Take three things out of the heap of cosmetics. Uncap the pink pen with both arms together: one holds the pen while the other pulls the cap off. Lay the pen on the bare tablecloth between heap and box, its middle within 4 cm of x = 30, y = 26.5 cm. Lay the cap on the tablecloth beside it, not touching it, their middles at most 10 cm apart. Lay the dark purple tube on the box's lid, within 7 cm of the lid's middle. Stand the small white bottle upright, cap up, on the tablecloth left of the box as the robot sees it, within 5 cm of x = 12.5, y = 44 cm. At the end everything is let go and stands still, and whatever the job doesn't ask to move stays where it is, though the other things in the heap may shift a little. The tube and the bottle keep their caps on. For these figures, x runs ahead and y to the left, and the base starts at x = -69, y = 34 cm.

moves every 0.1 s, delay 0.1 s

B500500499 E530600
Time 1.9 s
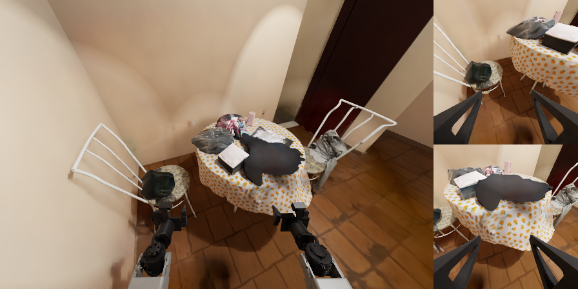C540 R575654325500535594600499501089e569644166 L451655327500537593600501500090e457644168 E501545

E530600
E516558
E501510
hold
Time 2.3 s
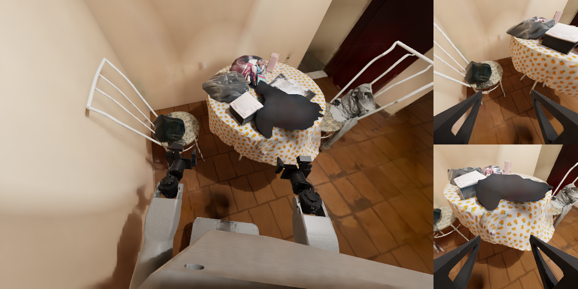C560 R584649317509535593600499491089e561638160 L461650333510537592599501489090e451639174 E506560

hold
R499492500e500493500 L500493500e500493500
R500486500e500486500 L500486500e500486500
R500480500e500480500 L500480500e500480500
R500478500e500478500 L500478500e499478500
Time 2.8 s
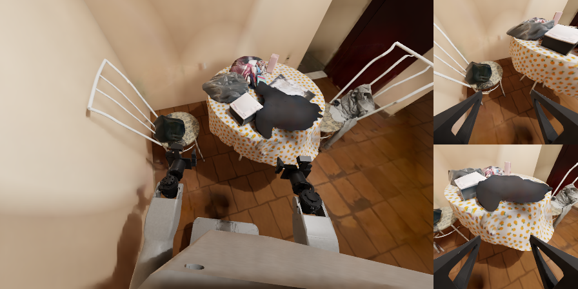C560 R584649317509535593600499491089e561639160 L461650333510537592599501489090e451639174 E506560

R500477500e500477500 L500478500e500477500
R500477500e500477500 L500477500e500477500
R500477500e500477500 L500477500e500477500
R500477500e500477500 L500477500e500477500
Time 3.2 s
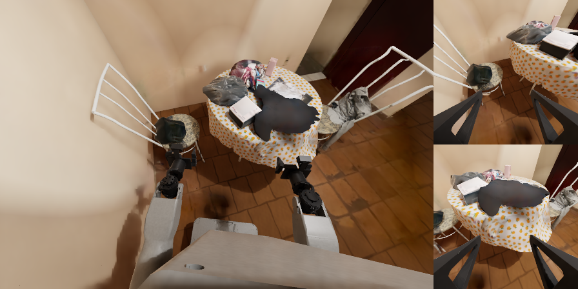C560 R584649317509535593600499491089e561639160 L461650333510537592599501489090e451639174 E506560

R500477500e500477500 L500478500e500477500
R500476500e500478500 L500477500e500477500
R500476500e500478500 L500477500e499477500
R500477500e500477500 L500477500e500477500
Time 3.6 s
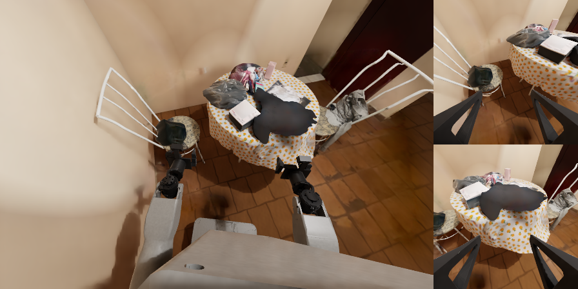C560 R584649317509535593600499491089e561639160 L461650333510537592599501489090e451639174 E506560

R500477500e500477500 L500477500e500477500
R500477500e500477500 L500478500e500477500
R500477500e500478500 L500478500e500478500
R500477500e500478500 L500477500e500478500
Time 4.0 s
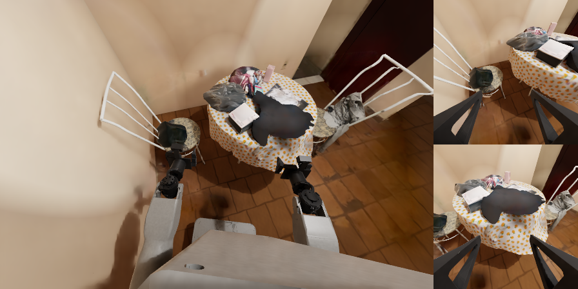C560 R584649317509535593600499491089e561639160 L461650333510537592599501489090e451639174 E506560

R500477500e500477500 L500477500e500477500
R500477500e500477500 L500477500e500477500
R500477500e500477500 L500477500e500477500
R500478500e500477500 L500477500e499477500
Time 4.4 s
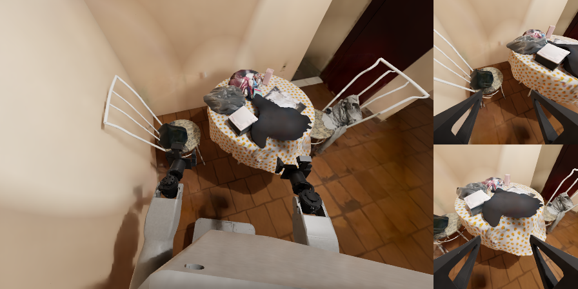C560 R584649317509535593600499491089e561639160 L461650333510537592599501489090e451639174 E506560

R500478500e500477500 L500477500e499477500
R500477500e500477500 L500477500e500477500
R500477500e500477500 L500477500e500477500
R500477500e500477500 L500478500e500477500
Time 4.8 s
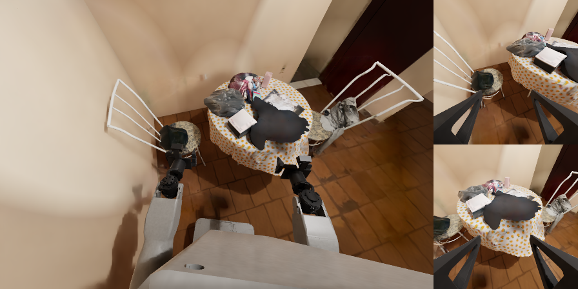C560 R584649317509535593600499491089e561639160 L461650333510537592599501489090e451639174 E506560

R500478500e500477500 L500477500e500477500
R500477500e501477500 L499477500e500478500
R500477500e501477500 L500477500e500478500
R500477500e500477500 L500477500e500478500
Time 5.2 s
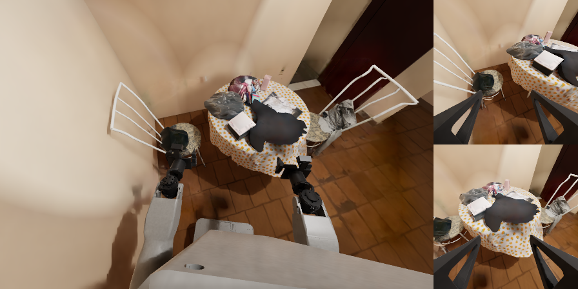C560 R584649317509535593600499491089e561639160 L461650333510537592599501489090e451639174 E506560

R500478500e500477500 L500477500e500477500
R500478500e500477500 L500477500e500477500
R500482500e500482500 L500482500e500482500
R500489500e500489500 L500489500e500489500
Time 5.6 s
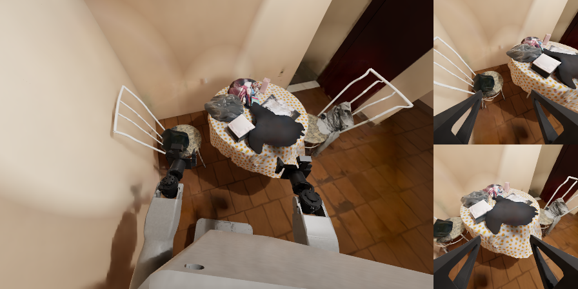C560 R584649317509535593600499491089e561640160 L461650333510537592599501489090e451640174 E506560

R500495499e500494499 L500496500e500494500
Re500496499 Le500496500
Re500496500 Le500496500
Re500496500 Le500496500
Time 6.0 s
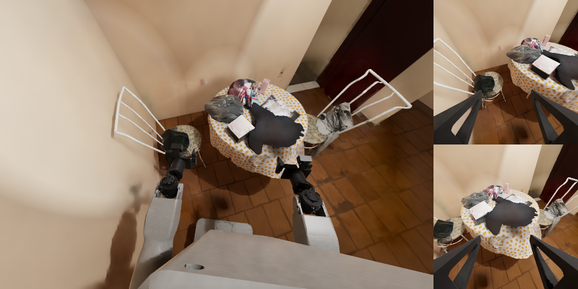C560 R584648317509535593600499491089e561639160 L461649333510537592599501489090e451639175 E506560

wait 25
B505500498
B510500496
B515500495
B518500495
B520500495
B520500494
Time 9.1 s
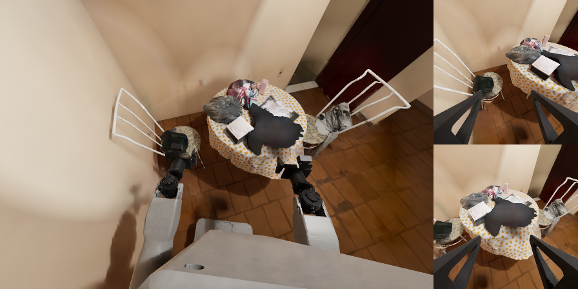C560 R584648317509535593600499491089e561639160 L461649333510537592599501489090e451639174 E506560

B520500494
B520500494
B520500494
B520500495
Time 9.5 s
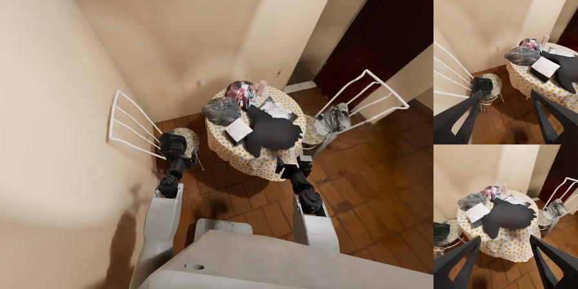C560 R584648317509535593600499491089e561639160 L461649333510537592599501489090e451639174 E506560

B520500495
B520500495
B520500495
B519499494
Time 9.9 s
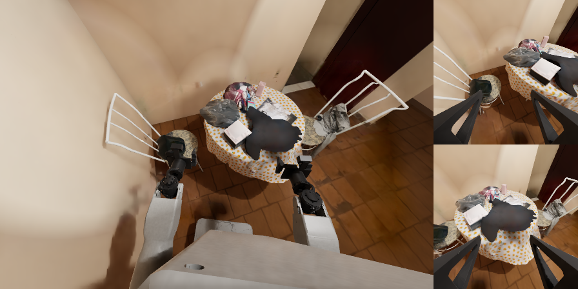C560 R584648317509535593600499491089e561639160 L461649333510537592599501489090e451639174 E506560

B519499494
B519499494
B520499494
B520499495
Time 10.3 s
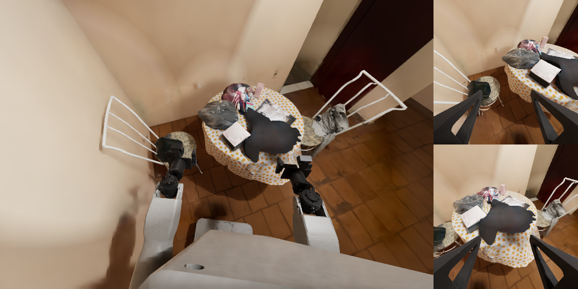C560 R584648317509535593600499491089e562639160 L461649333510537592599501489090e451639174 E506560

B520499495
B520499494
B520499494
B520499494
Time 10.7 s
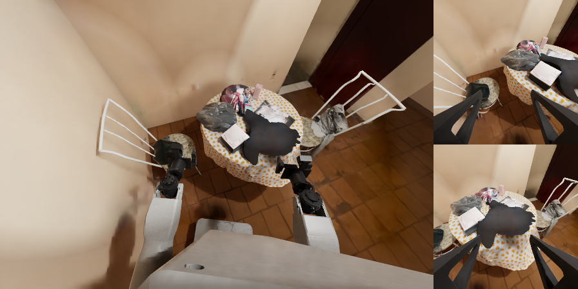C560 R584648317509535593600499491089e562639160 L461649333510537592599501489090e451639174 E506560

B520499495
B520499495
B520499495
B520499494
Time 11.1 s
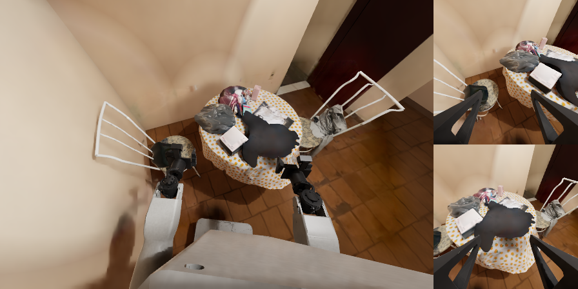C560 R584648317509535593600499491089e561639160 L461649333510537592599501489090e451639174 E506560

B520499494
B520499494
B520499494
B520499495
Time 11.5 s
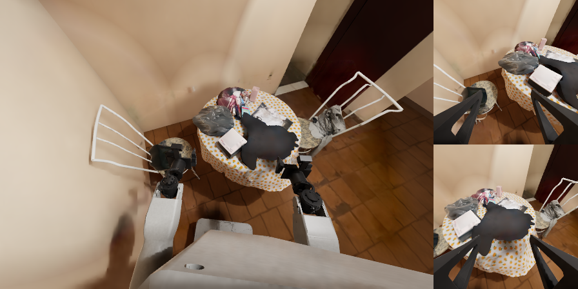C560 R584648317509535593600499491089e561639160 L461649333510537592599501489090e451639174 E506560

B520499495
B520499495
B520499495
B520499494
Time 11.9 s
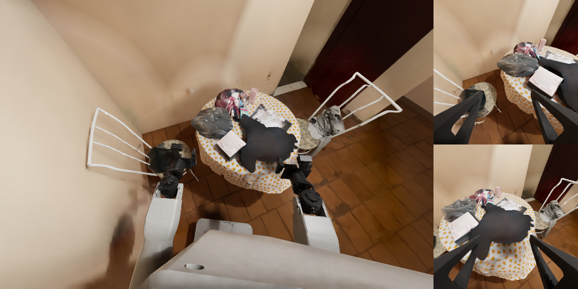C560 R584648317509535593600499491089e561639160 L461649333510537592599501489090e451639174 E506560

B520499494
B520499494
B520499494
B520499495
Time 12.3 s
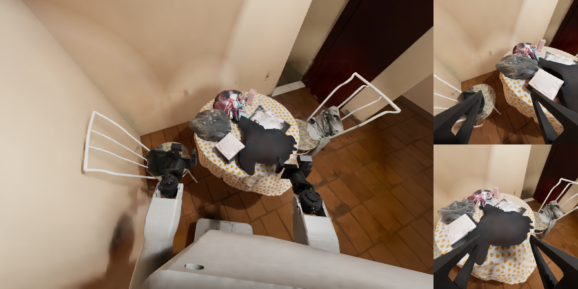C560 R584648317509535593600499491089e562639160 L461649333510537592599501489090e451639174 E506560

B520499495
B520499495
B520499494
B520499494
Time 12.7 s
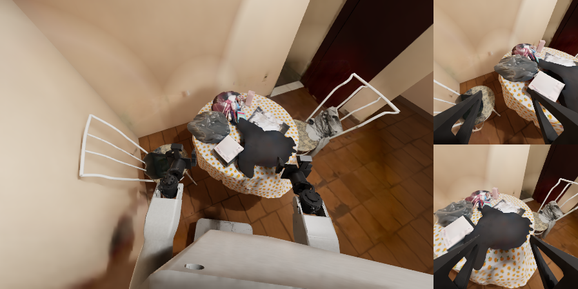C560 R584648317509535593600499491089e561639160 L461649333510537592599501489090e451639174 E506560

B520499494
B520499494
B520499495
B520499495
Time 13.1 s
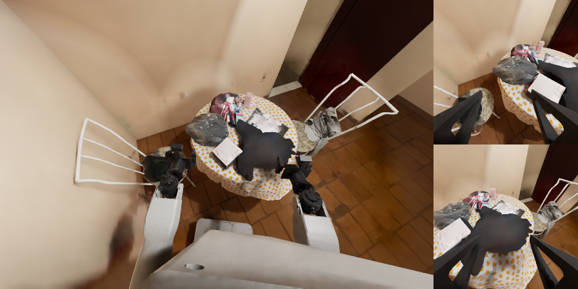C560 R584648317509535593600499491089e561639160 L461649333510537592599501489090e451639174 E506560

B520499495
B520499495
B520499494
B520499494
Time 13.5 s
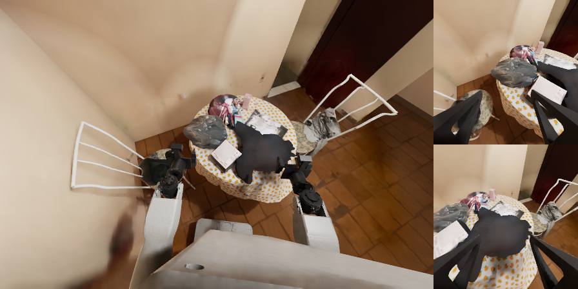C560 R584648317509535593600499491089e561639160 L461649333510537592599501489090e451639174 E506560

B520498494
B519499494
B520499495
B520499495
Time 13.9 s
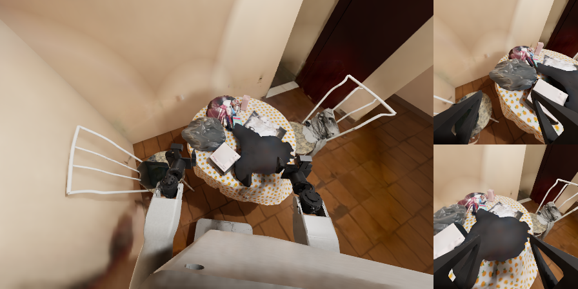C560 R584648317509535593600499491089e562639160 L461649333510537592599501489090e451639174 E506560

B520499495
B520499495
B520499494
B520499494
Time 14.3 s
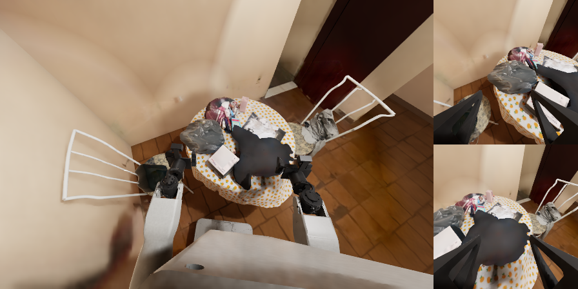C560 R584648317509535593600499491089e561639160 L461649333510537592599501489090e451639174 E506560

B520499494
B520499494
B520499495
B520499495
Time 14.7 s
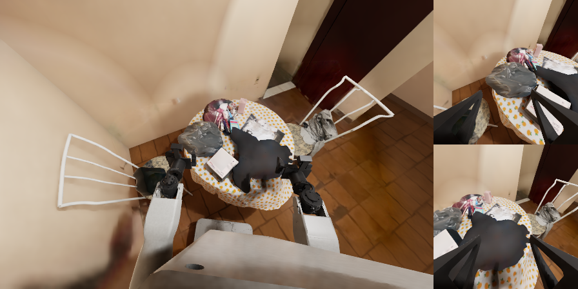C560 R584648317509535593600499491089e561639160 L461649333510537592599501489090e451639174 E506560

B520499495
B520499495
B520499494
B520499494
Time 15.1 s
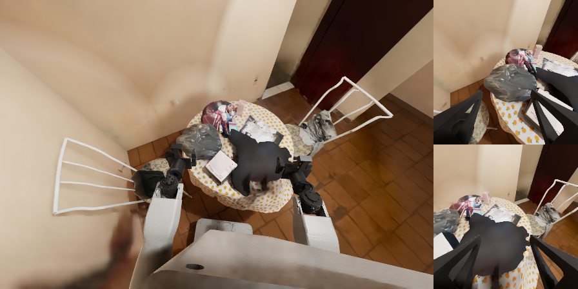C560 R584648317509535593600499491089e561639160 L461649333510537592599501489090e451639174 E506560

B520499494
B520499494
B520499495
B520499495
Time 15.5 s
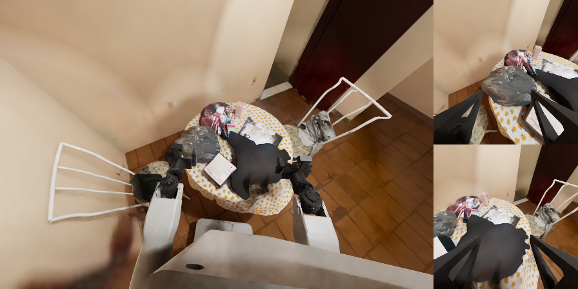C560 R584648317509535593600499491089e561639160 L461649333510537592599501489090e451639174 E506560

B520499494
B520499494
B520499495
B520499495
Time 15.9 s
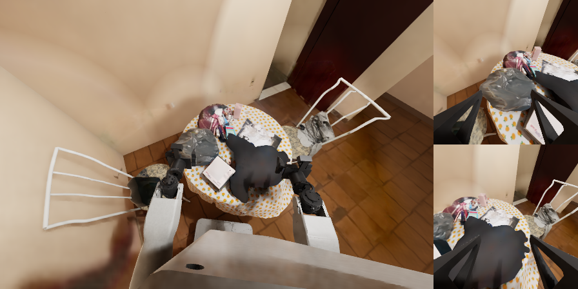C560 R584648317509535593600499491089e562639160 L461649332510537592599501489090e451639174 E506560

B520499495
B520499495
B520499494
B520499494
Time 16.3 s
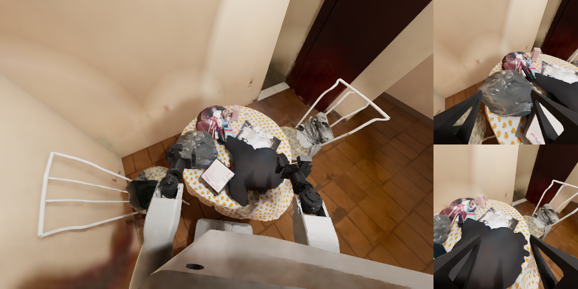C560 R584648317509535593600499491089e561639160 L461649333510537592599501489090e451639174 E506560

B520499494
B520499494
B520499494
B520499495
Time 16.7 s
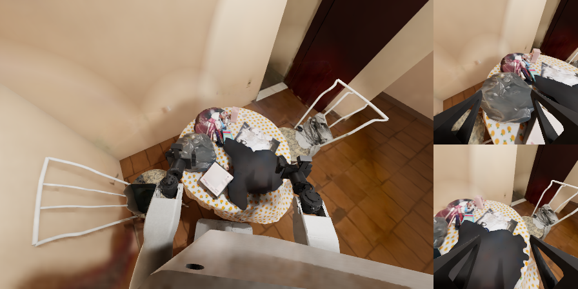C560 R584648317509535593600499491089e561639160 L461649333510537592599501489090e451639174 E506560

B520499495
B520499495
B520499495
B520499494
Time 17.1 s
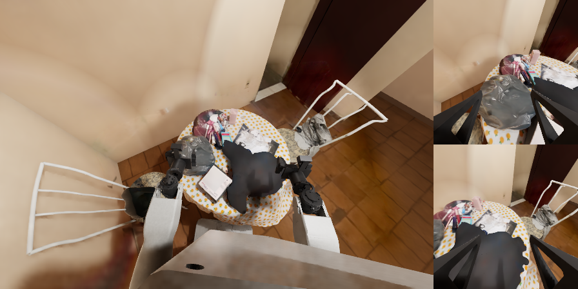C560 R584648317509535593600499491089e561639160 L461649333510537592599501489090e451639174 E506560

B520499494
B520499494
B520499495
B520499495
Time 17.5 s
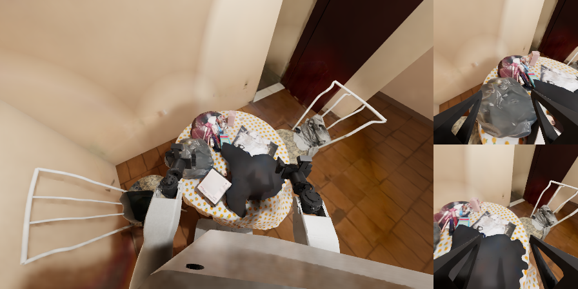C560 R584648317509535593600499491089e561639160 L461649333510537592599501489090e451639174 E506560

B520499495
B515499496
B510499497
B506499499
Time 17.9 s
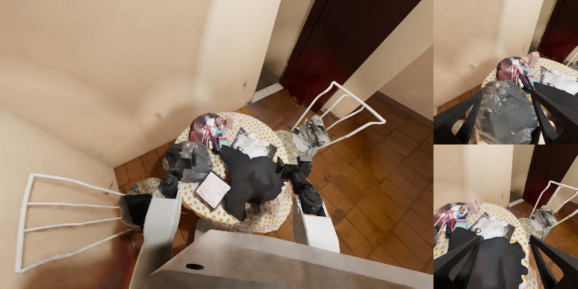C560 R584648317509535593600499491089e561639159 L461649333510537592599501489090e451639173 E506560

hold
hold
hold
hold
R494502503498498500460
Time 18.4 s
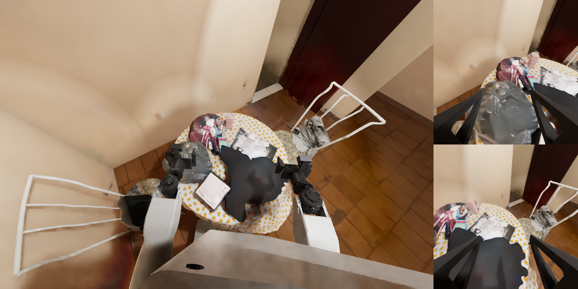C560 R584648317509535593600499491089e562639160 L461649333510537592599501489090e451639174 E506560

R488505505496497501460
R476510511491493502460
R464513516487490503477
R459514520486488502493
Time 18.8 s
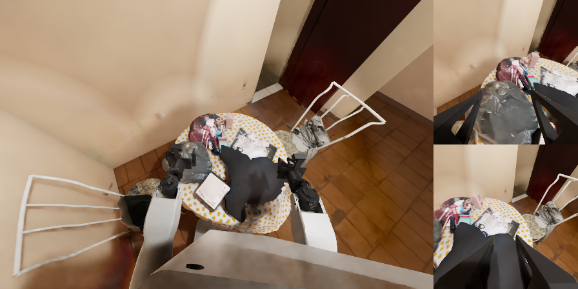C560 R575653320500547588600501499032e564641165 L461649332510537592599501489090e451639174 E506560

R460513521486488502500
R460514521486488503500
R461514521486489503500
R460515520486488503500
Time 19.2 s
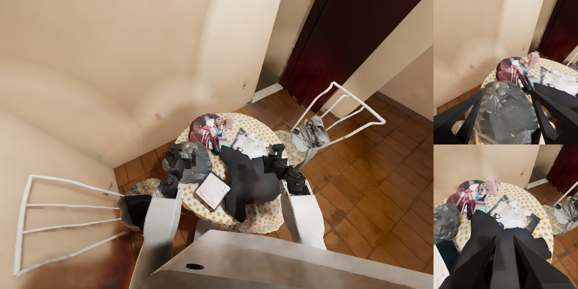C560 R558661327483564575599508515031e570645179 L461649332510537592599501489090e451639174 E506560

R476507515492493501500
R479506514490493500500e613486557 L500497500e500501500
R474510517488491499500e620484577 L500497500e500506501
R458522520482487499500e615478600
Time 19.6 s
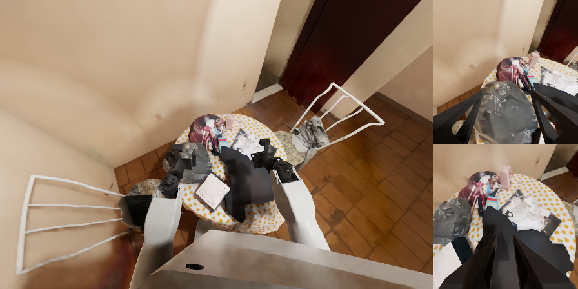C560 R547665332475569567597514522031e582645192 L461649333510536593599501489090e451639174 E506560

R447529526481488495500e589475614 L500505500
R445536531480491489500e564474623 L500502500
R438545534480494484500e537475628
R429552537480496480500e509478630
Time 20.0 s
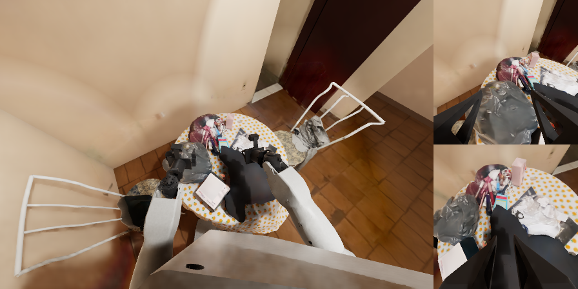C560 R534668337469575559594516529031e596643209 L461650332510537592599501489090e451639174 E506560

R423556541481498477500e484479631
R418559545482499473500e461479631
R413559549483499471500e439478630
R406558551484499470500e419475626
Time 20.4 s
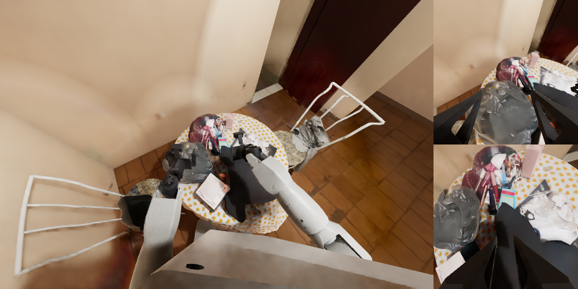C560 R520678343476584549595510529031e593641228 L461650332510537592599501489090e451639174 E506560

R411557551487500469500e412473617
R418555551490501470500e408469607
R436550548494501472500e418469592
R453546543497502475500e429471575
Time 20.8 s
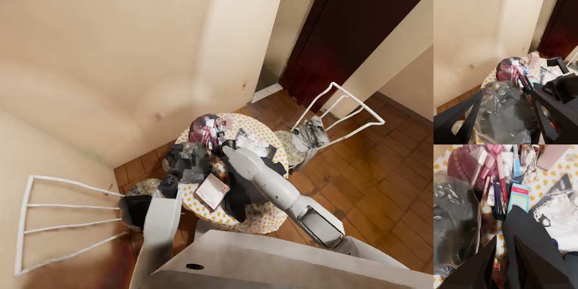C560 R503692351491592539596497528031e579637248 L461650332510537592599501489090e451639174 E506560

R470534536500502480500e447475557
R484521528501502486500e465481540
R493506518502502494500e483490521
R497496510
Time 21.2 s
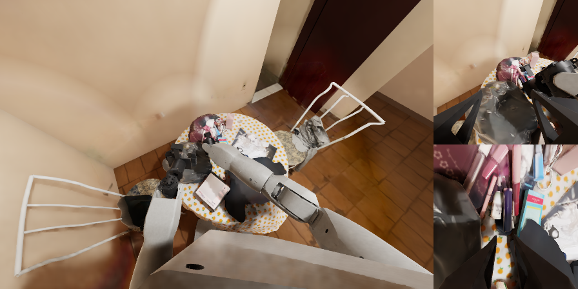C560 R494701360507592539594481527031e566631262 L461650332510537592599501489090e451639174 E506560

R503500504
R503503500
R501503500
R501502500
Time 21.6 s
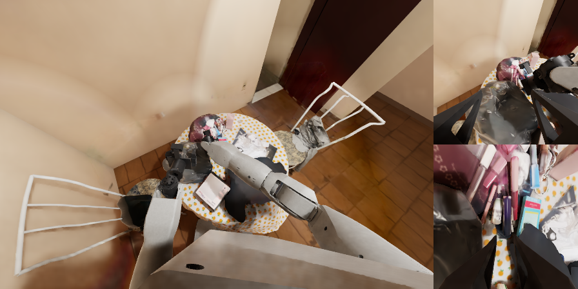C560 R495700361508592539594480526031e565630264 L461650332510537592599501489090e451639174 E506560

hold
L499502500
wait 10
R500505500
R502508501
R504514503500499500500
R505519504e504494510
R506519506e502493512
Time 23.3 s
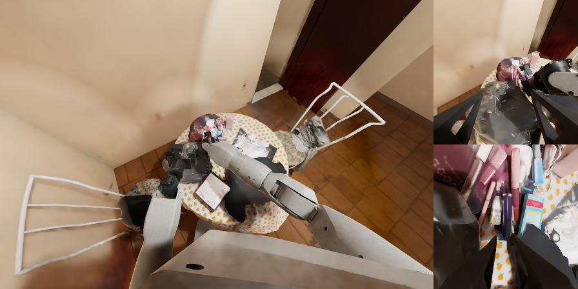C560 R495706360507592539594481527031e565630265 L461650332510537592599501489090e450639174 E506560

R507514511500499499500 Le492501500
R505510513 Le491501500
R502510510
R497508505
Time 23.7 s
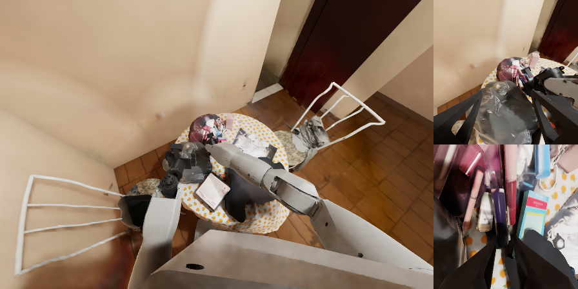C560 R500712364509592539594480527031e566628268 L460650333510537592599501489090e449639174 E506560

R495504503
R496502502500500501478
R497501501500500500478e501498505
R498500501500500500490e501498505
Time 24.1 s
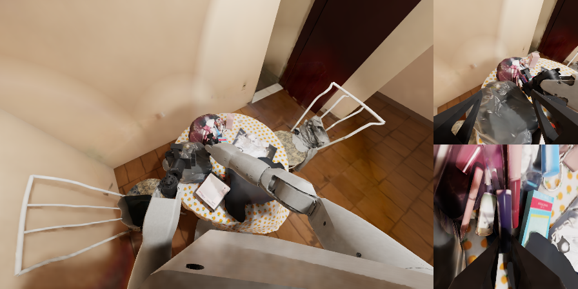C560 R499714364508592539594480527018e564627268 L460650332510537592599501489090e449639174 E506560

R499498503501500500493
R499499503501500501492
R498500501500500501492
hold
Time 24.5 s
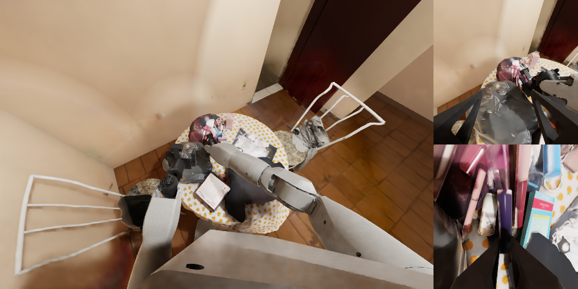C560 R498713364508592539594480527018e564626269 L460650333510537592599501489090e449639174 E506560

hold
R500497500 L500502501
R500493500 L501502501
R499481499 L502507509496501499460
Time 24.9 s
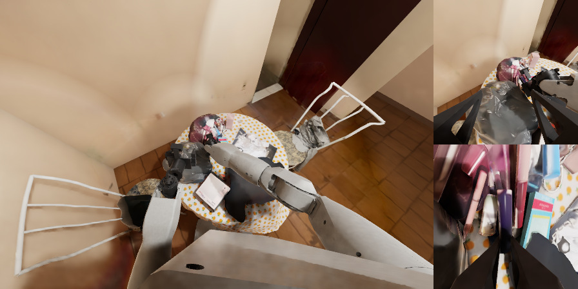C560 R497711364507592539594480528018e566626269 L461650332510537592599501489090e448640176 E506560

R500473499 L503512516492503498460
R501468491500497504490 L504517530488505497460
R501468481499494507490e542499498 L504518538486505497465
R503471467498491511490e556498494 L504521543484506497481
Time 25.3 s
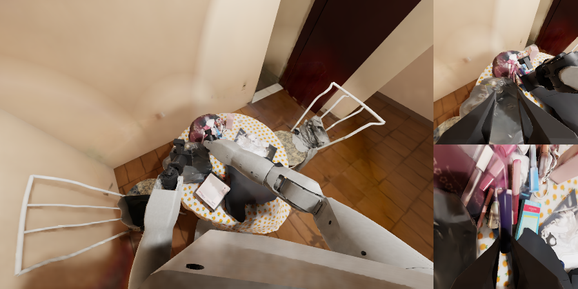C560 R494697361500592539594487531018e574626268 L463657340516551584599495485025e447643187 E506560

R508475460498489512490 L506520544484506496495e486514567
R509478454498491513490 L506522544483506496500e485510569
R507483448497493513490e555498480 L506523544483506497500e450499574
R504494440496498512490e546502475 L510525542482504500500e418485581
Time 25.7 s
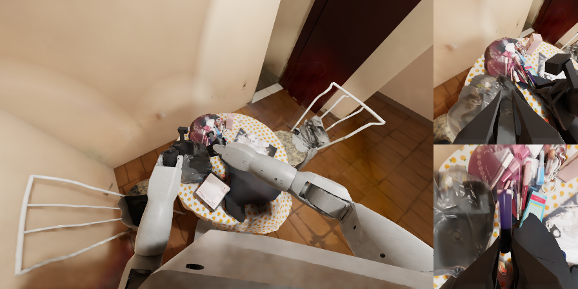C560 R495687345479591536590504542018e593626262 L466665354525566571597485480019e440646208 E506560

R504500439497502511490 L512532540479503504500e407473591
R503502439497504510490 L512540540475500508500e415466603
R501506434496503510490 L515548542471498512500e431460617
R500505433496504510490 L516550544468497515500e450456626
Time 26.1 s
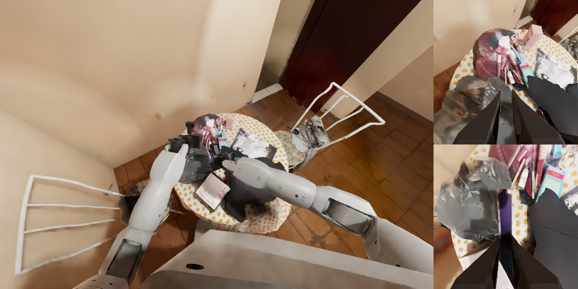C560 R495686322467588534590519539018e607628249 L475672362528575560596481479019e427643227 E506560

R502505434496504510490 L516554546466495518500e469452632
R502509439494505508490 L514562545465495519500e484450632
R502512444494506506490 L512569545465494520500e501450630
R501515454493507503490e501513461 L505570543470494519500e505452618
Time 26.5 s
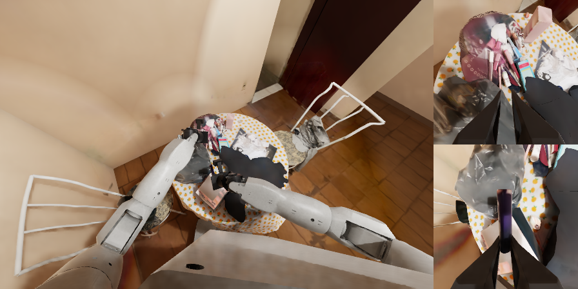C560 R496688300459585533590531531018e613632234 L484681368524585546597483482019e422638246 E506560

R500517461492508500490e495514465 L498571542474494518500e509454607
R499515473493506499490 L491560538479494516500e505456593
R496509483496503501490 L485549534484494514500e501458579
R497503495 L480535530489495512500e500465563
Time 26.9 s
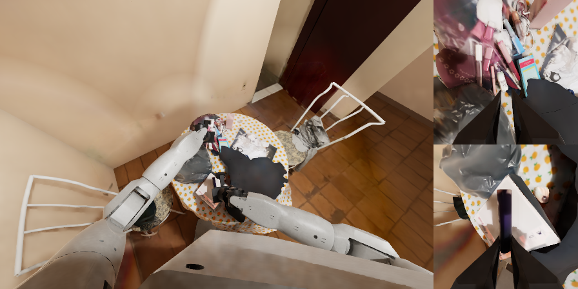C560 R496694287462588528592533521018e613635224 L490694372518593532598487484019e423632263 E506560

R499502499 L478522527493495510500e499472547
L479511522496496507500e499481531
L485500517499497504500e499490517
L494496509
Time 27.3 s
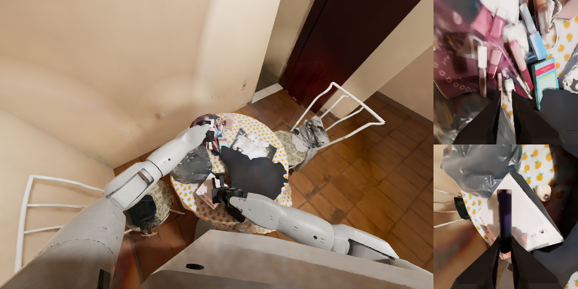C560 R496694288462588528592533520018e613635224 L484700379508596526599495489019e423625274 E506560

hold
L502502499
L502502499
L501502500
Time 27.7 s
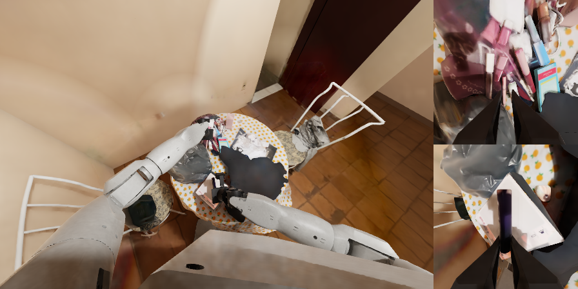C560 R496693288462588528592534520018e612635223 L484700379508596526599495489019e423624276 E506560

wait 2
R499503500 L500504500
R499505499 L500508500
R498509498 L498514502501501499500e494492509
R498513496 L497518503e494490512
R498512497 L495515507
R498510496 L491510514
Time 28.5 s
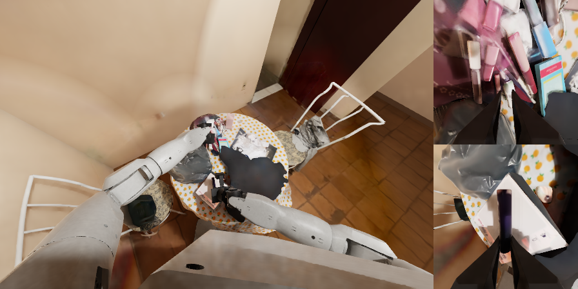C560 R495696288462588529592534520018e612635223 L485708377509596525599494487019e422622277 E506560

R499506497499500500514 L496509510
R500504498499500500513 L501510504e503494511
R500502498499500500510 L505508501500501500481e500493511
R500502498e498504495 L504502503499501499481
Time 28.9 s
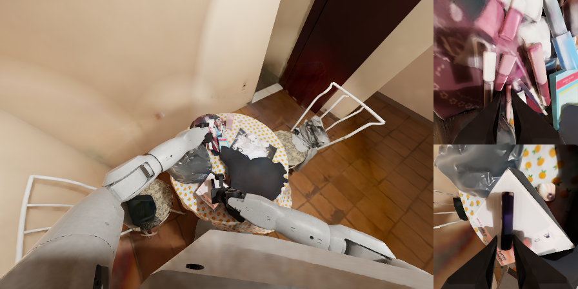C560 R495697288462588529592534520029e611636222 L482710381507596527599497487008e423621280 E506560

R503496496501501500500e502502491 L504502502499500498493
R505490492503501500500 L502503500500500500493
R510479496505501502500 L502503500500500500493
R516475501505501502500 L502502500e496493508
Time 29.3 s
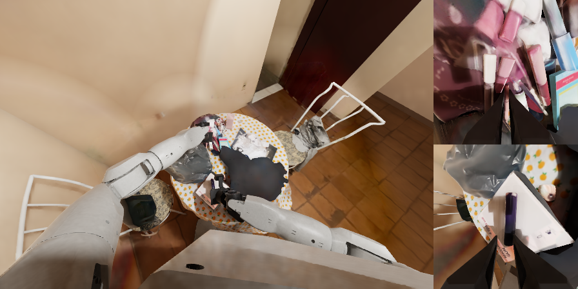C560 R494692286460586532591535520029e613635221 L483710381508596527599495488008e423619282 E506560

R519477520504500504500 L504498501e495491509
R516478537504498507500e514492505 L506493502
R516480553503497509500e510493513 L508484504
R516483558502497509500 L511476505500500498493
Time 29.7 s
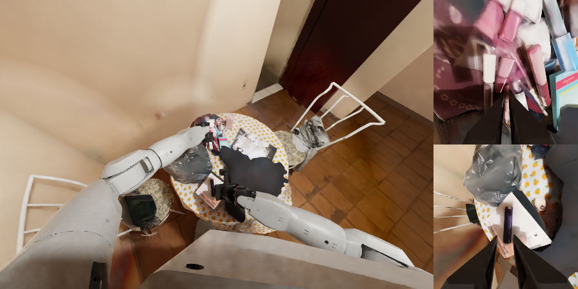C560 R499682298450579535586544524029e618632222 L483709381507596526599496488008e421617284 E506560

R515486557501496508500 L512469503502498493493
R515484559502496508500 L507466501503496490493e476491497
R515482561502496509500 L498468493503495487493e464490489
R516482562502497509500e500492527 L492471487503495485493
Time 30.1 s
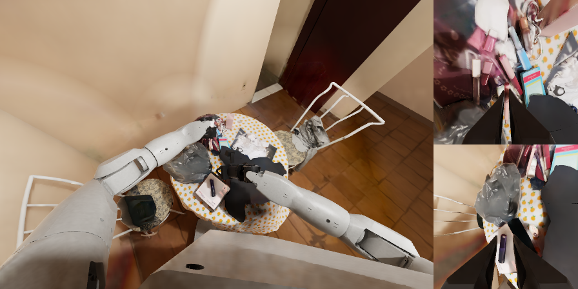C560 R503675319436570532577556531029e620628232 L491695380520594529598482492008e415615282 E506560

R515485559501497508500e496493528 L492477481504497483493
R511487556501497508500 L494484475504500482493
R497497543501497506500 L495490471504502482493
R487505534501498504500 L494491470504503482493
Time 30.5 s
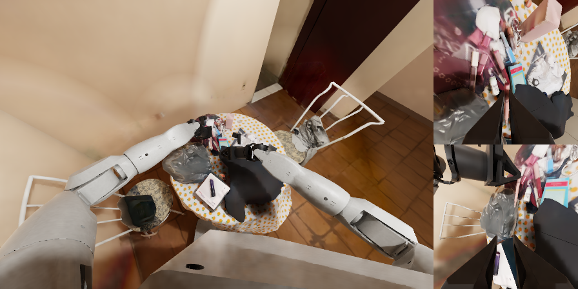C560 R508670340427561531569564534029e618626242 L491686373544583535590457491008e400612273 E506560

R477515522 L494490472504503483493
R470524512 L494489475504503484493
R472522507 L494492482503502488493
R477516507 L495496486502502492493
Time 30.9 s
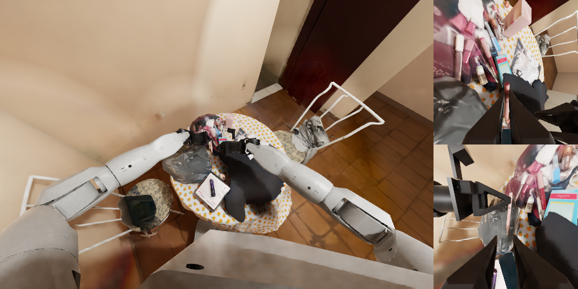C560 R499678346426561530568565535029e610627249 L490681363564568536576437485008e391610264 E506560

R489508505e492500510 L497499494501501497493
R497503505e500497508 L499499498
R503499506 L499499502
R504500504 L499498502
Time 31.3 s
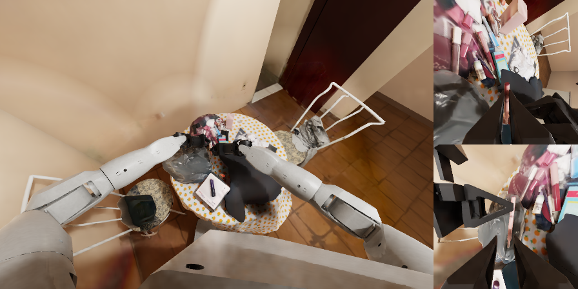C560 R494679347426560529567565536029e606628251 L490681361566567535574435484008e388610262 E506560

R504502501 L499499502
R504502501 L499500502
R503502501
hold
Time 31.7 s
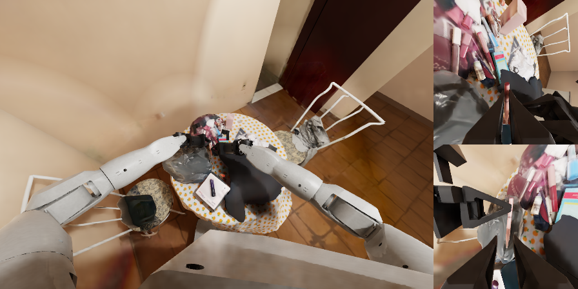C560 R495679347426560529567565536029e606628252 L490680361566566535574435484008e388610262 E506560

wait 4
R498503501499501499500
R496505502498502499500
R493509504498503499500
R488512504497503500500
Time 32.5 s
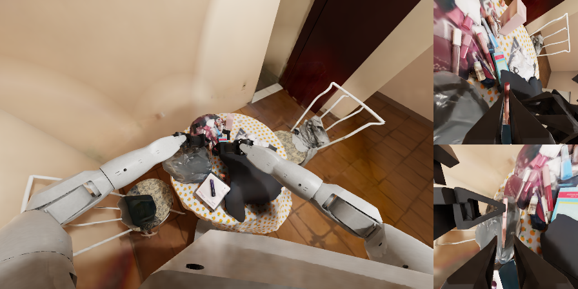C560 R496681349428562531570564532029e605628252 L490680361566566535574435484008e388610262 E506560

R484511503
R484510503
R489508502
R492507501
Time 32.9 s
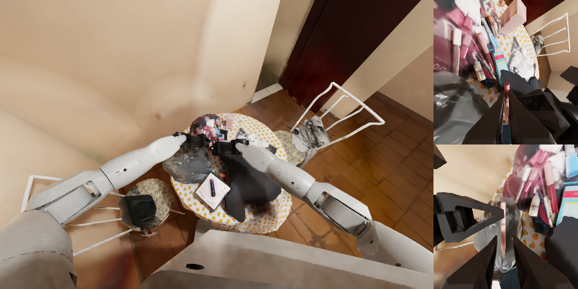C560 R492684351428563531570566529029e600629253 L490680361566566535574435484008e388610262 E506560

R494505499500500500472
R496502499501500500472
R498502499501500500486
R499503499500500500493
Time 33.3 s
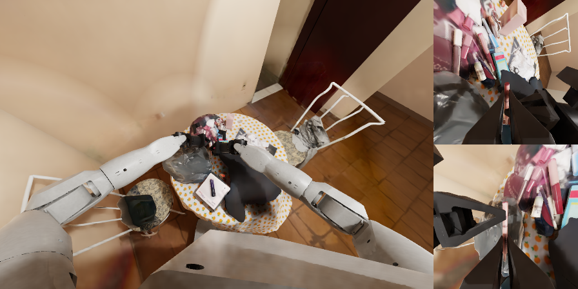C560 R490685351428562531569566530008e599630254 L489680361565567536575435484008e388610262 E506560

R499502499500500500493
R499502499500500499493
R500502500
R500502500
R500503499 L500500501
R501503499 L500500503
R501503497 L499497510
R501504495 L499494516
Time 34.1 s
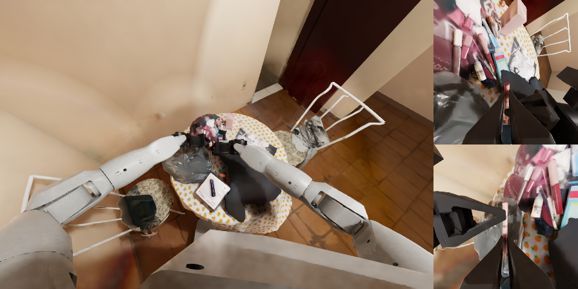C560 R490684351428562531569566530008e599630254 L489680361566567535574435483008e389610263 E506560

R500504493 L497491525
R499504490 L497489532
R499506485 L494486538503497500493
R497508480498497501494 L492484542504496500493
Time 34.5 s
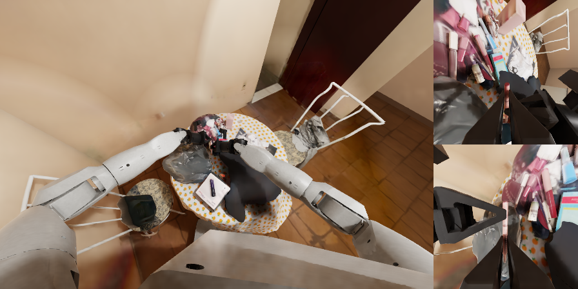C560 R492683355431562537572563529008e599630253 L492679365568567529573433483009e391609266 E506560

R493511475496495500494 L488484540505495501493
R491513472495494500494 L483485538505495503493
R499512486495497494494 L485494508501497504493
R504509496496498490494 L484505485498498506493
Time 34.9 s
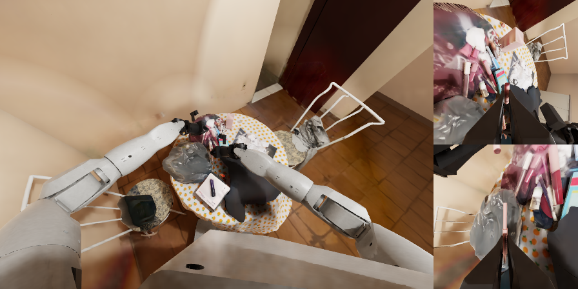C560 R492691345432568528573562529008e600630252 L486672379564567538576437484008e392608269 E506560

R504508501495497486494 L477513470496498508493
R502510499493496485494 L470514468497496509493
R502512498493496484494e489490525 L468511469497496509493e478495474
R501513496493496484494e489488527 L469511468497496509493e479495474
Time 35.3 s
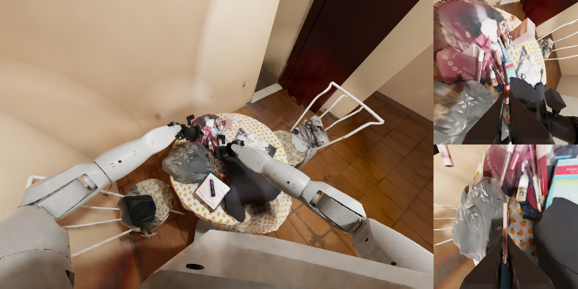C560 R495696344448583519584547526008e597629257 L476676368554575538583446490008e385605264 E506560

R505512500493496483494 L473512468497497508493
R504510504494496484494 L476512468497497508493
R498514500495497489494e484490523 L481509478497498506493
R494519496496498492494e487489521 L488505487499499503493
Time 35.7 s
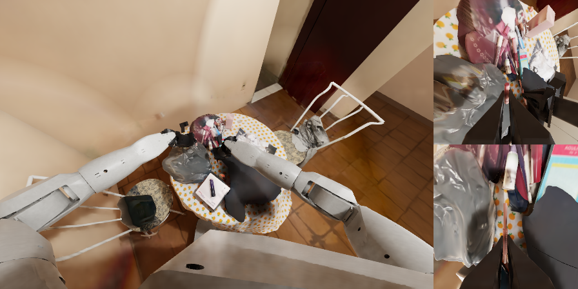C560 R498703343468594509592528527008e592625265 L467679357544582537589455495008e379602257 E506560

R495520497498498496494 L495503494
R495517503 L499502497
R494513499 L500503498
R495508497e500492511 L500502499
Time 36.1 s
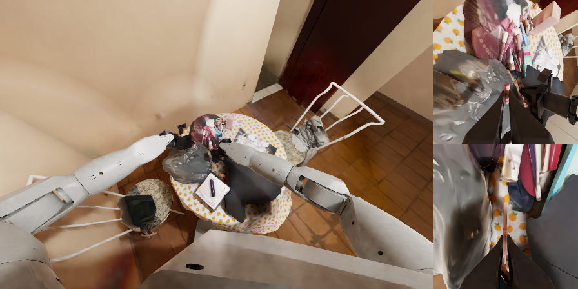C560 R497710342472596506593525528008e588623269 L466679357543582537589455495008e377601256 E506560

R496502499e503491512 L500502499
R498497504 L500502499
R499494509
R499497504
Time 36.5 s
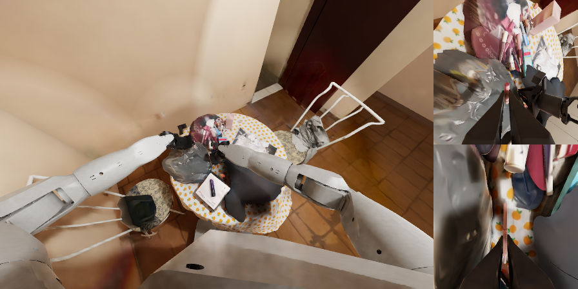C560 R496711341472596506592526529008e588621271 L466679356543582537589455495008e377601255 E506560

hold
R498500500
hold
R498502500
R498504500
R497509500
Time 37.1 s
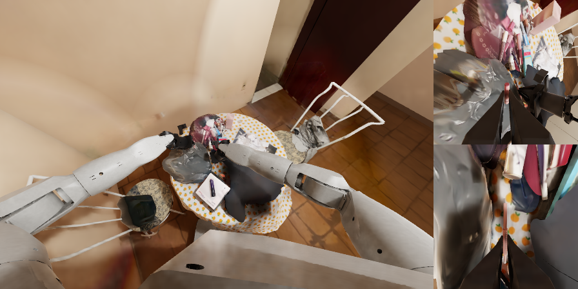C560 R496711341472596506592526528008e588621272 L466679356543582537589455495008e377601255 E506560

R495513500e494495509
R493512499499501501494e494494511
R495509499
R497501506501501501514
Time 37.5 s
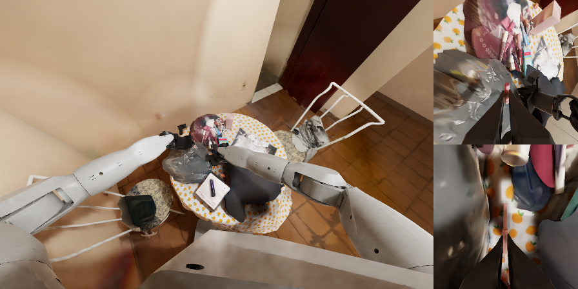C560 R495716340471596505592526527008e586620273 L466679356543582537589455495008e377601255 E506560

R498501503501500500512
R498502500500499500509
R498501500e499497505
R500497500e503496505
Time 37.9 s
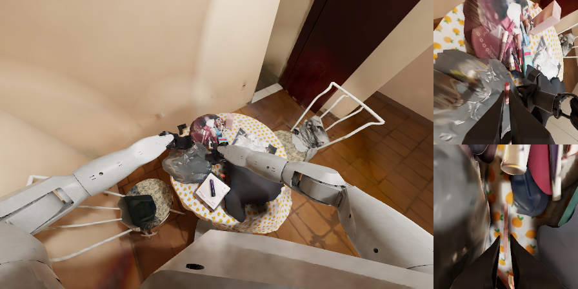C560 R494716341471596506592526528018e586619274 L466679356543582537589455495008e377601255 E506560

R502492502
R505481500500500500540
R509471498500500500540
R515459498500500501529
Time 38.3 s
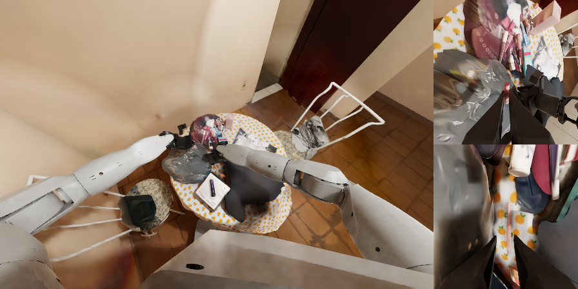C560 R495710340472596506593525528051e590617275 L466679356543582537589455495008e377601255 E506560

R517450498500500501509
R525453504502498503500e543474507 L506503497499499501493
R533460509503496505500e546469506 L512504493498498503493
R549472521506495508500 L529506483497497505493
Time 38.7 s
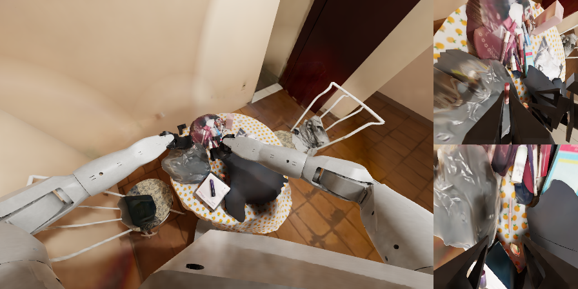C560 R501691340466594507590531532060e604610275 L465680356539584538591459498008e379603256 E506560

R557481528508493511500 L546509475496497506493
R563490528509492511500 L561512467495497506493
R564493526509493510500 L564512466495497507493
R553495522507495509500 L560516470494496507493
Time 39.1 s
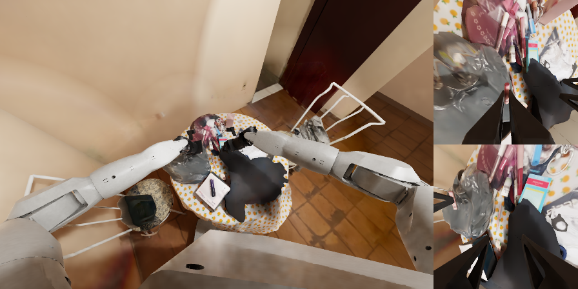C560 R520683350448584513578541547060e621600273 L480684345524591535596472506008e387610258 E506560

R543497519505496507500 L556521475493495507493
R525498512503498503500 L548533484492493507493
R510499505502499501500 L542543490490493506493
L527547504492493507493e534486560
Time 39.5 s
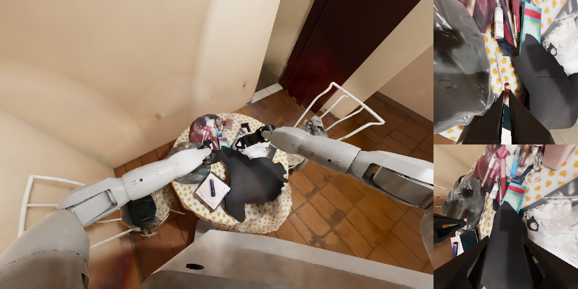C560 R533681356443580516575543551060e628596270 L499695332517595525597480513008e400618264 E506560

R498503497 L518553517494491508493e541495550
R499504498 L516551518496494506493e540502537
R500503498 L518539514499498503493e534508522
R500502499 L513521510
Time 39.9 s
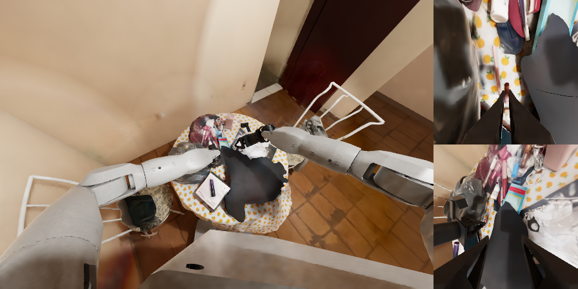C560 R533682356442580516574543551060e628596270 L502712337506598521597489522008e409617275 E506560

R500502499 L507512506
L500509504
L501505502
L503503501500500499514
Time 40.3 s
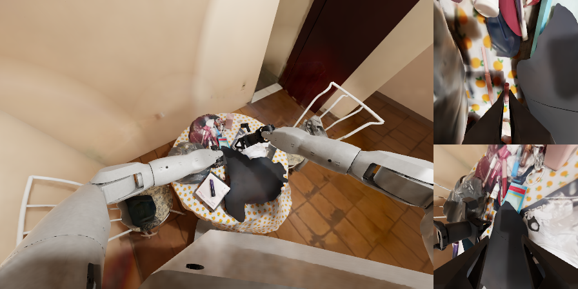C560 R533682355442580516574543551060e628596270 L502715338506597521597489522008e413618276 E506560

L503502501500500499511
L503502500500501500509
L503501500
L503501500
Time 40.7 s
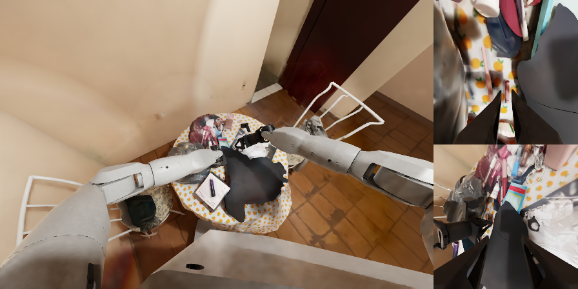C560 R533682355442580516574543551060e628596270 L502715339507597521597488522018e413619276 E506560

L503501500
L501499499
L501497499
L498488499
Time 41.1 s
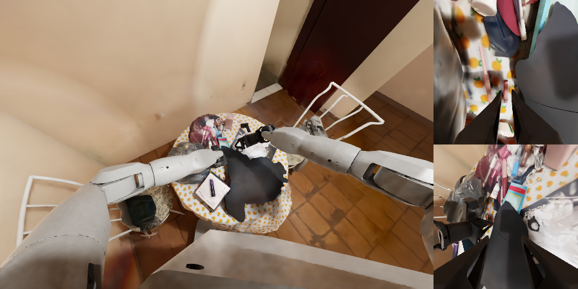C560 R533682355442580516574543551060e628596270 L503715338507597521597488522018e413618277 E506560

L497479500e488489506
L492469512500504500500e484482510
L485462527501507500500
L478466543500506499516
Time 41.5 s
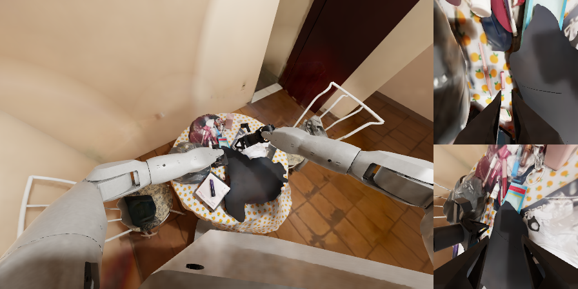C560 R533682355442580516574543551060e628596270 L503705339509598520598488515018e410614280 E506560

L473475551499504499516
L470488555496502498509
L468494556494500498500
L472501550493498498500
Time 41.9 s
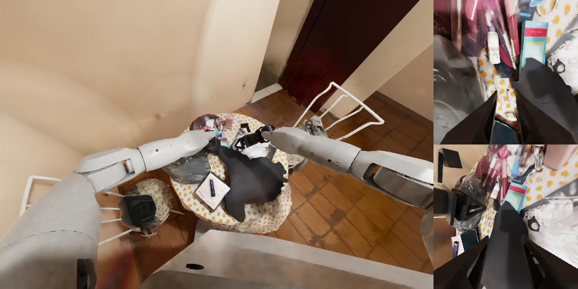C560 R533682355442580516574543551060e628596270 L492699359512598513598486512034e410608286 E506560

L481503543493499498500e522503512
L496510524493501497500e525510508
L505518508493501497500
L505520496494501499500
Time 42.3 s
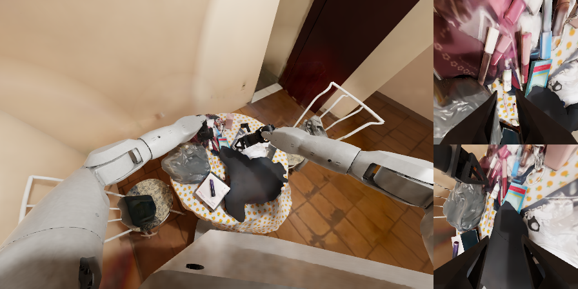C560 R533682355442580516574543552060e628596270 L487700373515599505598484513034e415607290 E506560

L503513497497500500500
L502504499
hold
hold
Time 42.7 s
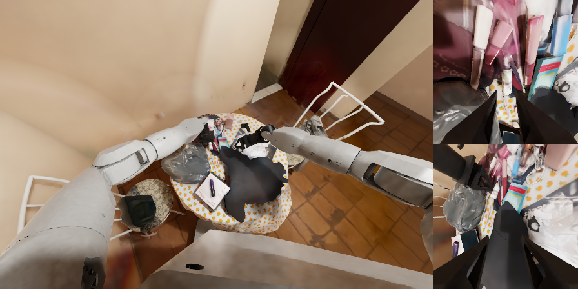C560 R533682355442580516574543552060e628596270 L488704371515599502598485514034e419609290 E506560

hold
L500504500
L501507500
L503514499
L505518498500499499500
L505520497
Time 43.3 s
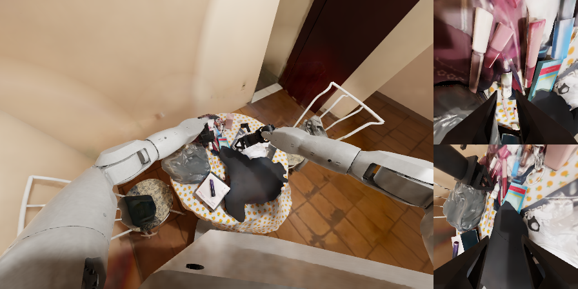C560 R533682355442580516574543552060e628596270 L488707372516599503598484515034e421610290 E506560

L504521496
L502517500e514512496
L502513503e515511497
L503510503
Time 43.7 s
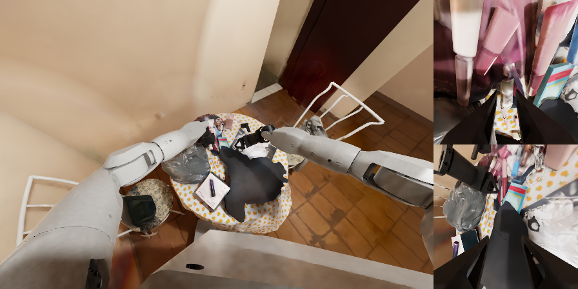C560 R533682355442580516574543552060e628596270 L489712373516599503597483515034e425613290 E506560

L502509501
L502506501500500501479
L500506500500500501479
L498506499500500501487
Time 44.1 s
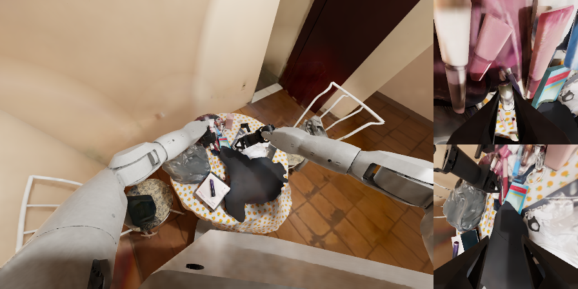C560 R533682355442580516574543552060e628596270 L491713374517598502597483515025e428613290 E506560

L497506498500500501488
L497506497500499502488
L497505497500499502488
L498503492
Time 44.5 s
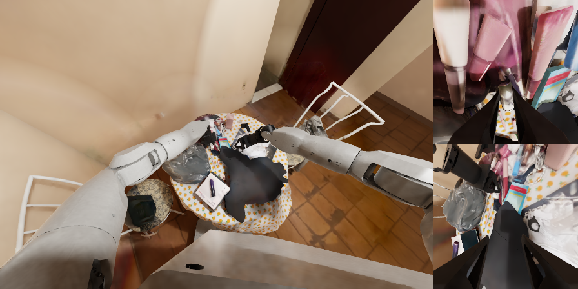C560 R533682355442580516574543552060e628596270 L491713374517599502597483515025e427614290 E506560

L499502488501500501490
L500492485504501500490
L498483485506502501490
L494467490512503502490
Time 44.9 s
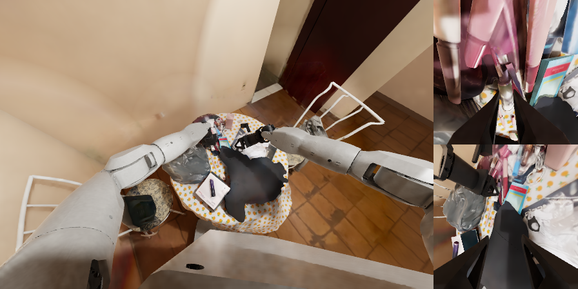C560 R533682355442580516574543551060e628596270 L492710368516599506598483513025e421613287 E506560

L491457495516503503490
L487455490517504502490e452489479
L481460483517504503490e451488475
L474470468518505503490
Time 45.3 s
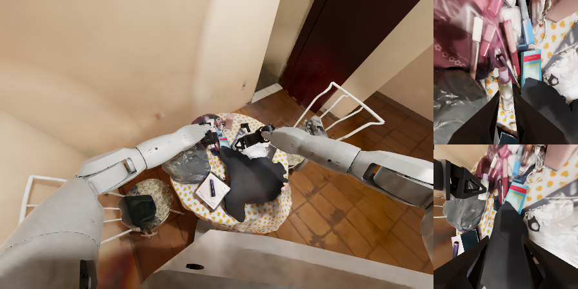C560 R533682355442580516574543552060e628596270 L491691366515594529599483504025e404609280 E506560

L469477458518506503490
L467483453518506502490
L466485452519507502490e447480454
L468492450520507501490e452481452
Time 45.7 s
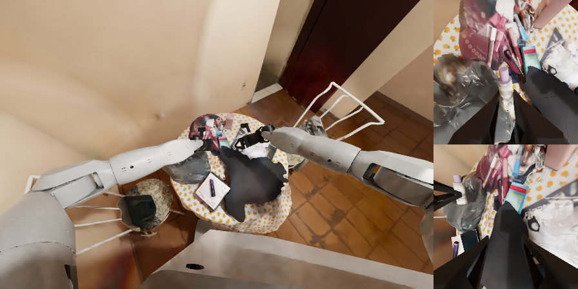C560 R533682355442580516574543552060e628596270 L481682352516585551599486491025e387603267 E506560

L469500447519507500490e458482452
L470507446517507499490
L472508449517507499490
L473505453517506499490
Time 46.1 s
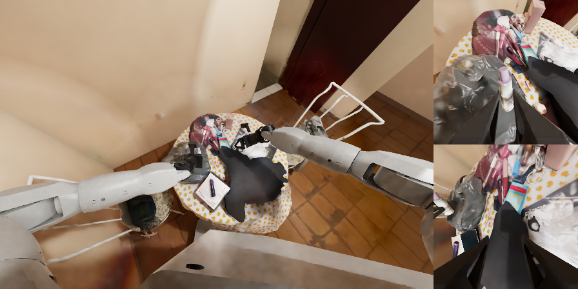C560 R533682355442580516574543552060e628596270 L471682333524567570597489477024e372596252 E506560

L475504453517506499490
L475503454518507499490
L475505453517507499490
L475508453516507499490e489493469
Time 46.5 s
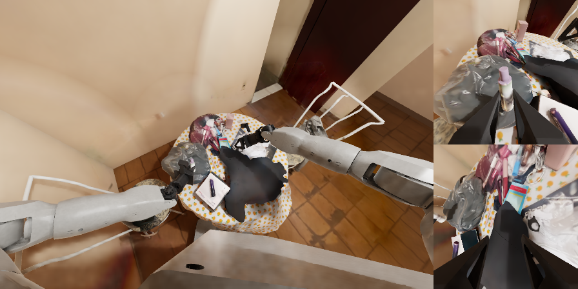C560 R533682355442580516574543552060e628596270 L464681316534545583594493465024e365591240 E506560

L476509456517506499490e493498471
L481514459519507496490e499509475
L485523456519508494490
L489535461515507494490
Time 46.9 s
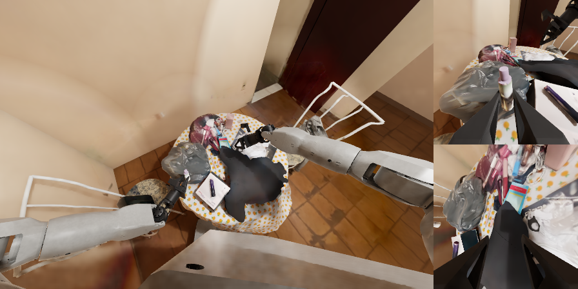C560 R533682355442580516574543551060e628596270 L455684303543521588590499456024e365593232 E506560

L501534469515507492490
L504530480514506491490e527548445
L504529484511505492490e553563376
L500531484508503494490e564563364
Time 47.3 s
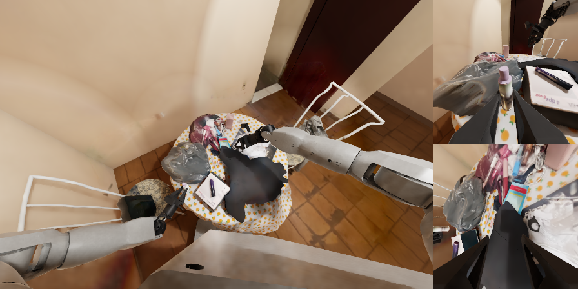C560 R533682355442580516574543552060e628596270 L458692297551503586586499449024e370603225 E506560

L492541477507503496490e578566355
L484545473505501498490e580562358
L478545471503500499490e578555367
L470543470e569545379
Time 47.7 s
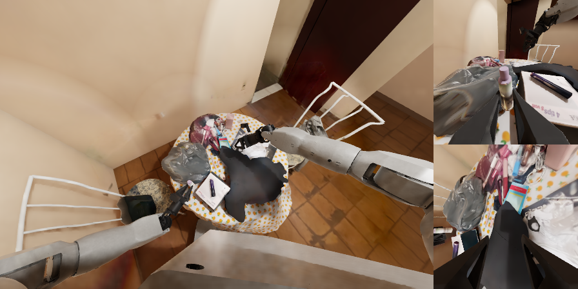C560 R533682355442580516574543552060e628596270 L465693299555496583583497445024e377612213 E506560

L463541469501497502490e560534393
L460538467499496503490e551525407
L462535467498496503490e542518422
L466530469498496503490e533512438
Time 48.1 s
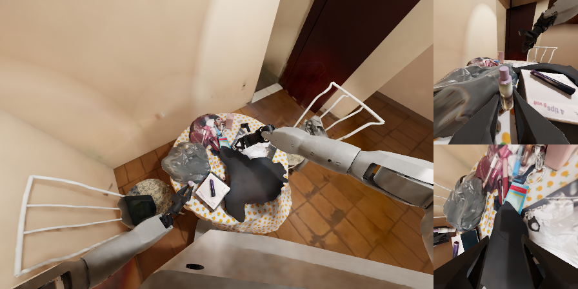C560 R533682355442580516574543552060e628596270 L462697299555493583583499445024e386619198 E506560

L474524473498497502490e523507455
L486517478498498501490e514503473
L498508487
L504501496
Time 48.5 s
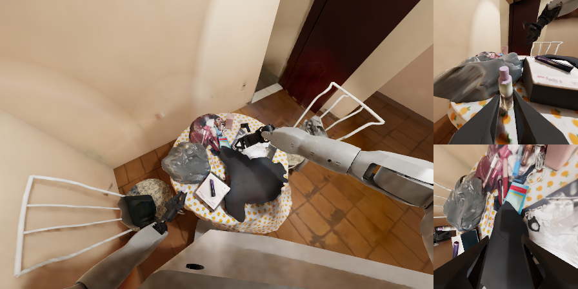C560 R533682355442580516574543552060e628596270 L455705290553498585585499447024e392621187 E506560

L500497504
L500498503
L502499501
hold
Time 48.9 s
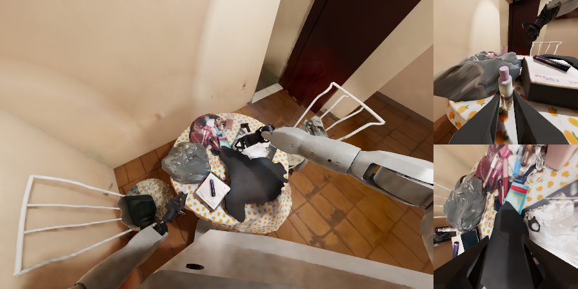C560 R533682355442580516574543552060e628596270 L455704291553497585585500447024e392621186 E506560

hold
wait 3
L500502500
L500504500
L500507500500500502490
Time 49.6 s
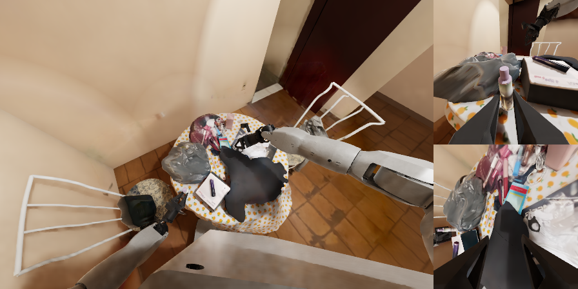C560 R533682355442580516574543552060e628596270 L456703292553496585585500447024e393622186 E506560

L499510500501499502490
L499513498501499503490e519511489
L499515498
L502514494500500502490
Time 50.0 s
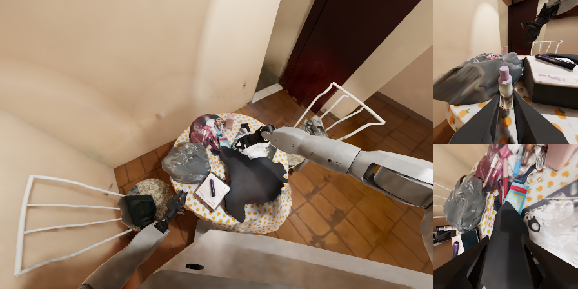C560 R533682355442580516574543552060e628596270 L455706293553495585585504447024e398624184 E506560

L501512495
L499507498
L499505497
L498503498e508503494
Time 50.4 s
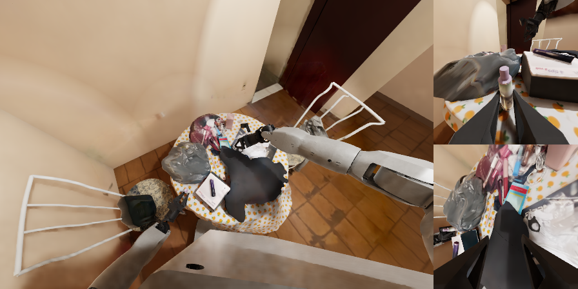C560 R533682355442580516574543552060e628596270 L456708292554495584584505447024e403627181 E506560

L497503498e506503494
L499504497
L501505496
L497503499500500501536
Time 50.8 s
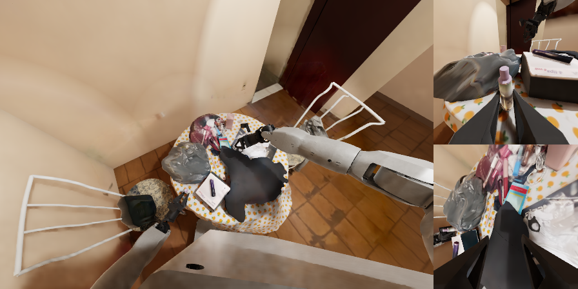C560 R533682355442580516574543552060e628596270 L457708291554495584584505446024e404627180 E506560

L496502501500499501536
L498501501500499500526
L502502499500500500506
L502502499
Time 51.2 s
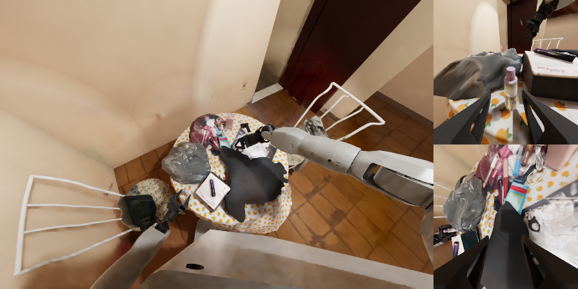C560 R533682355442580516574543552060e628596270 L455708292553495585585506448058e404627180 E506560

hold
hold
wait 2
L499500497
L497500495
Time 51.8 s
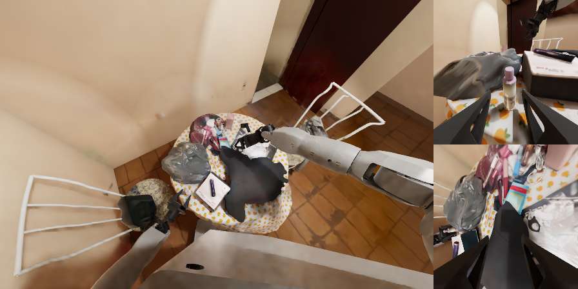C560 R533682355442580516574543552060e628596270 L455708292553495585585506447058e404627179 E506560

L492496487499500500500
L489491482498500500500
L488481476493501502500e484474469
L484476475488500504500e476462464
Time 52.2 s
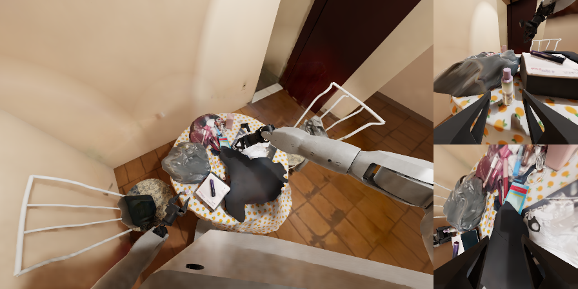C560 R533682355442580516574543552060e628596270 L453706286553499585585505447058e401622174 E506560

L484470477486500504500e469456467
L489469476485501504500e464452475
L493478482489501503500e472465485
L495487490494501501500e481479494
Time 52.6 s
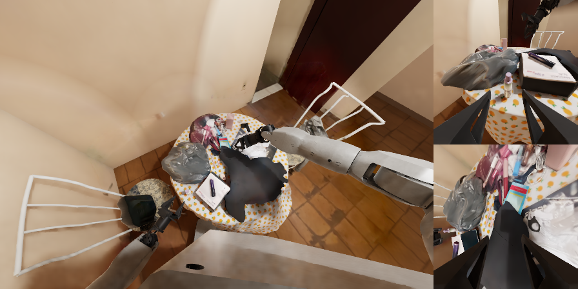C560 R533682355442580516574543552060e628596270 L448695280552515584585500447058e394610165 E506560

L499496497
hold
hold
hold
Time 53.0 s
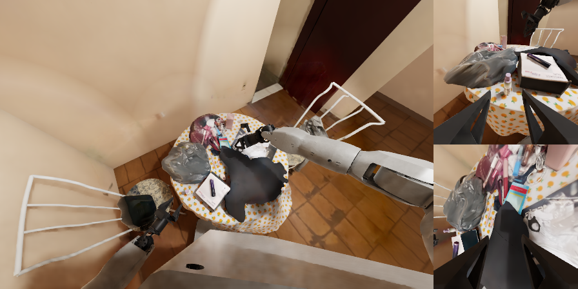C560 R533682355442580516574543552060e628596270 L447695279553517583585500447058e390606164 E506560

hold
hold
hold
hold
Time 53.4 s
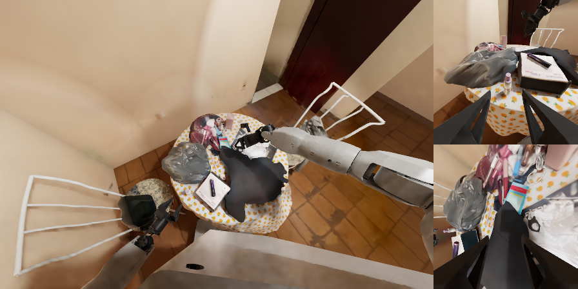C560 R533682355442580516574543552060e628596270 L447695279553517583585499447058e390606164 E506560

hold
hold
hold
hold
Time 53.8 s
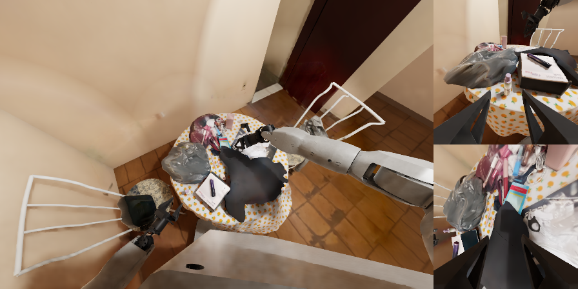C560 R533682355442580516574543552060e628596270 L447694279553517583585499447058e390606164 E506560

hold
hold
hold
hold
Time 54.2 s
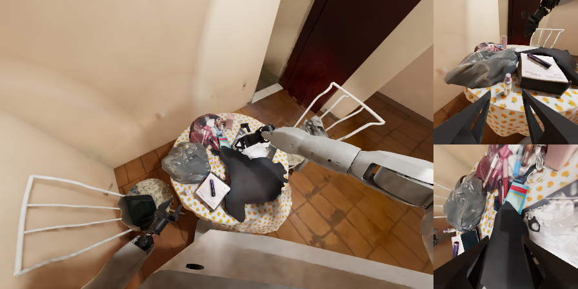C560 R533682355442580516574543552060e628596270 L447694279553517583585499447058e390606164 E506560

done
